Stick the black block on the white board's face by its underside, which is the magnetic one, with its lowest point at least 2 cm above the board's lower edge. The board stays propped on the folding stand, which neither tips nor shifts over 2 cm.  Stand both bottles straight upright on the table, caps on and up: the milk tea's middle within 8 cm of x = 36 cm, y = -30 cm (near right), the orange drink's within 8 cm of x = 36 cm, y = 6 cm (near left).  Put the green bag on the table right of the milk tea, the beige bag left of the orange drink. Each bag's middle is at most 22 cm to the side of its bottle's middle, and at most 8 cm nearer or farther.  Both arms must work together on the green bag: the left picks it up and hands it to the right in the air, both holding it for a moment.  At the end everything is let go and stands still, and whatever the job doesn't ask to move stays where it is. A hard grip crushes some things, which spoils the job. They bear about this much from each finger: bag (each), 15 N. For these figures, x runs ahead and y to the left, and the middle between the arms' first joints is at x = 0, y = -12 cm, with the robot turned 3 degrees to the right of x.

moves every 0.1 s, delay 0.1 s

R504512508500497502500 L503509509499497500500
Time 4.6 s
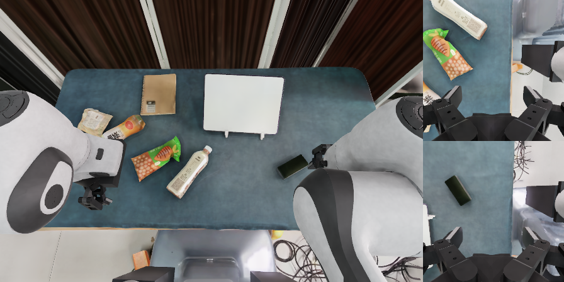C567 R559640280501600499498499400085e556555163 L435643282500600496499496400085e431554168

R508524515499493504500 L506517518497495499500
R508528516498493505500 L507519520497494499500
R510538520497492507489 L510526526495492499500
R510543524496491508489 L513530531493491499500
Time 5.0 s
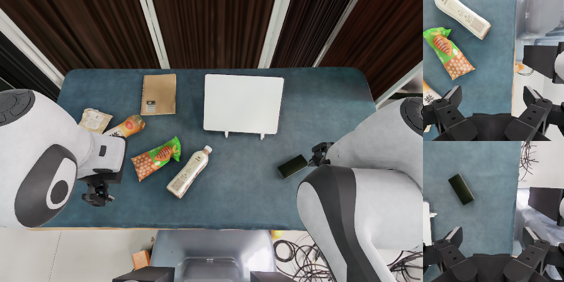C567 R561644284498600500504500400085e557553167 L435646286500600496502496400085e431552173

R509547527496489508489 L515532535493489498500
R505539522496492507500 L514527530493491498500
R504538524496492508500 L514528530493491498500
R505537526497491509500 L514528531494490498500
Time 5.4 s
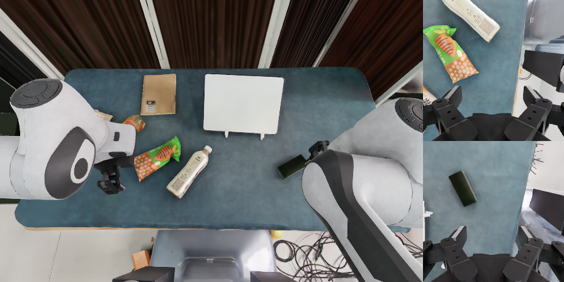C567 R565656289493600497513498401074e560549180 L437654293502600490509490401085e432548187

R507539530497490509500 L515529534494489498500
R506534525497492507500 L513525528495491499500
R507537526497492507500 L514527529494491499500
R507539528497491508500 L515528531494490498500
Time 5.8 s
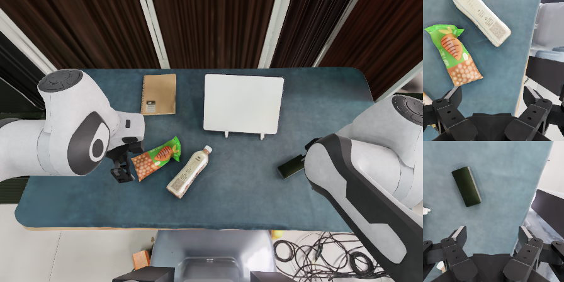C567 R567665295487599495522498403074e561547194 L439661301503599487517486402085e433547201

R509542530497490509500 L516530533494489498500
R508536526497492507500 L513526528495491498500
R510538527497492506500 L513528530495491498500
R509540529497491506500 L514529531495490498500
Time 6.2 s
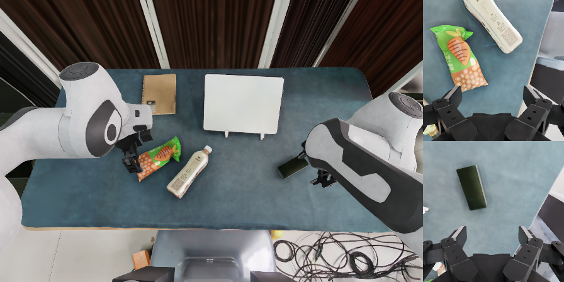C567 R570675302480598491531498405074e562548210 L442667308505598483524482405085e433548214

R510543531498490507500 L516531534495489498500
R509537527498492506500 L514527528495491498500
R511539527498492506500 L514529529495491498500
R512541528498491507500 L515530531495490498500
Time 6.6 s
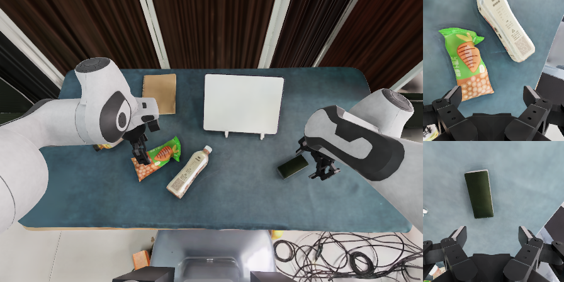C567 R572684308476596488541499409074e562552225 L444674316508598479530478407085e434551226

R512541528498491507500 L515530532495489498500
R512537524497492507500 L514527529495490498500
R507527517497495505500 L514525527495491498500
R502516511498497504500 L513523523496492498500
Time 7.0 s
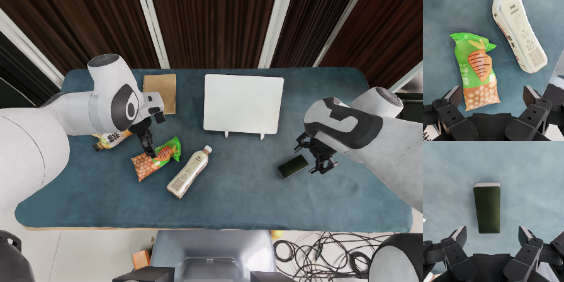C567 R576694314473595484548499412074e562557237 L446681323510597477537474411085e434555237

R498508507499499503500 L512519520496493499500
R496502504500500503500 L512517517496494499500
R496500502500500503500 L511514514496494499500
R496501501500500503500 L511512511496495498500
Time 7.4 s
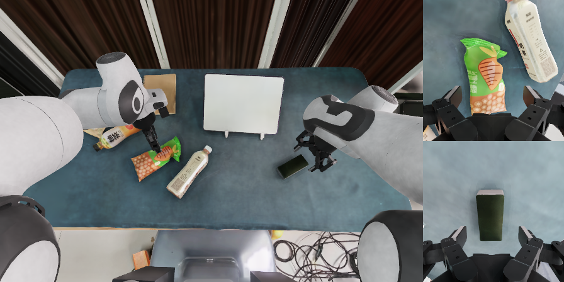C567 R576696316473595483549499413074e562559241 L448686328511596475541473413085e435558244

R497501501 L510511509497495498500
R499502501 L509510508497495498500
R500502501 L509510508497495499500
R500502501 L509509508497495499500
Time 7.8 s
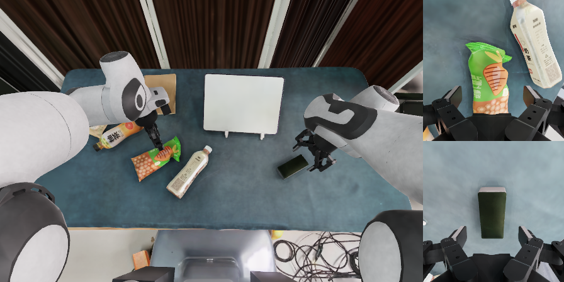C567 R575695316471594483549500413074e562559241 L448688331512596475543472414085e435560247

R500503501 L508508506497496499500
R500502501 L508506503497497499500
L508505502497497499500
L507504501497497499500
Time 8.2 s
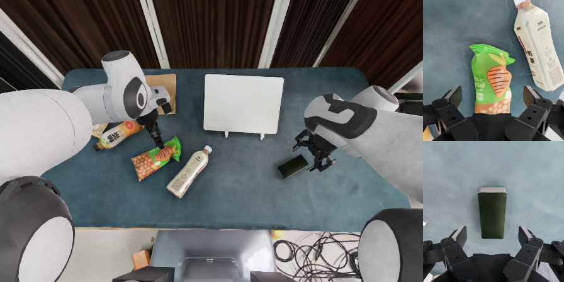C567 R575696316470594483549500413074e562559241 L449689332513596474544471415085e435562249

L507504500498497499500
L506504501498498499500
L504503500
L502502500
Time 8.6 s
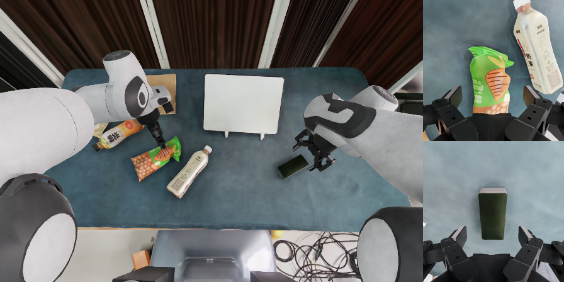C567 R575696316471594483549500413074e562559242 L450689332514595473545469416085e435562250

hold
hold
hold
hold
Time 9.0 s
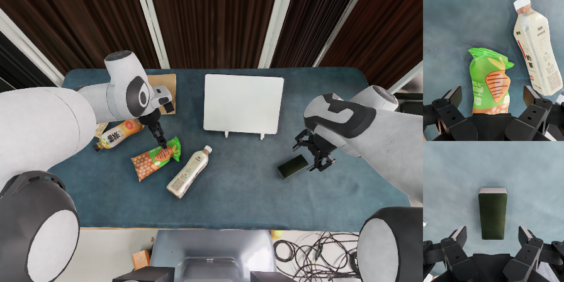C567 R575696316470594483549500413074e562560242 L451690332514595472545469416085e435563251

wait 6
R497511498 L501505498
R494522497 L502512497
R491532495 L504520495
R490540494 L505529493
R491538494 L504533493
R492533495 L504534493
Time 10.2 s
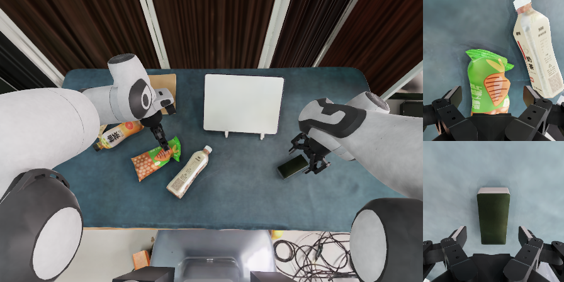C567 R572704315470594483549500413074e562562245 L452694331514595471545468417085e436564252

R496521497 L502530494
R498511499 L501525495
R500504500 L499521495
L498519495
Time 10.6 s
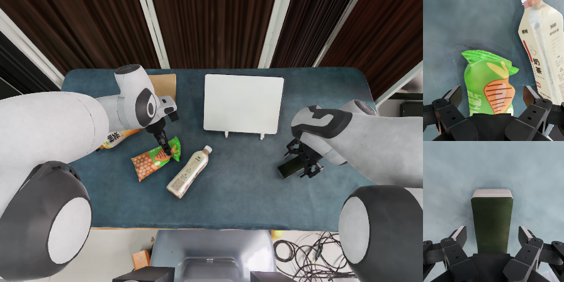C567 R571709314470594482549499413074e562564249 L452702329514595471546468417085e436566255

L496516494
L494515493
R500501500501500500460 L492514492
R499501499500500500460 L490513492
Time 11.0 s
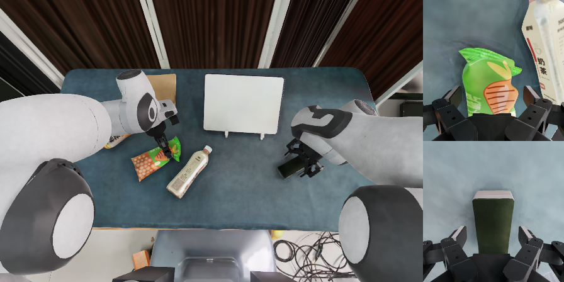C567 R571709314470594483549500413073e562564249 L452705328514595471546468417085e436567256

R499501498500500500460 L488513491
R500501498500500500460 L487513489
R499486500501500500460 L487514488
R497471502501500500460 L487514488502502498500
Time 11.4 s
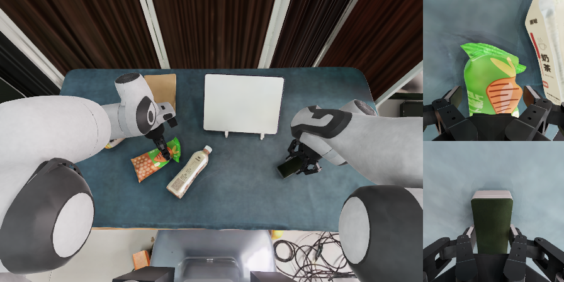C567 R571709314470594483549500413044e562564248 L450707326513595471548468418085e436567256

R497470502501500500460 L490511492502503498500
R489463509505501500490 L491509493502503498500
R482460514507501499490 L492507495502503498500
R476460517509501499490 L493507495502502498500
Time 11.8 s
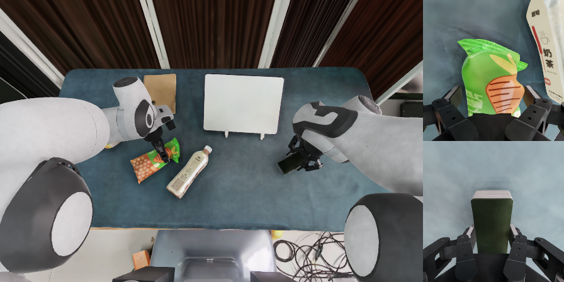C567 R570703318470595488550504413044e561561245 L449708325514595471547468418085e436567256

R470464522511502499490 L494506496502502498500
R467469526513503499490 L494506496502502498500
R466474527514503499490 L495505496502502499500
R466477528514503498490 L496504497
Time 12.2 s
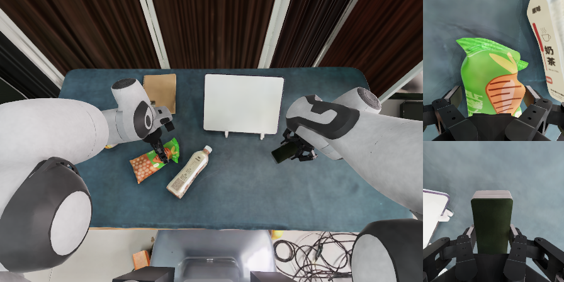C567 R561694327470595501549516414044e559558240 L447709325515595472546469417085e435567256

R466478529514502498490 L498502498
R466477529515502499490
R466476530515501499490
R467476530515501499490
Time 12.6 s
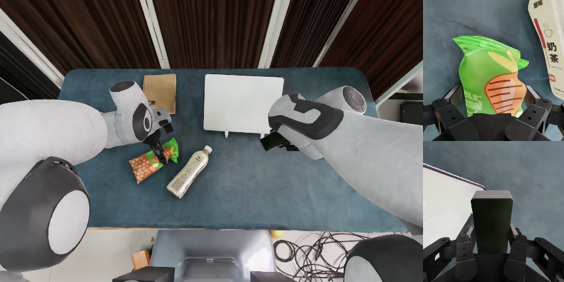C567 R551690337472594517547529417044e556557238 L447710324515595473545469416085e435567256

R468476530515500499490
R467475531515500500490
R467475532515500500490
R468476533515500500490
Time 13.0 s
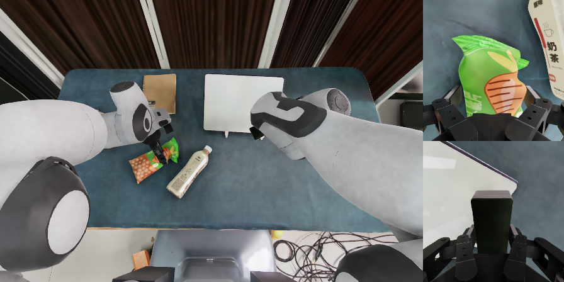C567 R542685345473591532546541422044e554557238 L447710324515595473545469416085e435567256

R475481527511500500490
R478484525509499500490
R481488524508499500490
R483490524508499500490
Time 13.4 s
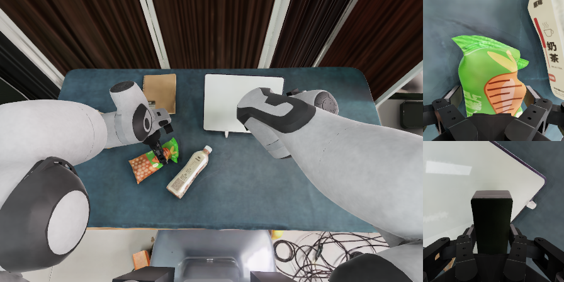C567 R535679351474587542546550426044e552557238 L447710324515595473545469416085e435567256

R483492523507500500490
R485495522505500500490
R487496520504500500490
R489497519504499501490
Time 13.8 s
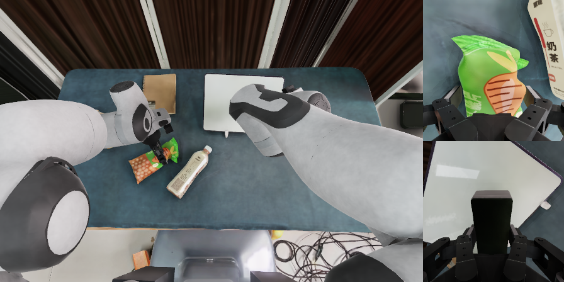C567 R532677354474584547546553429044e551558239 L447710324515595473545469416085e435567256

R489497519504499501490
R489496519504499501490
R489496519504500501490
R491497516503500501490
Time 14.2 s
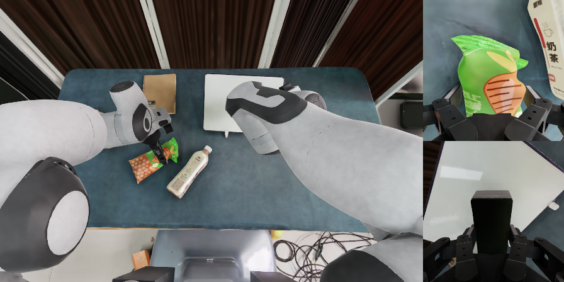C567 R530676356474583550546556431044e551558240 L447710324515595473545469416085e435567256

R493498514
R495499512
R496499511
R496499511
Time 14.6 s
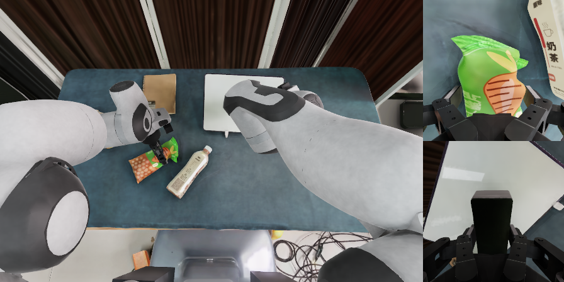C567 R529676357474582550546556431044e550559241 L447709324515595473545469416085e435567256

R495498511
R495499510
R496500507
R498501504
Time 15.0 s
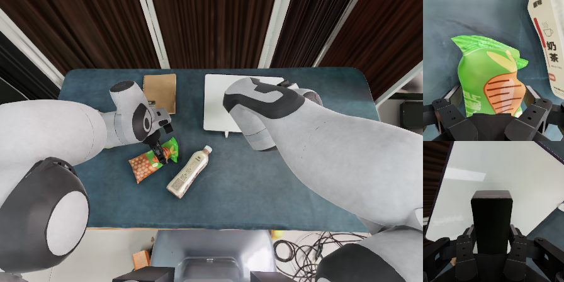C567 R528676359474582551546557432044e550559242 L447709324514595473545470416085e435567256

hold
hold
R500499498
R500498498
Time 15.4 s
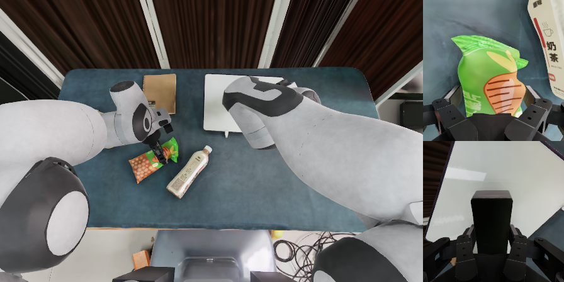C567 R528676360474582551546557432044e550560243 L447709324514595473545469416085e435567256

R500498498
R500498498
R500498498
R500498498
R500498498
R500498498
R501504504 L501500500500500500494
R501510509500499501490 L500500500500500500494
R502516515 L500500500500500500495
R503523522499499501490
R502526524
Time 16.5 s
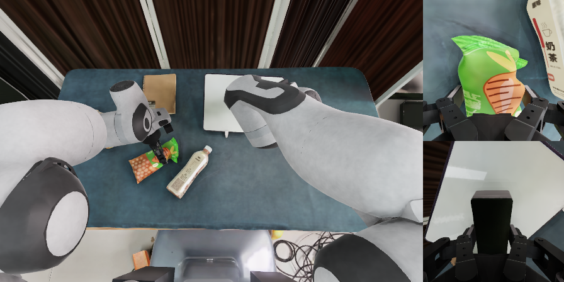C567 R529678362472581551546558432044e551561244 L447709324514595473545469416079e435567255

R501526523
R500521518 L500492500
R500514513 L500484500
R500508509 L504470501499499499500
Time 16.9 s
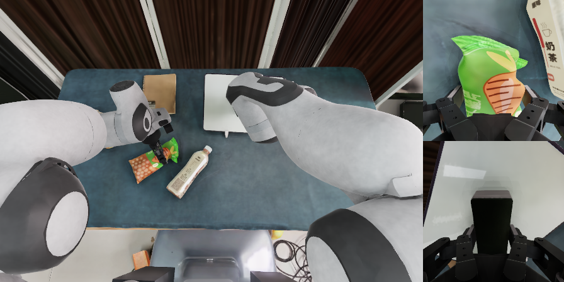C567 R529683366472582550545557432044e551565249 L447709324515595473545469416079e435566254

R500505507 L509458503498497498500
R500504506 L512450504498496498500
R500504505 L511461506499497498500
R500505504500500499526 L520468509497494495500
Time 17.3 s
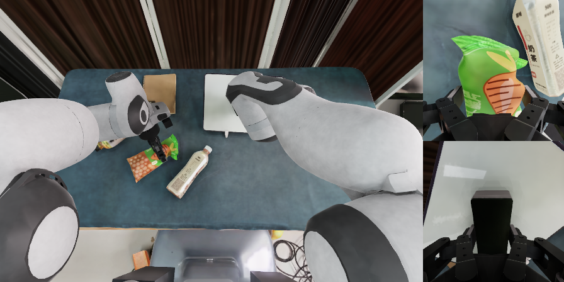C567 R529683367472582550545558432044e551566250 L449697324516594471547467418079e435563250

R500505503500500499526 L530475510494491493500
R501504502500500499526 L540477513492488490500
R501502502500500499520 L547478517491486489500
R501500501500500499508 L549479519491485488500
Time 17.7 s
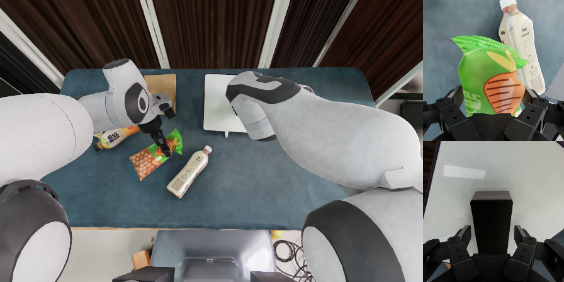C567 R529684367472582550545557432070e551566251 L457688324523591467553459425079e435561248

L548482521491485488500
R502492495 L548485522491485487500
R503486490 L549486522490485487500
R505481486 L547487522490486487500
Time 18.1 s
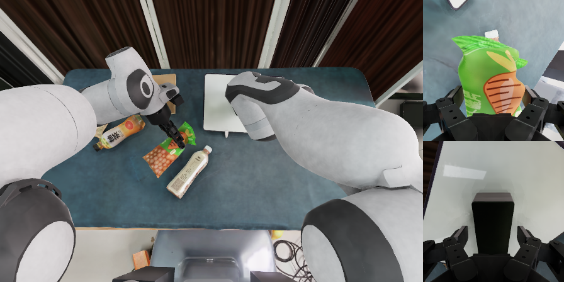C567 R529684368472582550546557432070e551566251 L470681327536586464559449437079e436562249

R507472479 L548486523490486487500
R509464471 L549484524490485487500
R510462466 L548484523491485487500
R502458459500497504500 L547483523491486487500
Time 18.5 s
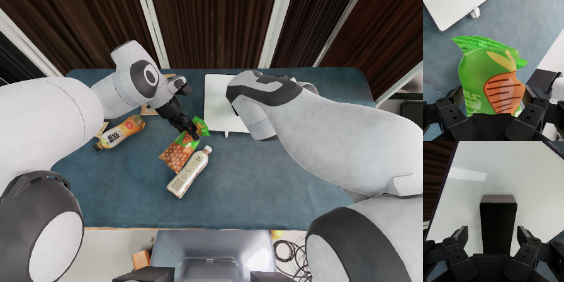C567 R531678367473581552546558433070e552563247 L482675331549579462561438451079e436564252

R494457455501494506500 L545483522491486487500
R488456452502492508500 L545482522491486487500
R489464458502493507500 L535487520493489489500
R487465457503492507500 L524493517495493492500
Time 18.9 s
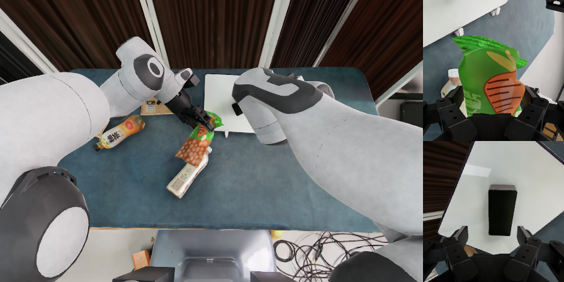C567 R529667359467579551548561437070e553556236 L493670334560571463561430464079e437566254

R485467455504491508500 L514498515497496494500
R482465451505489509500 L510500514498497494500
R486471458505492508500 L509500513499497494500
R485472455505491509500 L509500513499498494500
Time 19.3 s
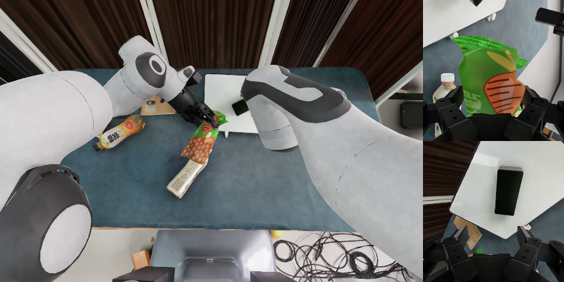C567 R524660350457575551550566445070e553552226 L495669334561570463562429466079e437566255

R483474451506490510500 L509499512499498494500
R479474447507488511500 L508500511500499495500
R486479456506491508500 L505501508500499497500
R485483454507491509500 L503501504
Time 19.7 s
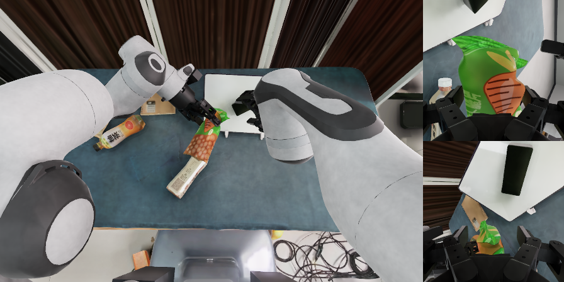C567 R519655340446569549551572454070e553549217 L497669337565567464559426469079e437568257

R483487452508490510500
R481490450508489512500
R487491459506492510500 L499498498
R490493464506494509500 L499498498
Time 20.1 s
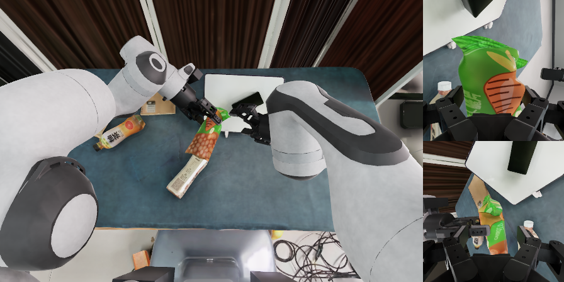C567 R514654329436562545550578463070e553548210 L497670338565567464559425469079e437569258

R490494469506495508500 L498499498
R489496471506495508500 L499499498
R491496473506496508500 L499499498
R492495476505497507500 L499499498
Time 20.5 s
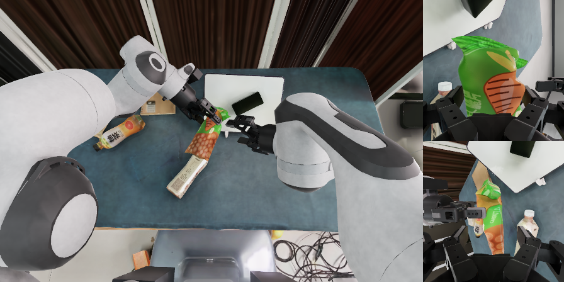C567 R512656323431558542549581469070e553547207 L497670338565567464559425468079e437569258

R494493479505498507500 L499499498
R494491482505498507500 L499499498
R494490483505499506500 L499499498
R495490483505499506500 L499499498
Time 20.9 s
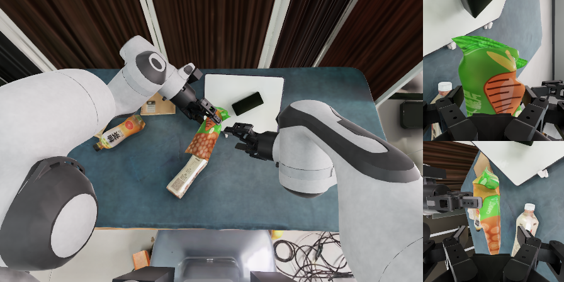C567 R510658320427556540548583472070e554547207 L497670338565567464559425468079e437569258

R495490483505499506500 L499499498
R496489485504500506500 L499500497
R498488488504501506500 L499500497
R499487490503502505500 L499501497
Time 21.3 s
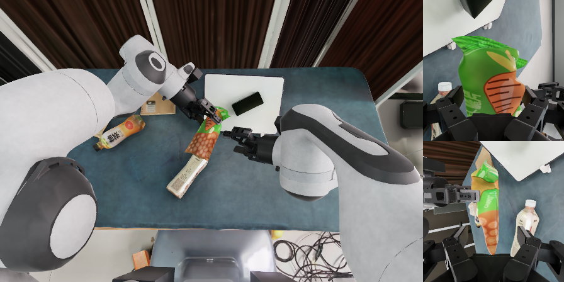C567 R509659318426554539548584474070e554547207 L497669338565567464559426468079e437569257

R499486491503502505500 L499501498
R499486491503502505500
R498486491503502505500
R499488492503502503500
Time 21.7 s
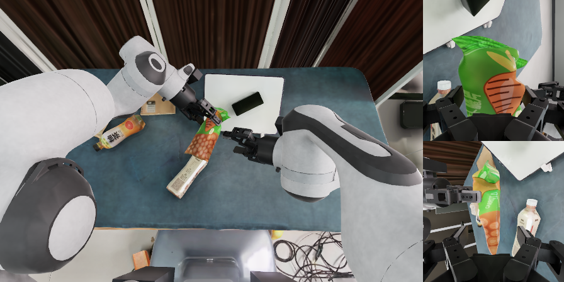C567 R509658317425552540545585474070e554547205 L497669337565567463559425468079e437568257

R499491493502501502500
R498494496
R498498499
hold
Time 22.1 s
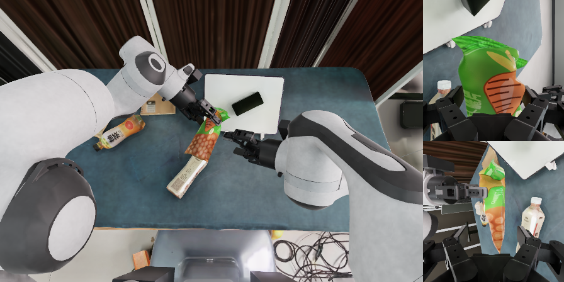C567 R509655315424550542544587476070e554547202 L497669337565567463559425468079e437568257

R500503503
R500503503
R500503503
R500503503
R500503503
R500503503
R500503503
R500503503
R490510507
R481517512
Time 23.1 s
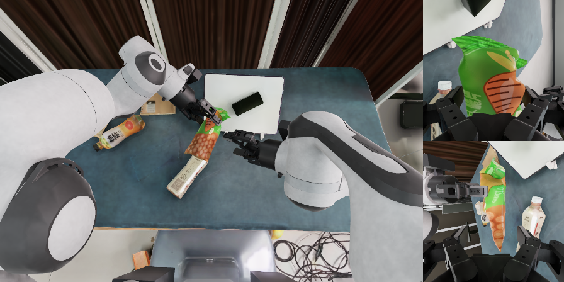C567 R509655315424550542543587475070e554547203 L497669337565567464559426468079e437568257

R471524517500499500500
R464530521
R470526519
R470525521
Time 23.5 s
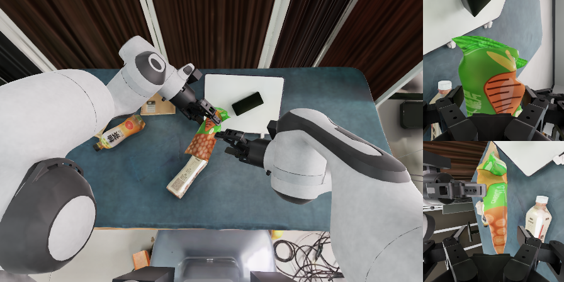C567 R500661318423549541542587475070e553548211 L497669337565567464559426468079e437568257

R470523522
R474519520
R476516517
R485510512
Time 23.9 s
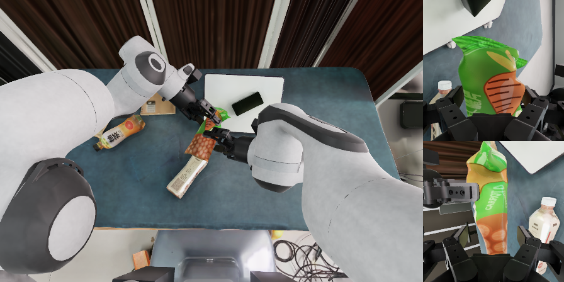C567 R493668323423549540542587475070e551550221 L497669337565567464559426468079e437568257

R492505509
R497500506
R499498504
R499497502502500498461
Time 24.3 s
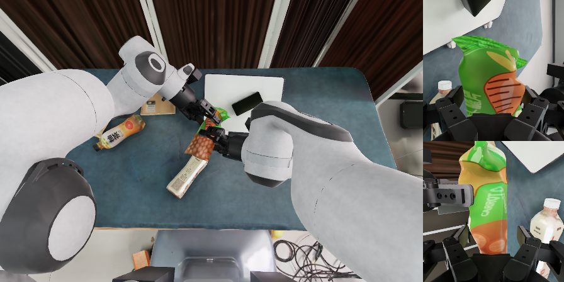C567 R491670324423549540543587475070e551551225 L497669337565567464559426468079e437568257

R499497502502500498461
R499497501501500499462
R499498501501500499477
R500498500500500500492
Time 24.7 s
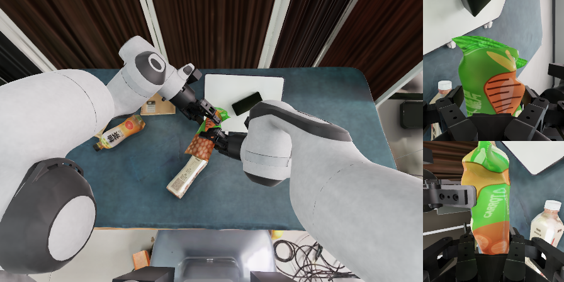C567 R491670325424550541544586475031e550551225 L496669338565567464559426468079e437568257

R499497500
R500497500 L502500499
R500497500 L502500499
R500497500 L502500499
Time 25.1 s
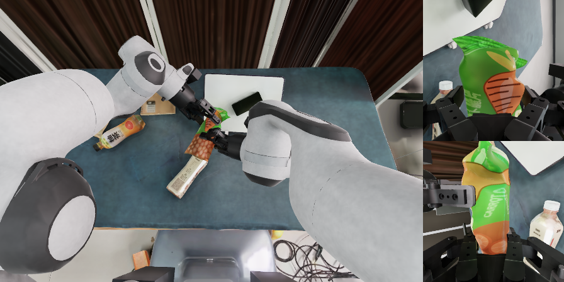C567 R491670325424551541544586475031e550551225 L496669338565567464559426468079e437568257

R500497500 L502500499
R500497500 L502500499
R500497500 L502500499
R500498500 L502500499
R500498500 L502500499
R500498500 L502500499
R500498500
R500498500 L501500499500501500506
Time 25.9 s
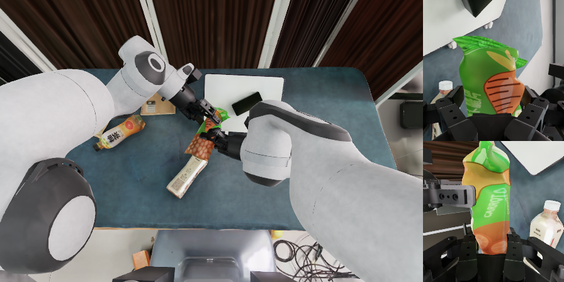C567 R491669325424550541544587475031e551551225 L496669338565567464559426468079e437568257

R500498500 L501500499500500500506
R499498500 L501500499500500500505
hold
hold
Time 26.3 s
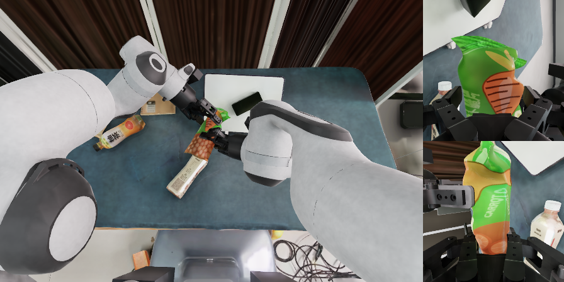C567 R491669325423550541543587476031e551551225 L497669337565567464559426468085e437568257

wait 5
R506506496 L492493504
R513512492 L485486508
R526518486500499499500 L477477513
R539524480 L469468518
R548529476499499497500 L466464521
R553529472499498496500 L458477520504501502500
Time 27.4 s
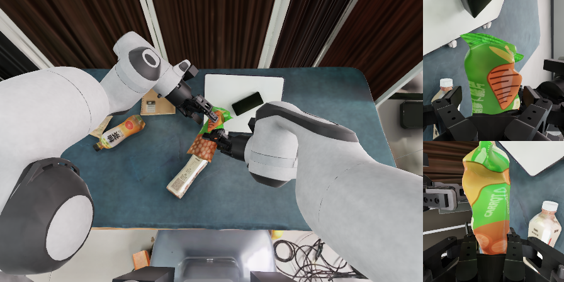C567 R496672323423549540543587476031e552551225 L492663339566566464557425468085e435568256

R551525470499497497500 L453495516508502505500
R550521470499496497500 L449510510511504507500
R538515474500497497500 L458514506510504506500
R538514474500497497500 L457517504512504506500
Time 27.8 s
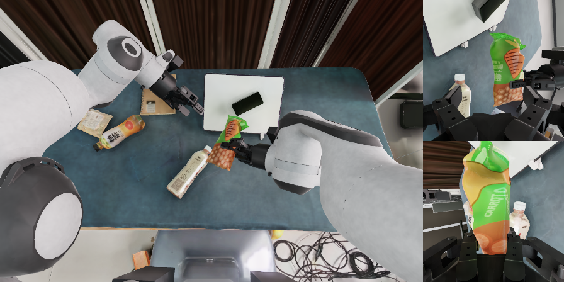C567 R510677318423551538545586476031e555551225 L481662343565569468559428463085e433566255

R538514473500496497500 L454518502513505507500
R543516471500496497500 L448518502515505508500
R537514475500497498500 L456513501512504507500
R538514474500497498500 L454512500513504507500
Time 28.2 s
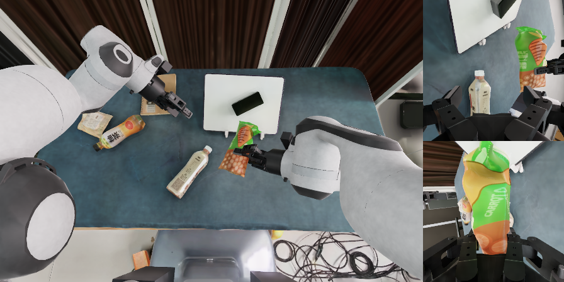C567 R521680314423553536547585477031e558551225 L470667344561575474561435455085e431565253

R539515473500497498500 L452513501514505508500
R543516471500496497500 L448516501515505508500
R535514475500497498500 L456513500512504507500
R536515475500497498500 L455513500512504507500
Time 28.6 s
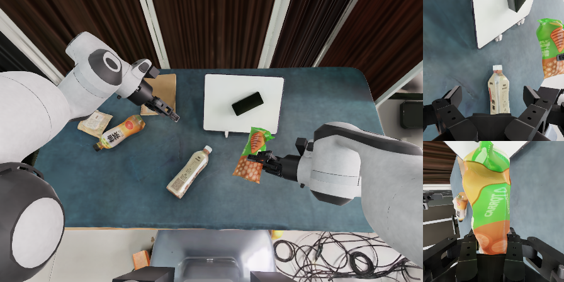C567 R532682310423555534550584477031e561551224 L459671344557580482563443447085e430563251

R537516473500497498500 L453514500513505508500
R541519471499496498500 L449515501514505509500
R534517475500497499500 L457512500511505507500
R535519476500497499500 L455511500512505507500
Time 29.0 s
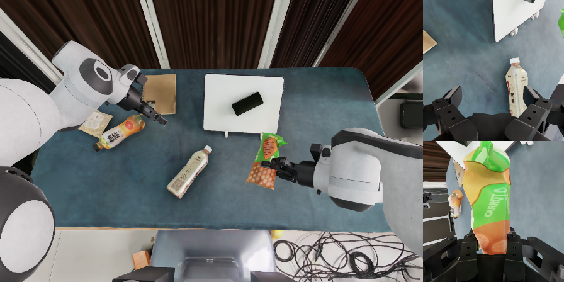C567 R543684305424556532552583478031e564551224 L448676345553584490564452440085e428562249

R536521475499496499500 L453512501513505508500
R540524473499496498500 L449514502514506508500
R533523478499497499500 L458510500511505507500
R535524478499497499500 L457511500511505507500
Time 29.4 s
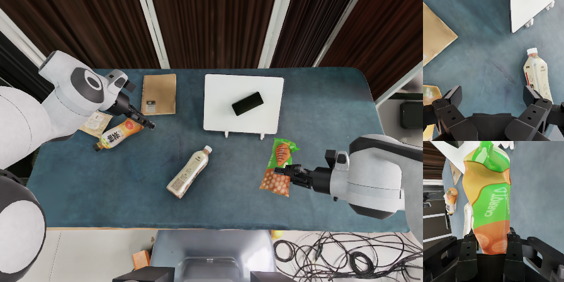C567 R554686300424558531554582479031e567551224 L437681345549587498565462434085e426561247

R537525478499496499500 L456511502512505507500
R542526477498495499500 L452513503514505508500
R535524482499496500500 L460509502512504506500
R523521487499497500500 L459509502512504505500
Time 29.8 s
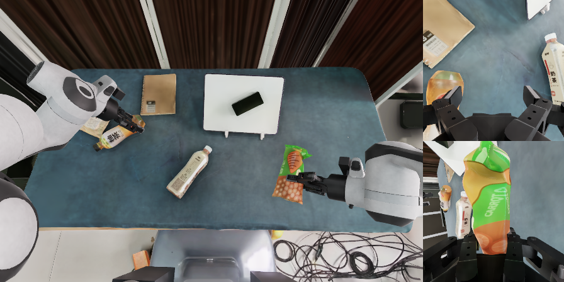C567 R564689295425559528556581480031e571552225 L425685345543590506565474428085e424561247

R511518492499497501500 L458510504513504505500
R503516493499497501500 L455511505514504505500
R501514494499497501500 L463509504511503505500
R501514494499497500500 L466509504510503504500
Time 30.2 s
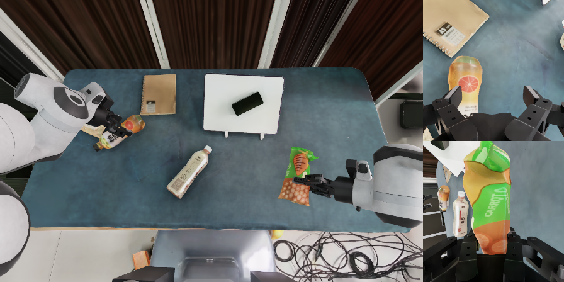C567 R567690294424559528555581480031e573553227 L414688344540591515564484425085e422561246

R501514494 L471508506509503504500
R501513495 L473508507509503504500
R502510496 L476509507508503504500
R502506498 L478509507507503503500
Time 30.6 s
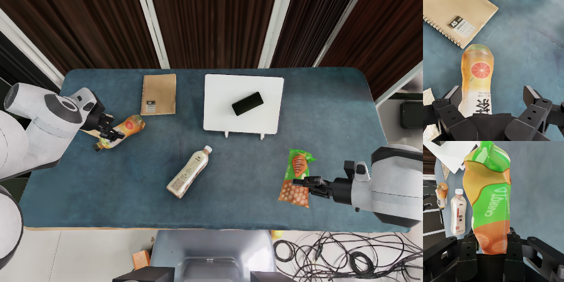C567 R567693293424559526556581480031e573554229 L408690344537590521563491423085e420561246

R502501500 L481509508506503503500
R501498501 L483508508505503503500
R500496501 L484508509505502502500
R499496500 L485508509505502502500
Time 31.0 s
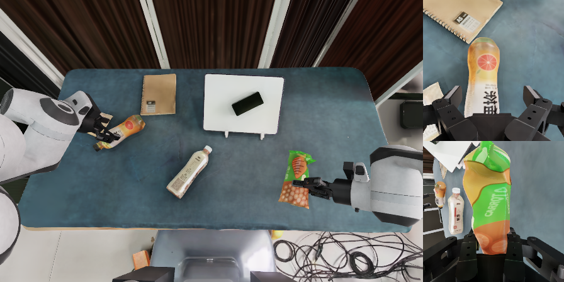C567 R567694293423559526556581480031e574555231 L404691344536590523562495422085e419561246

R499497499 L485508509505502502500
R499497499 L488507508504502502500
R499497499 L491506508503502502500
R499497499 L493504508503502502500
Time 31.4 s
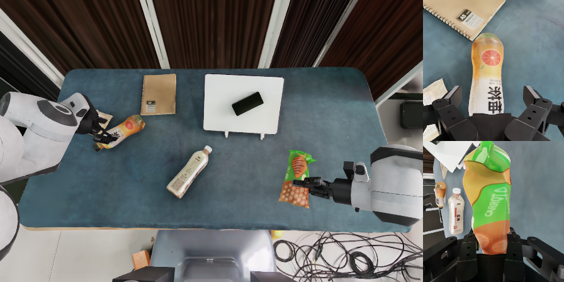C567 R567694293423559526556581480031e574555231 L402692344536590525562497422085e418562247

R499497499 L494504509503502502500
R499497499 L494504509503502502500
R499497499 L494504508503502501500
R499497499 L495504507
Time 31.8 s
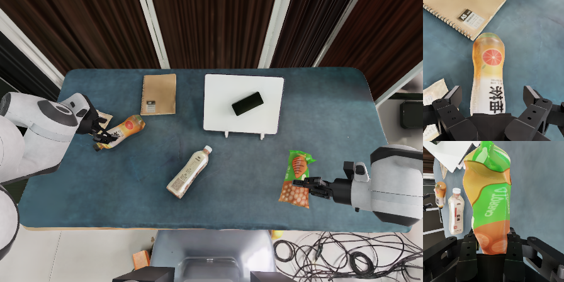C567 R567694293423559526556581481031e574555230 L401692344535590526562499421085e418562247

R499497499 L495503506
R498498498 L496501506
R498499498 L498499506
R499500498 L500499505
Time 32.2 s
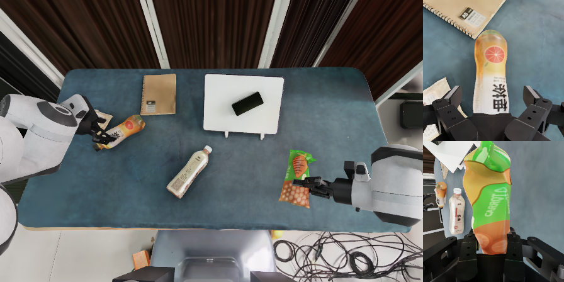C567 R567693293423559526556581481031e574555230 L400693345535590527561500421085e417563248

L501499503
hold
hold
hold
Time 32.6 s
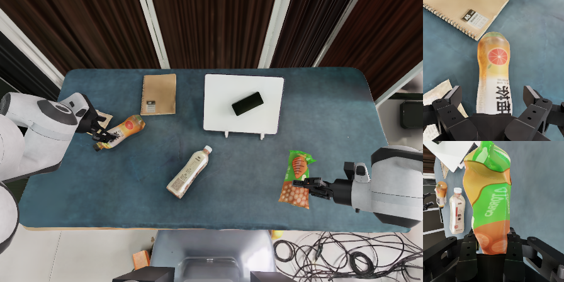C567 R567693293424559526556581480031e574555230 L400693346535590527561500421085e417563248

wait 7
R500509501
R500517501501500500500
R500526501
R500536501502500500500
R500539503
R500538506503501501500
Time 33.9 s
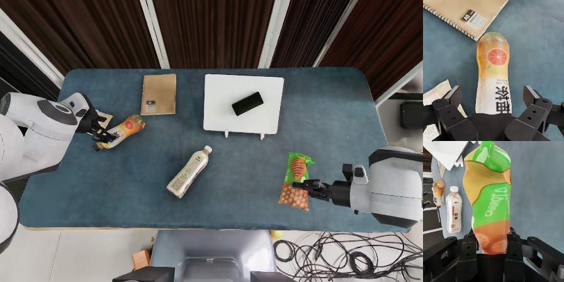C567 R567698291424560525557580481031e575556232 L400693346535590527561500421085e416563248

R500530509503501501500
R500521511503502501500
R500515512503502501515
R500511512503502500515
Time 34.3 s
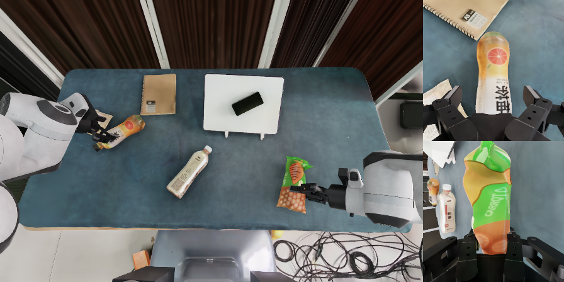C567 R567703290424560524556580480032e577559237 L400693346535590527561500421085e416563248

R500509511503502500515
R499509510503502500500
R499509508503501501500
R500509505
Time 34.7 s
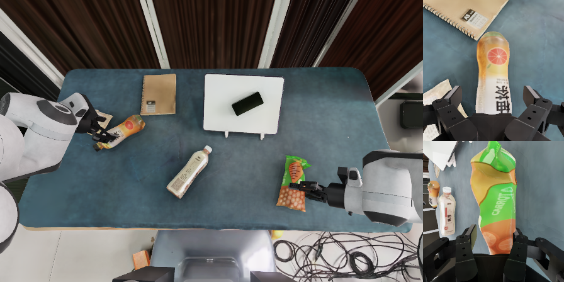C567 R567704292424559527556581482046e577560238 L400693346535590527561500421085e416563248

R501507502
R502503501
R502499500
R501496500
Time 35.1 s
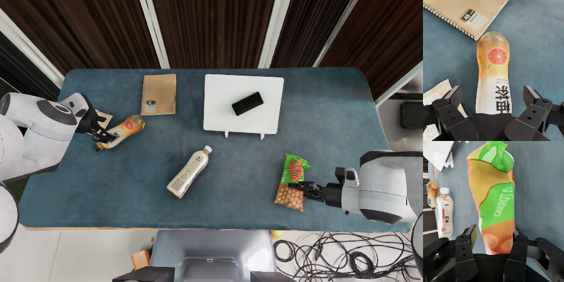C567 R567707293424559527556581482046e578562241 L400693346535590527561500421085e416563248

R500494500
R506494497
R514494494
R524494489
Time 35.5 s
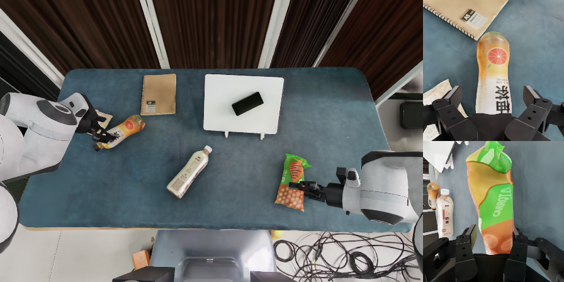C567 R568706293424558528556581482046e579562240 L400693346535590527561500421085e416563248

R533494484
R538485479
R540476477
R537460478498498500500
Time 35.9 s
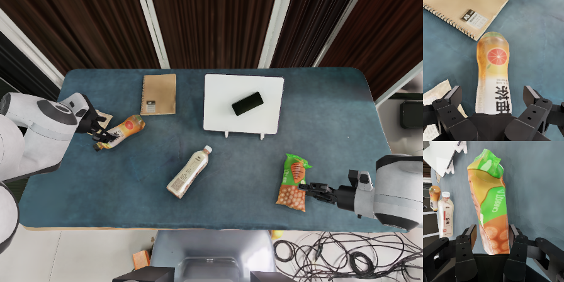C567 R579704290424558530555582483046e582561237 L400693346535590527561500421085e417563248

R533445480498498500500
R507445489495499497500
R483450496493500494500
R461460500491500492500
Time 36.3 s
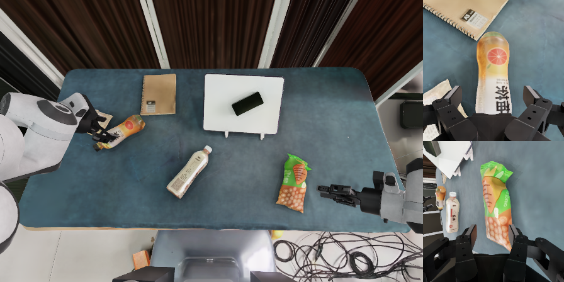C567 R587692289424558531555582482046e580557230 L400693346535590527561500421085e417563248

R458473496491499492500
R455479494490498491500
R456480494490499490500
R456479495490500489500
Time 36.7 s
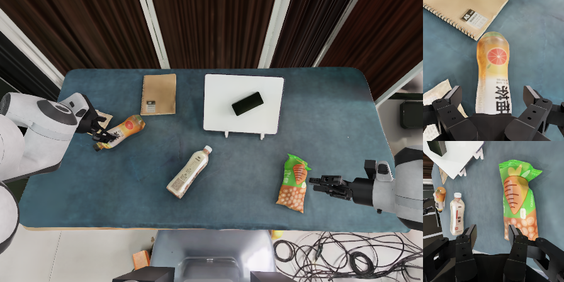C567 R575685292428564527560577476046e571551220 L400693346535590527561500421085e417563248

R465482494492500491500
R464482494492501490500
R463483495492502490500
R459483496491502489500
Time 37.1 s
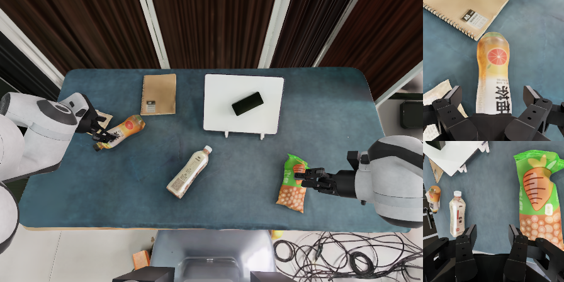C567 R564681295433571523565570470046e565548212 L400693346535590527561500421085e417563248

R465486495492501490500
R464487496492501490500
R463488497492501489500
R461489498491502488500
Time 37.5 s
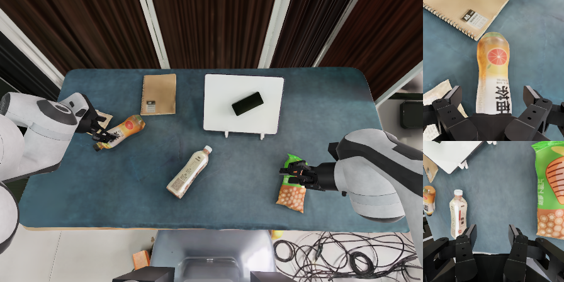C567 R552677297439577518569564465046e560547206 L400693346535590527561500421085e417563248

R468491496493501489500
R467493497493501489500
R467494498493502489500
R463495500492502488500
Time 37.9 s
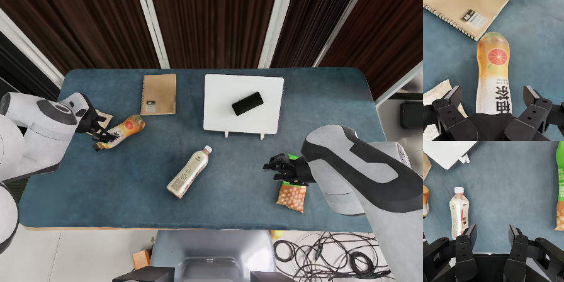C567 R540676299445582513573555460046e556547204 L400693346535590527561500421085e417563248

R471495500494502489500
R469496503494502489539
R468498506494502489539
R464500508493502488538
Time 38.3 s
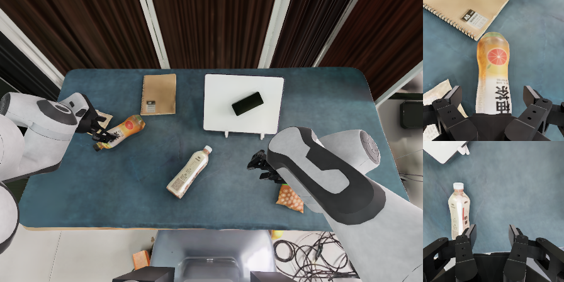C567 R528675300452587508576546455059e553547203 L400693346535590527561500421085e417563248

R471501508494502490526
R468506510494502490514
R467511512493502490500
R463515514492502489500
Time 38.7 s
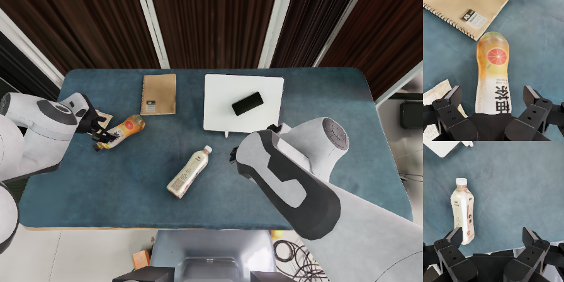C567 R517675301460591504579537451085e551547206 L400693346535590527561500421085e417563248

R469514513494501491500
R467516515494502491500
R466518515494502490500
R462519517493502489500
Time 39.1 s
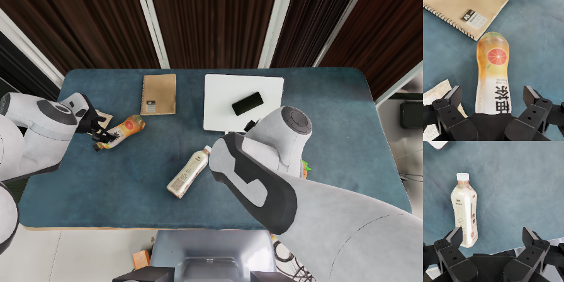C567 R507678303467594497581526448085e550549214 L400693346535590527561500421085e417563248

R468516515495502491500
R466519516495502492500
R466521516495502491500
R464523516494502491500
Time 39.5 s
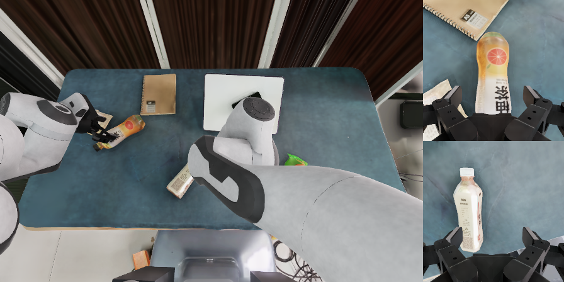C567 R496682306475596492582517445085e548552224 L400693346535590527561500421085e417563248

R468520513495502492500
R471518512495501493500
R477516512496501493500
R482514511497501493500
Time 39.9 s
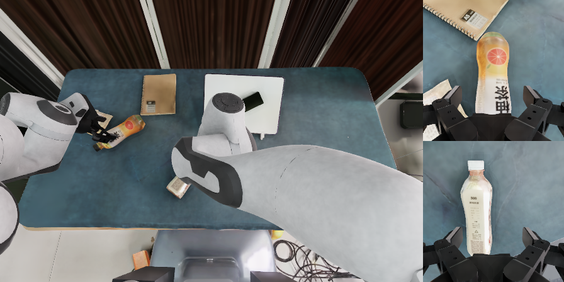C567 R486687308479597487582510443085e546556234 L400693346535590527561500421085e417563248

R485512511498501493500
R489510509498501493500
R491509508499501493500
R494508508499501494500
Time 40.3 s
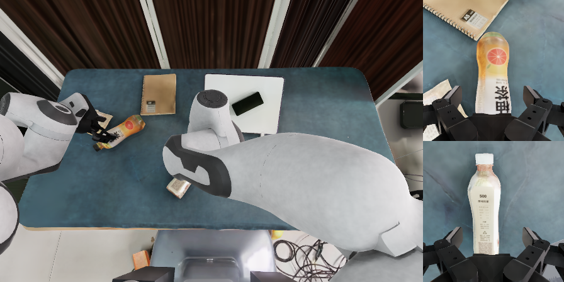C567 R481690309482597483581505442085e544559239 L400693346535590527561500421085e417563248

R495507508500500494500
R495507507500500494500
R495507507500500493500
R497506506500500494500
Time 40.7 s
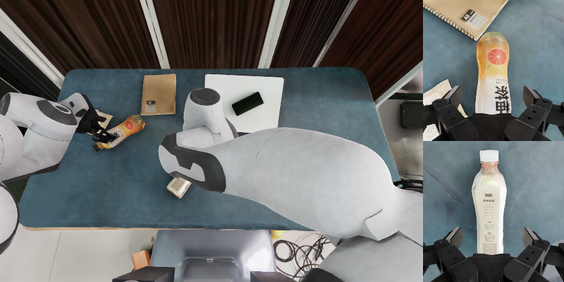C567 R478691310483597482581503442085e543561242 L400693346535590527561500421085e417563248

R499505506501500494500
R502503506501500495500
R504502505502500495500
R504502505502500495500
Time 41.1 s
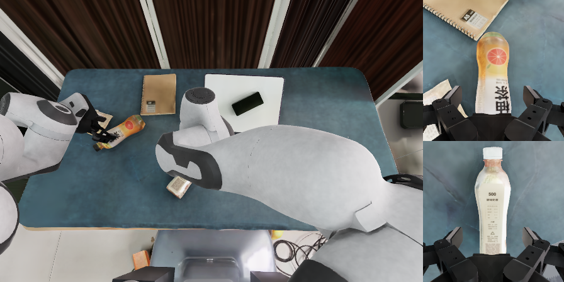C567 R477692310484597481581502442085e542562243 L400693346535590527561500421085e417563248

R504502504502500495500
R502501503502500496500
R501501502
hold
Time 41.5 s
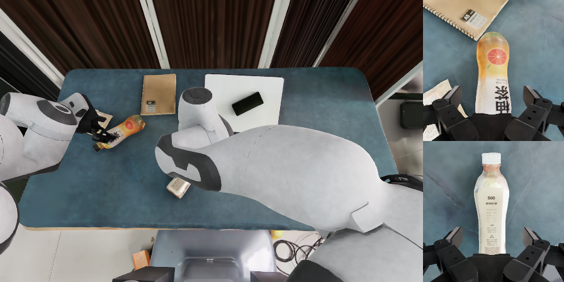C567 R478692311488598483581500442085e542562243 L400693346535590527561500421085e417563248

hold
hold
hold
hold
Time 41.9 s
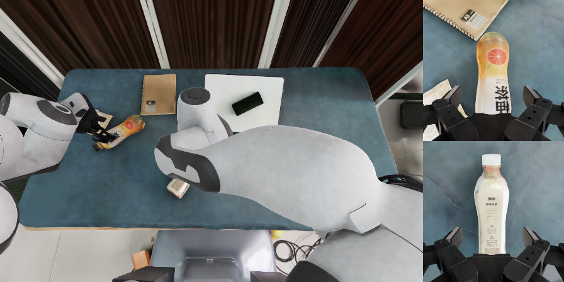C567 R478693311488598483581500442085e541562244 L400693346535590527561500421085e417563248

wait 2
R497512498 L505511504
R495525496 L509523507
R493536494 L513534511
R492544493 L515544515
R493541493 L513544516
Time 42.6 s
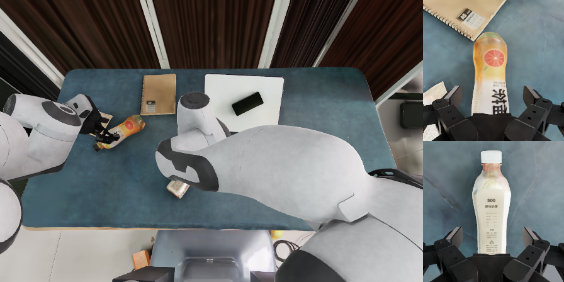C567 R477700310489598482581499442085e540565247 L403698346535590526561499421085e417565250

R495535494 L510541518
R498521497 L504528519
R499509500 L499517518
L498510516503501500500
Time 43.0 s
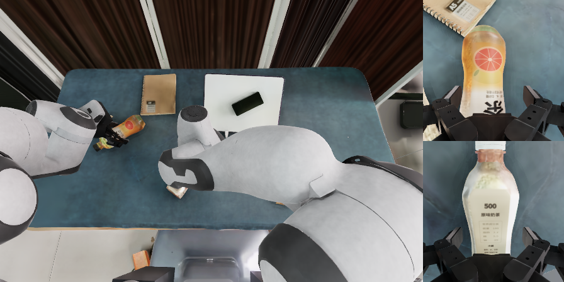C567 R476710308488598481582499442085e538569251 L406706347535591524562497421085e416568255

R500496503 L497507515503500500500
R500496502 L498506514503500500500
R500496501 L498507513
R501497500501500500460 L499507511502501500460
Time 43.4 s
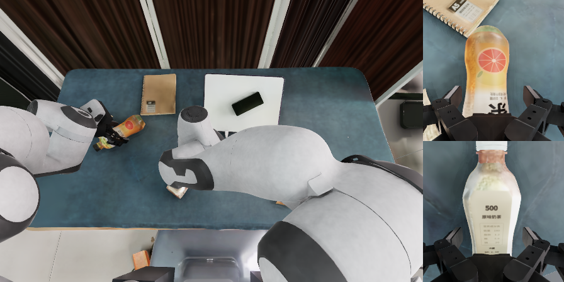C567 R476710308488598482581499442085e538570252 L406706349534590526562499422085e416570256

R501497499501500500460 L499507508502501500460
R502497499500500500460 L499505505501501500460
R502497499500500500460 L499502502501500500460
R502497499500500500460 L499501500500500500460
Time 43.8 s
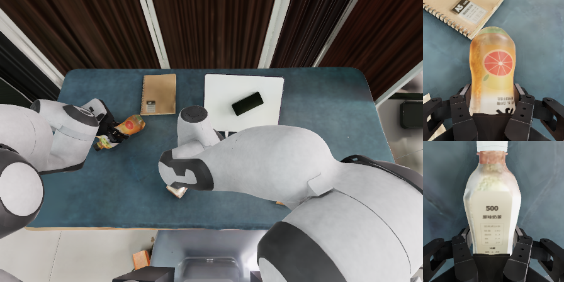C567 R475709309488598483581500442053e538570252 L406707351534590527561500421053e416571258

R502498498500500500460 L499502498500500500460
R502498498500500500460 L499502498500500500460
R502498498500500500460 L499502498500500500460
R502498498500500500460 L499502498
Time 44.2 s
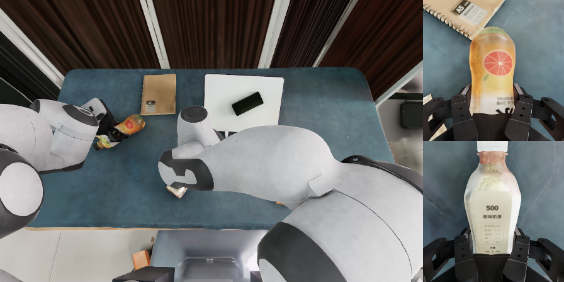C567 R475709309488598483581500442050e538569251 L406707351534590527561500421053e416571258

R502498498 L499502498
R501498498 L499502498
R501498499 L499502498
L499502498
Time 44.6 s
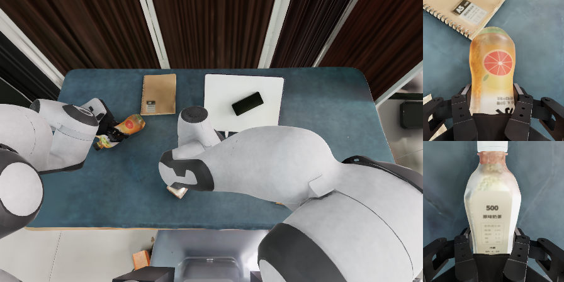C567 R476709308488598483581499442050e538569251 L406707351535590527561500421053e416571258

L499502498
R499498501 L499502498
R500483501504500497490 L500487496495499504490
R502468501508500494490 L501471494491497507490
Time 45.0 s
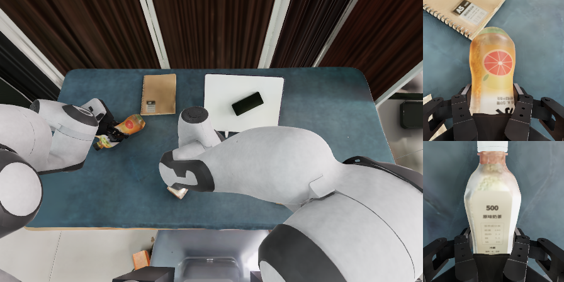C567 R476709308488598483581499442050e538568249 L406707351535590527561500421053e417571257

R511451499514501489490 L507456485485495511490
R518439495519501485490 L514441476481492514490
R527434491521501483490 L521431467479491515490
R522450490515501488490 L519439469485493511490
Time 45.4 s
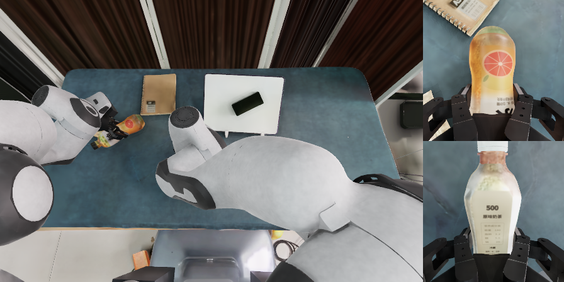C567 R480696309501600499581499441050e538561239 L408701349522597512564495424053e422567255

R526453489515501489490 L520438462486492511490
R531458491516500487490 L517443455484491513490
R535459493518501485490 L517444449480490515490
R536462491520501484490 L520446448479489517490
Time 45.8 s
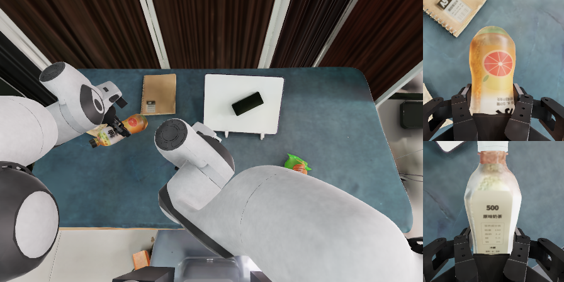C567 R488683306513598516581499441050e541553224 L415690342511599497569490428053e430561248

R535465491520501483490 L521449450480489518490
R534471491521501483490 L519455452480489519490
R533476492521501483490 L516459454480489519490
R532481493521500484490 L512463457480489520490
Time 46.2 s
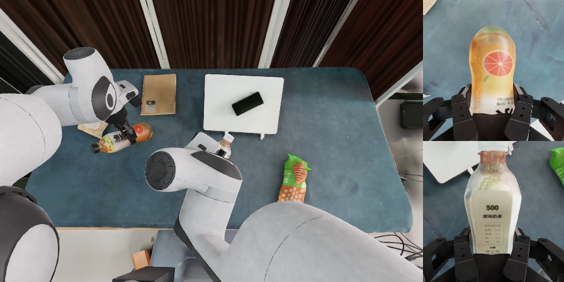C567 R499675303529589535579498439051e545549214 L425681329499597475575485436053e434558243

R531484494521500484490 L509466460480489521490
R530487495522500484490 L508468461480489522490
R529488495522500483490 L509471464480490523490
R528489496522500483490 L509475466480490524490
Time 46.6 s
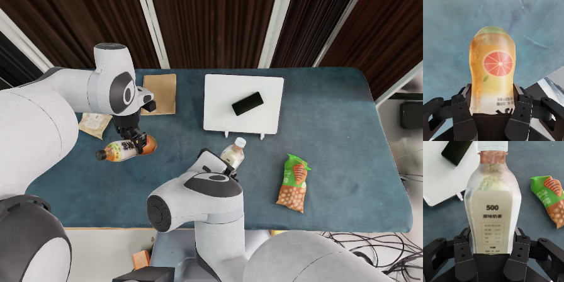C567 R510674301543574552578498438051e547548209 L432677317489588455582482446053e438558244

R527490496522499483490 L509477467480491524490
R526491497523499483490 L509478468480491525490
R525493498523499483490 L508478468480492525490
R514495501516499488490 L501478478486494521490
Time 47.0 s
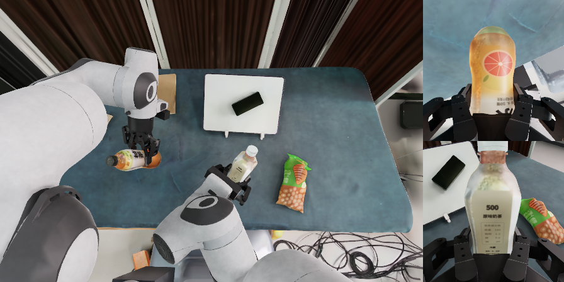C567 R521672298555552565577499436051e546548208 L440676307481574436588484455053e443562248

R510500503514498488490 L499478481487494520490
R507502505513498489490 L498476482488494520490
R508503506514499488490 L499474481488494519490
R502505505510499491490 L498474486491496516490
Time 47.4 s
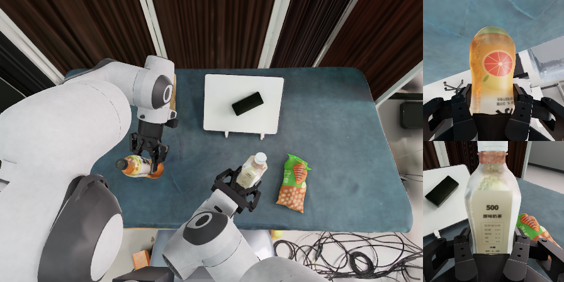C567 R528672296559538571577500436051e543549210 L443677301476562425591487461053e447567253

R500506505509498492490 L499475487493496515490
R498504506508498493490 L499474488494496515490
R499502506508498493490 L499473488494495515490
R498502506508498493490 L499473488494496514490
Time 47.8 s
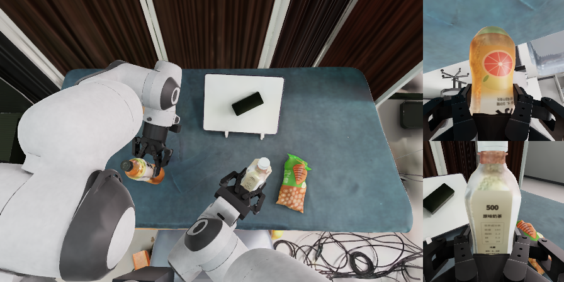C567 R531673295562529573576500435051e540550214 L444677298474555421592490463053e449570256

R498502505508498493490 L500474489494496513490
R498503505507498493490 L500474489494495513490
R498503505507498493490 L501475488494495513490
R495503505506497494490 L500475491495496512490
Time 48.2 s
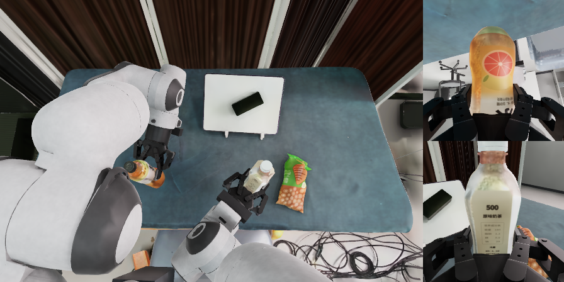C567 R533673295563522574576500435051e538551218 L446677296473549417593492464053e450571258

R493502506504497496490 L498474493497497511490
R491502506503497497490 L497474495498497510490
R491500507503498497490 L497473496499497510490
R491499507503498497490 L496472496499497510490
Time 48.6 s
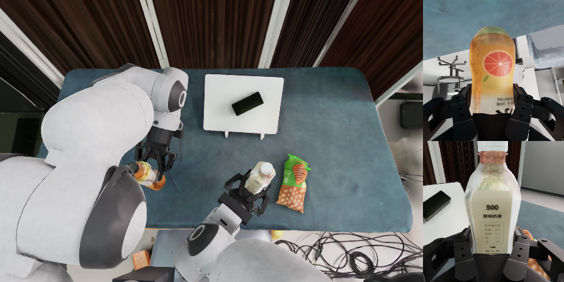C567 R534674295563520575576500435051e536552220 L446677295472547416593493465053e451573259

R491499507503498497490 L496472496499497509490
R491501506502498498490 L496475497500498508490
R493503505 L495481497500499506490
R495503503 L495487496500500504490
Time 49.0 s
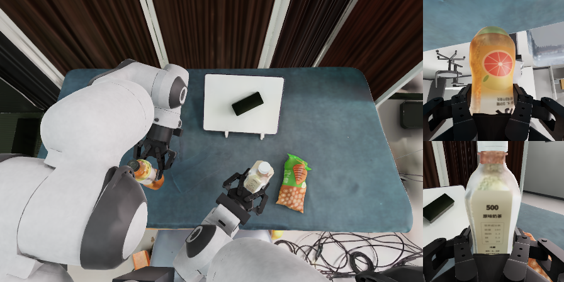C567 R532674296562517577578500437051e535553221 L447672295472545415595498468053e451572258

R498502502 L495493496
L495498497
L495501497
R502498500 L496502497
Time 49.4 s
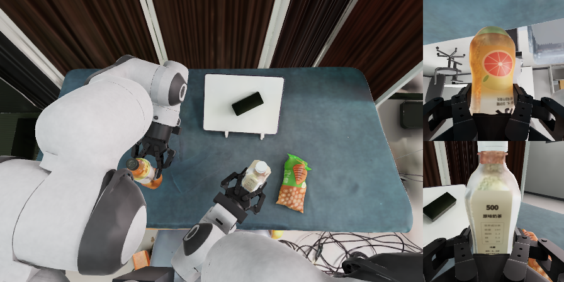C567 R531675297562517577578500437051e534554223 L446670295471544415595500468053e451571257

R502498499 L497502497
R502498499 L499502498
R502498499 L499501499
R502498499 L500501500
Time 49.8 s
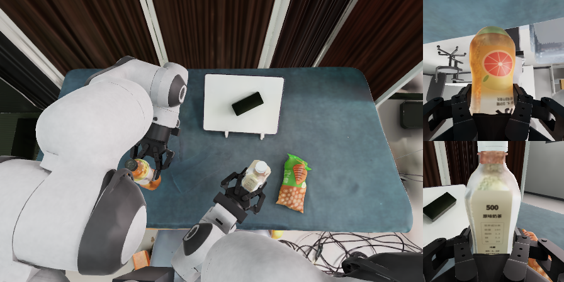C567 R531675297562517577578500437051e534554223 L445670294470543415595501468053e451571257

R502498499
R502498499
R502506500 L501509501
R501514500499500501490 L501518500
R501525500498500501490 L501529500
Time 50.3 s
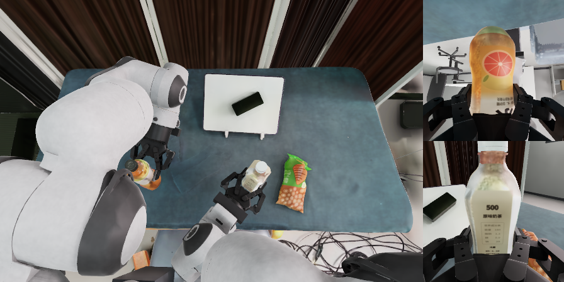C567 R531675296562517577578501437051e533555224 L445671294470544416594501467053e451572257

R500536500497500502490 L501537500
R500541501497500501490 L502543501
R500542502496501501490 L503547502
R499537504497501501490 L503545502497499500490
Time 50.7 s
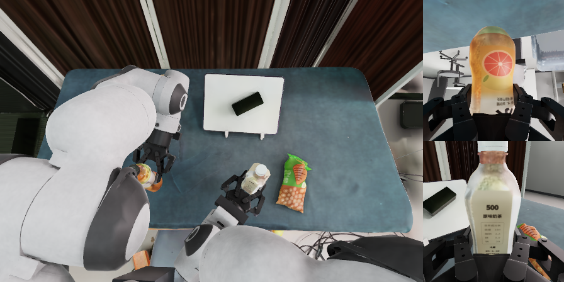C567 R532682295561519577579501438051e531557228 L445681293469546417594501466053e452574259

R499531505 L504541502497499500490
R499521505 L505533503497498500490
R500514504 L505526504498498499490
R500509504500501499534 L506517506498497499490
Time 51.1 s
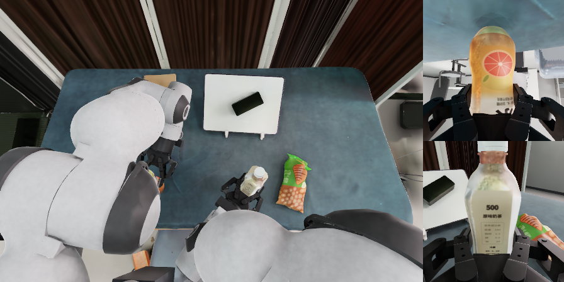C567 R531688296561521577579500438051e528560233 L444690292468544416594501465053e454578263

R500506503500501499534 L506511507499497499490
R500506503500501499534 L507507507499497499490
R500507503499501500528 L507507507499497499490
R499511500498501501516 L507507507499497499490
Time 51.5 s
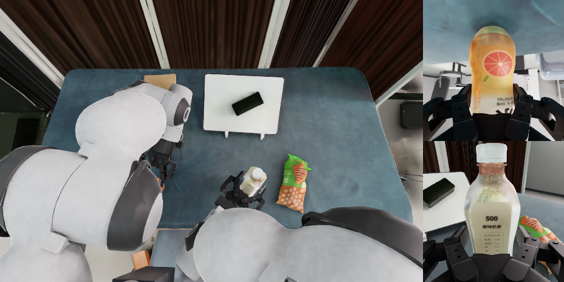C567 R531686297561518577578501438081e527561234 L444691292467544416593501464053e454580264

R500512499 L507507507499497499490
R500512498 L506507506498497499490
R500510498 L505506504498497499490
R499506499 L503503501498497499490
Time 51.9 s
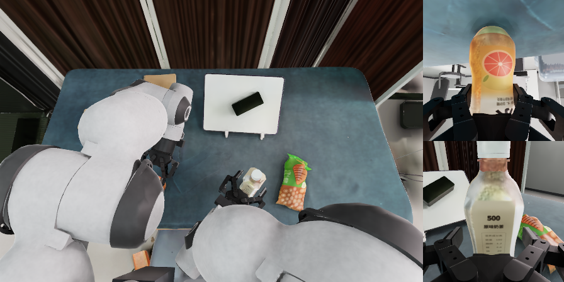C567 R532689297562519576578500437084e527562235 L445692294468544416594501465053e454581265

R499502500 L502502500
L502501500
L502501499
R500498500 L502501499
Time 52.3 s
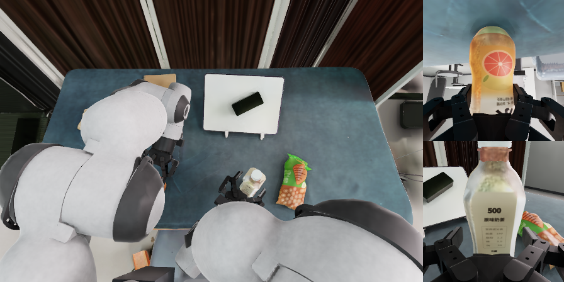C567 R531690297562520576578500437084e526563236 L445693294471543415595500468053e454582266

R500498499 L502501499500501500532
R500498499 L502501499500501500532
R500498499 L501501499501500500532
R500498499 L499501500501500500525
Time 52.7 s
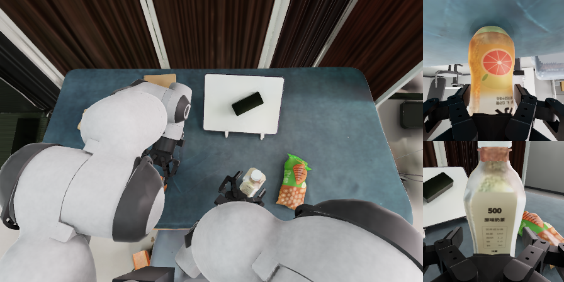C567 R531690297562520576578500437084e526563236 L446693294471543415594499467072e454582266

R500498499 L498500500501500501513
R500498499 L497500500
R500498499 L497500500
R500498499 L497500500
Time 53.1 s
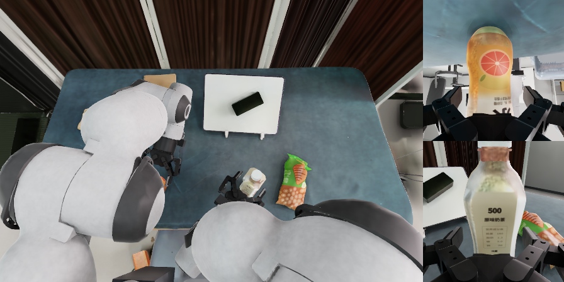C567 R531690297562520576578500437084e526563236 L446693294471543415595499467085e454582266

R500498499 L497500500
R500498499 L498500500
R501498499
R501498500
R501498500
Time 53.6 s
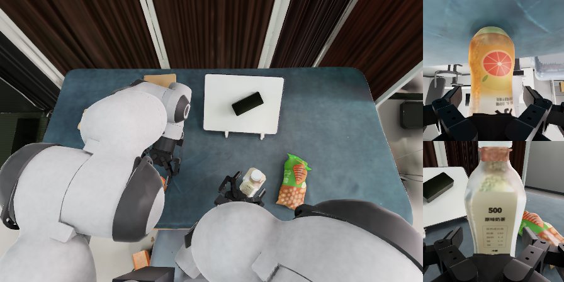C567 R531690297561520576578500437084e526562235 L446693294471543415595500468085e454582266

R495496493
R490494486
R482491476 L502496506
R477489468 L505491514
R475487463 L509486525
R475485462 L512480534
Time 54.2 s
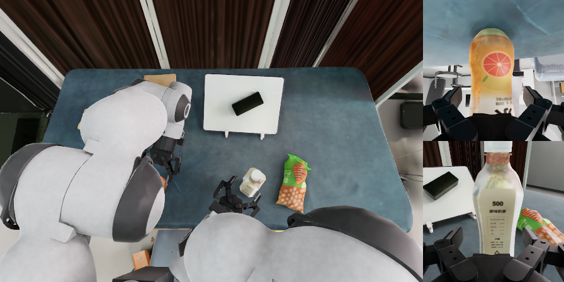C567 R524689290560522577579501439084e525562232 L447692296471544415595500468085e454583266

R484488472 L514479539
R493491483500503498500 L515481542
R502494492500503498500 L499493541502501498500
R506496495499504497500 L483503539506501496500
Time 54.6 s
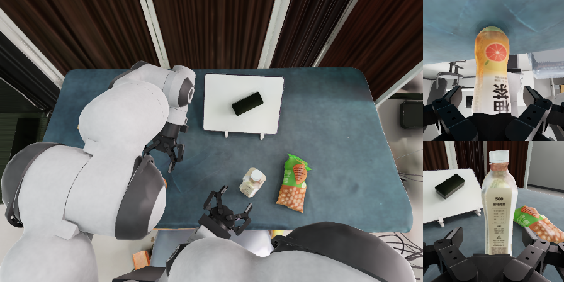C567 R519687284558521579580502440084e523561228 L450684307471547417594501467085e454584267

R507496495499504497500 L468508537508501494500
R506496495499504498500 L467508528507502494500
R504497496499503498500 L463506528508503494500
R502498498 L462504529510504493500
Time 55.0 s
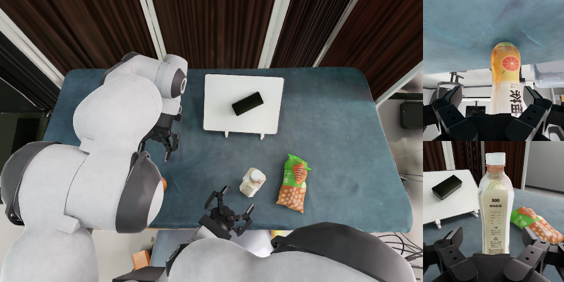C567 R521686283560520577579501438084e523561228 L442686315473556422595502469085e451585268

R500498499 L460502531512504492500
L468499522509504493500
L466498520509504493500
L464500520510505493500
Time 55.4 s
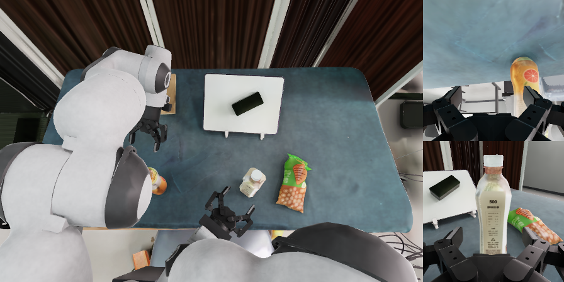C567 R521685283561520576578500438084e523560228 L433687325476567430595501468085e447583268

L460502523512505493500
L467501516509505494500
L465501516509504494465
L464501518510505493465
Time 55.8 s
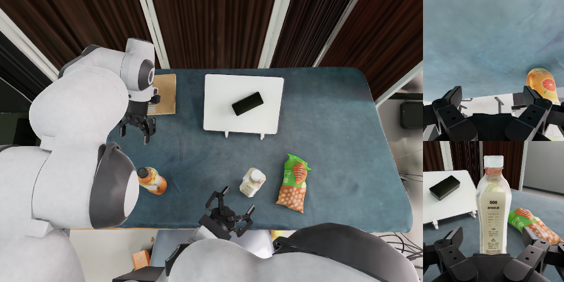C567 R521685283561520576578500438084e523560228 L423688332478577440594501467083e443580267

L461502522512505493466
L467501516509505494481
L466501516509505494500
L466502518510505493500
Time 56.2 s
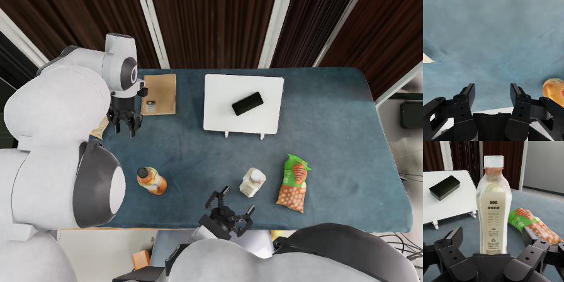C567 R521685283561520576578500438084e523560228 L413689339481585451594501465050e438578266

L463503522512505492500
L470502516509504493500
L469502516509503493500
L470503518511503492500
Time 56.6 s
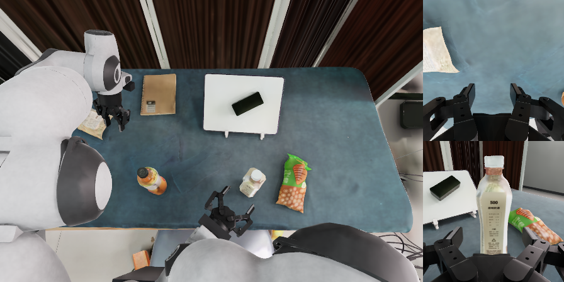C567 R521685283561520576578500438084e523560228 L402689347483591462593502463050e434577265

L468504523513504490500
L475504516510504491500
L473504516510503491500
L472504519511503491500
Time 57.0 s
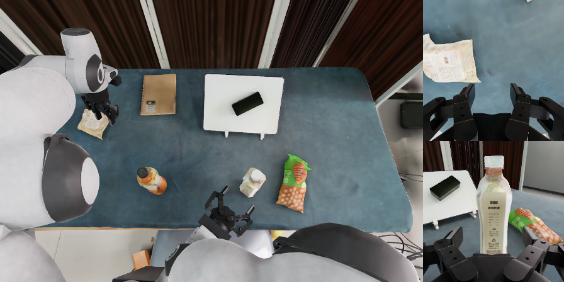C567 R521685283561520576578500438084e523560228 L393690354487596475593502462050e429577265

L471505523512504491500
L476505518510504492500
L479507517508504492500
L483508516507504493500
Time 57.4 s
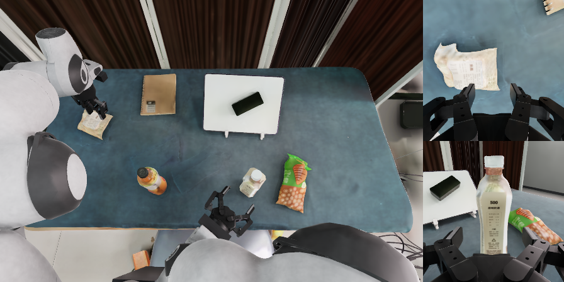C567 R521685283561520576578500438084e523560228 L383689359492599487592502462050e424577264

L486508517507504493500
L487509517506504494500
L489509516505503494500
L490510514504503495500
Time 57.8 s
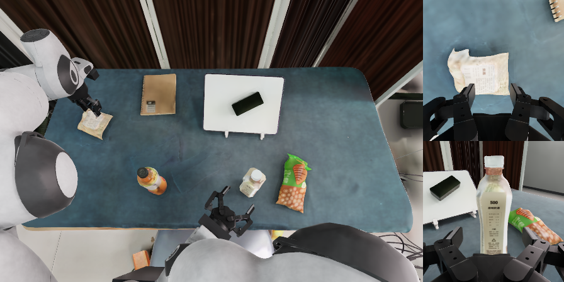C567 R521685283561520576578500438084e523560228 L379689362495600494592502461050e421577264

L491510514504503495500
L492510515503504496500
L492510515503504496500
L492510515503504496500
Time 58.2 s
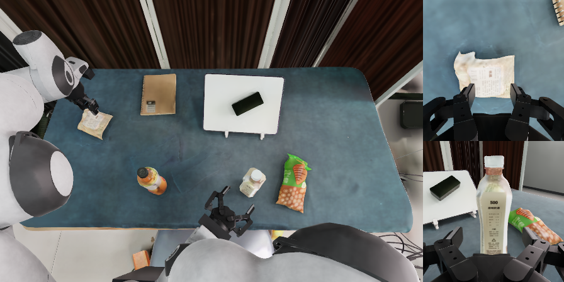C567 R521685283561520576578500438084e523560228 L377689364496600497592502461050e420577264

L493510514503503496500
L495510511502503496500
L497509510501503497500
L499509509500504497500
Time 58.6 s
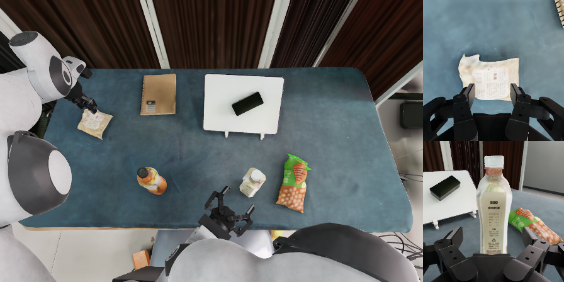C567 R521685283561520576578500438084e523560228 L375689365497600499592502461050e419578265

L499508509500504497500
L499509508500503497500
L498508506500502497500
L498506504
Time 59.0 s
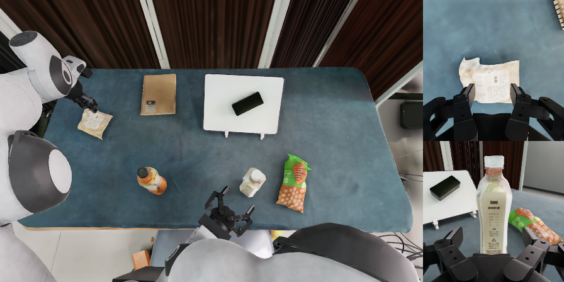C567 R521685283561520576578500438084e523560228 L375691367499600500591501459050e418579266

L499503502
hold
L502497499
L502496498
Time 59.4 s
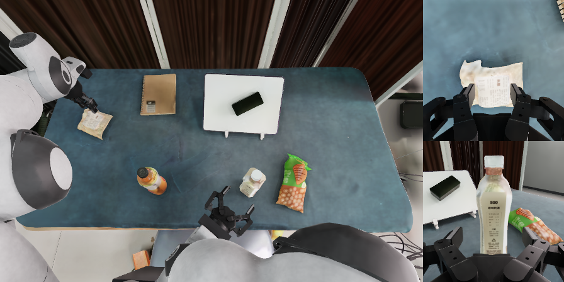C567 R521685283561520576578500438084e523560228 L374692368500600500591500458050e417581267

L502497498
L501498497
L501498497
L501498497
L501498497
L501498497
L508502510
L514506523
L515507526
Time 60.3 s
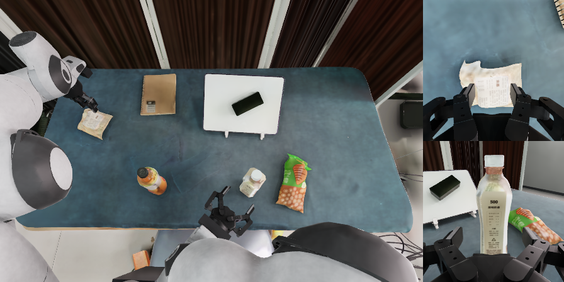C567 R521686283561520576578500438084e523560228 L376691369501600500591499458050e417582267

L516518534
L515529538
L514538542
L509534535
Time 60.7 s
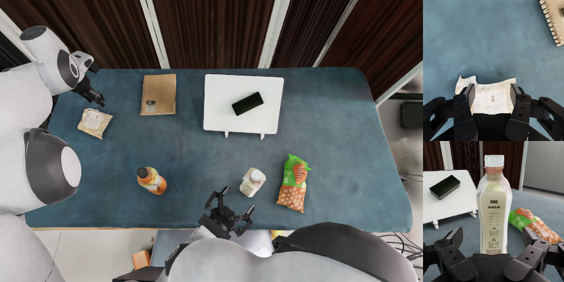C567 R521686283561520576578500438084e523560228 L381695376502600500590498456050e418588271

L501539521500498502500
L495543507500498502500
L492539500500497502500
L485529490501495502500
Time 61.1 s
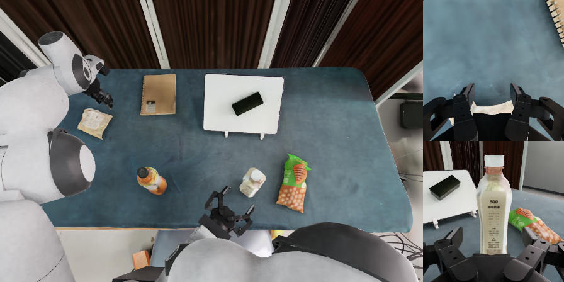C567 R521686283561520576578500438084e523560228 L383705379501600498590498456050e417595275

L480519481502492502500
L475511474502484502500
L474505469501477501500
L476499466501473501500
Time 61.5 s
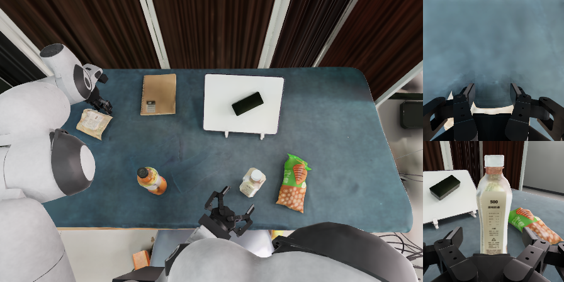C567 R521686283561520576578500438084e523560228 L377711374501600499594499466050e416595275

L478497465500471501500
L481498463500470501500
L483499462500469502500
L486500459501469502500
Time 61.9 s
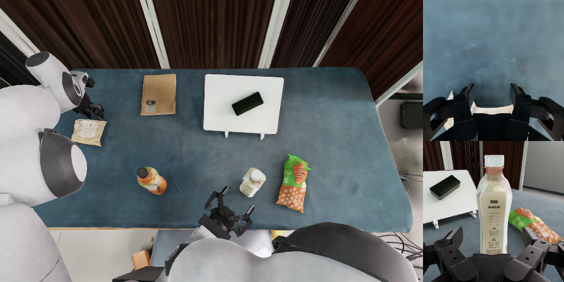C567 R520686283561520576578500438084e523560228 L370710365502600499600498493050e416590272

L489501457500470502500
L493500455500470502500
L496500454500470502500
L500499454500470502500
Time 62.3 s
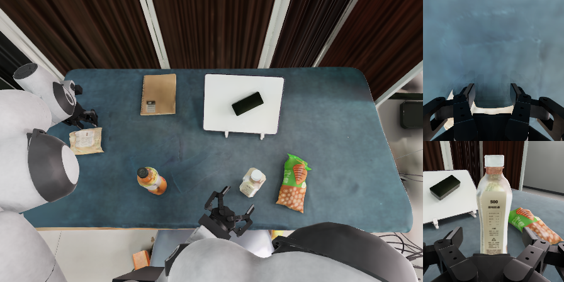C567 R520686283561520576578500438084e523560228 L366710354502600499597498522050e416584269

L503499453500470502500
L506499453500470502500
L508499453500470503500
L513499452500470503500
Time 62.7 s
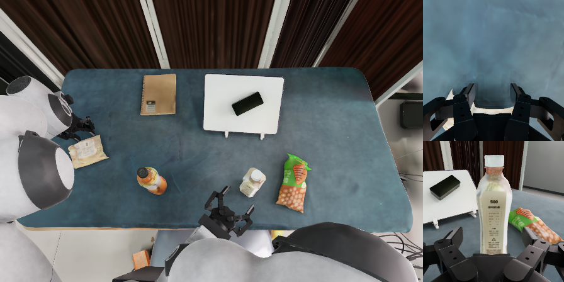C567 R520686283561520576578500438084e523560228 L367710343502600500587498549050e419578265

L518498450500470502500
L526498451500477502500
L531497452500483502500
L532497458501488502500
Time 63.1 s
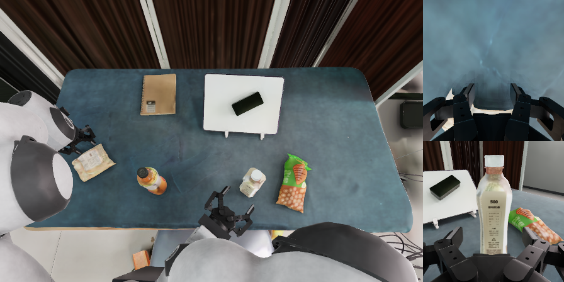C567 R520686283561520576578500438084e523560228 L372711330502600499573500569050e424572260

L534497460501492502500
L535496461501495502500
L533496464501497502500
L534496464501497502500
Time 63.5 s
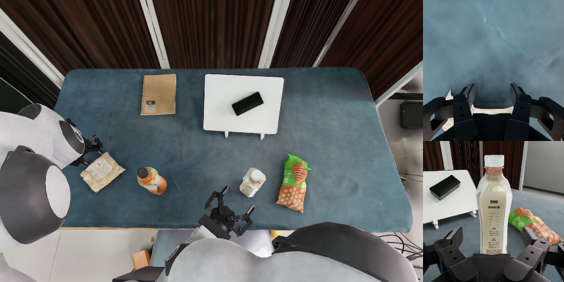C567 R521686283561520576578500438084e523560228 L382711320501600499570500572050e428566254

L534496463501498502500
L532496465501498502500
L519488478
L505480491
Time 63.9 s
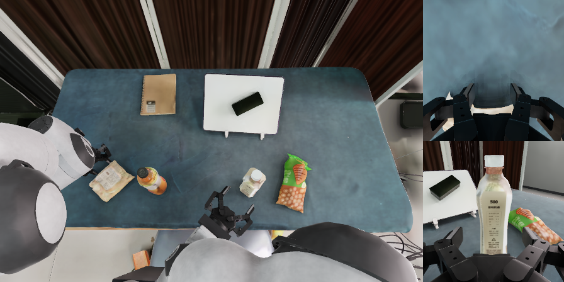C567 R521686283561520576578500438084e523560228 L392711311502600498569500572050e430561248

L497461499502498502500
L496446501
L510441489
L524441477
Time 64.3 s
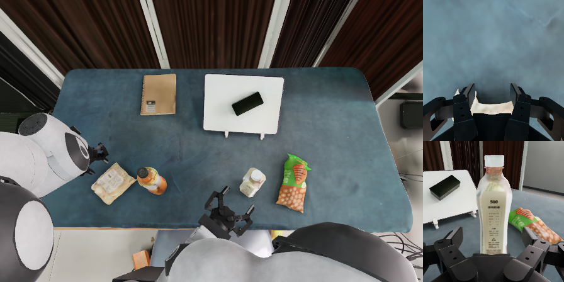C567 R521686283561520576578500438084e523560228 L390700312500600499569501573050e430556239

L531455471
L531469471
L525481476
L517489481
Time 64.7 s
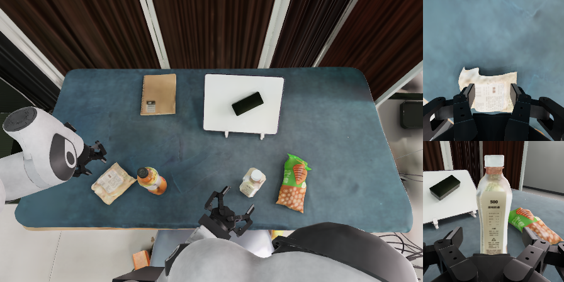C567 R521686283561520576578500438084e523560228 L398688306501600500569500573050e427550223

L511492486
L509494490
L508493492
L508493492
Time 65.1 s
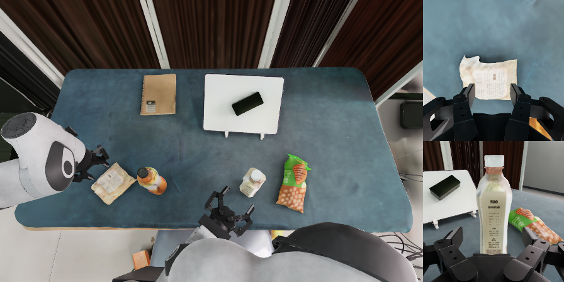C567 R521686283561520576578500438084e523560228 L400687302501600499568500573050e424548217

L509492492
L509492494
L507493496
L505495497
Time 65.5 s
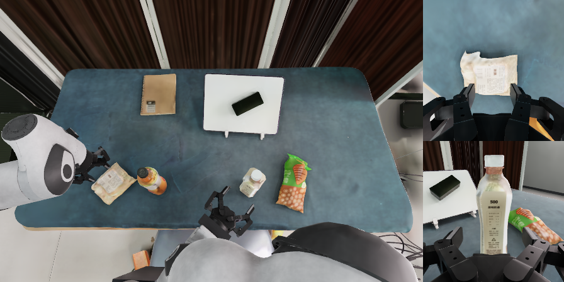C567 R521686283561520576578500438084e523560228 L402686301501600499568500573050e424548214

L503496498
L502497498
L502497499
L502497499
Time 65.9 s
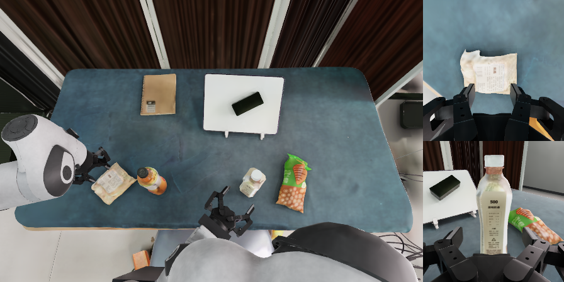C567 R521686283561520576578500438084e523560228 L402685300501600499568500573050e423548213

L502497500
L502498500
hold
hold
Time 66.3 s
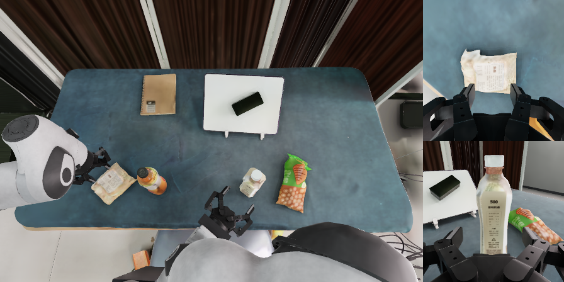C567 R521686283561520576578500438084e523560228 L403684300500600500568500573050e423548212

hold
L499502501
L499501501
L499501501
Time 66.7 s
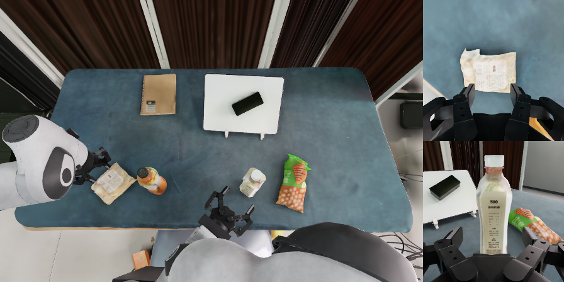C567 R521686283561520576578500438084e523560228 L403684300500600500568500573050e423548211

L498501501
L498501501
L498501501
L498501501
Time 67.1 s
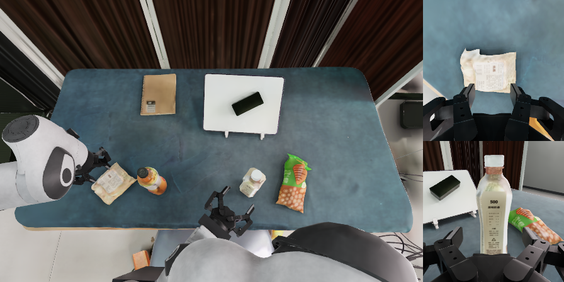C567 R521686283561520576578500438084e523560228 L403684300500600500568500573050e423548211

L498501501
L499501501
L498501501
L499501501
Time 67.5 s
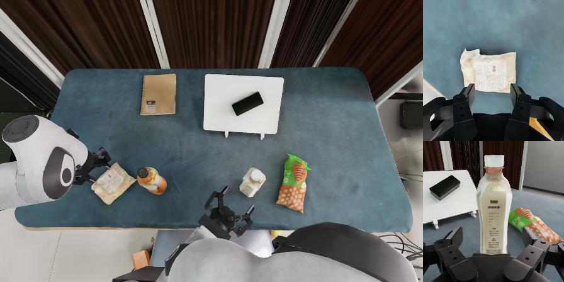C567 R521686283561520576578500438084e523560228 L403684300500600500568500573050e423548211

L499501501
L499501501
L499501501
L499502501
L499502500
done
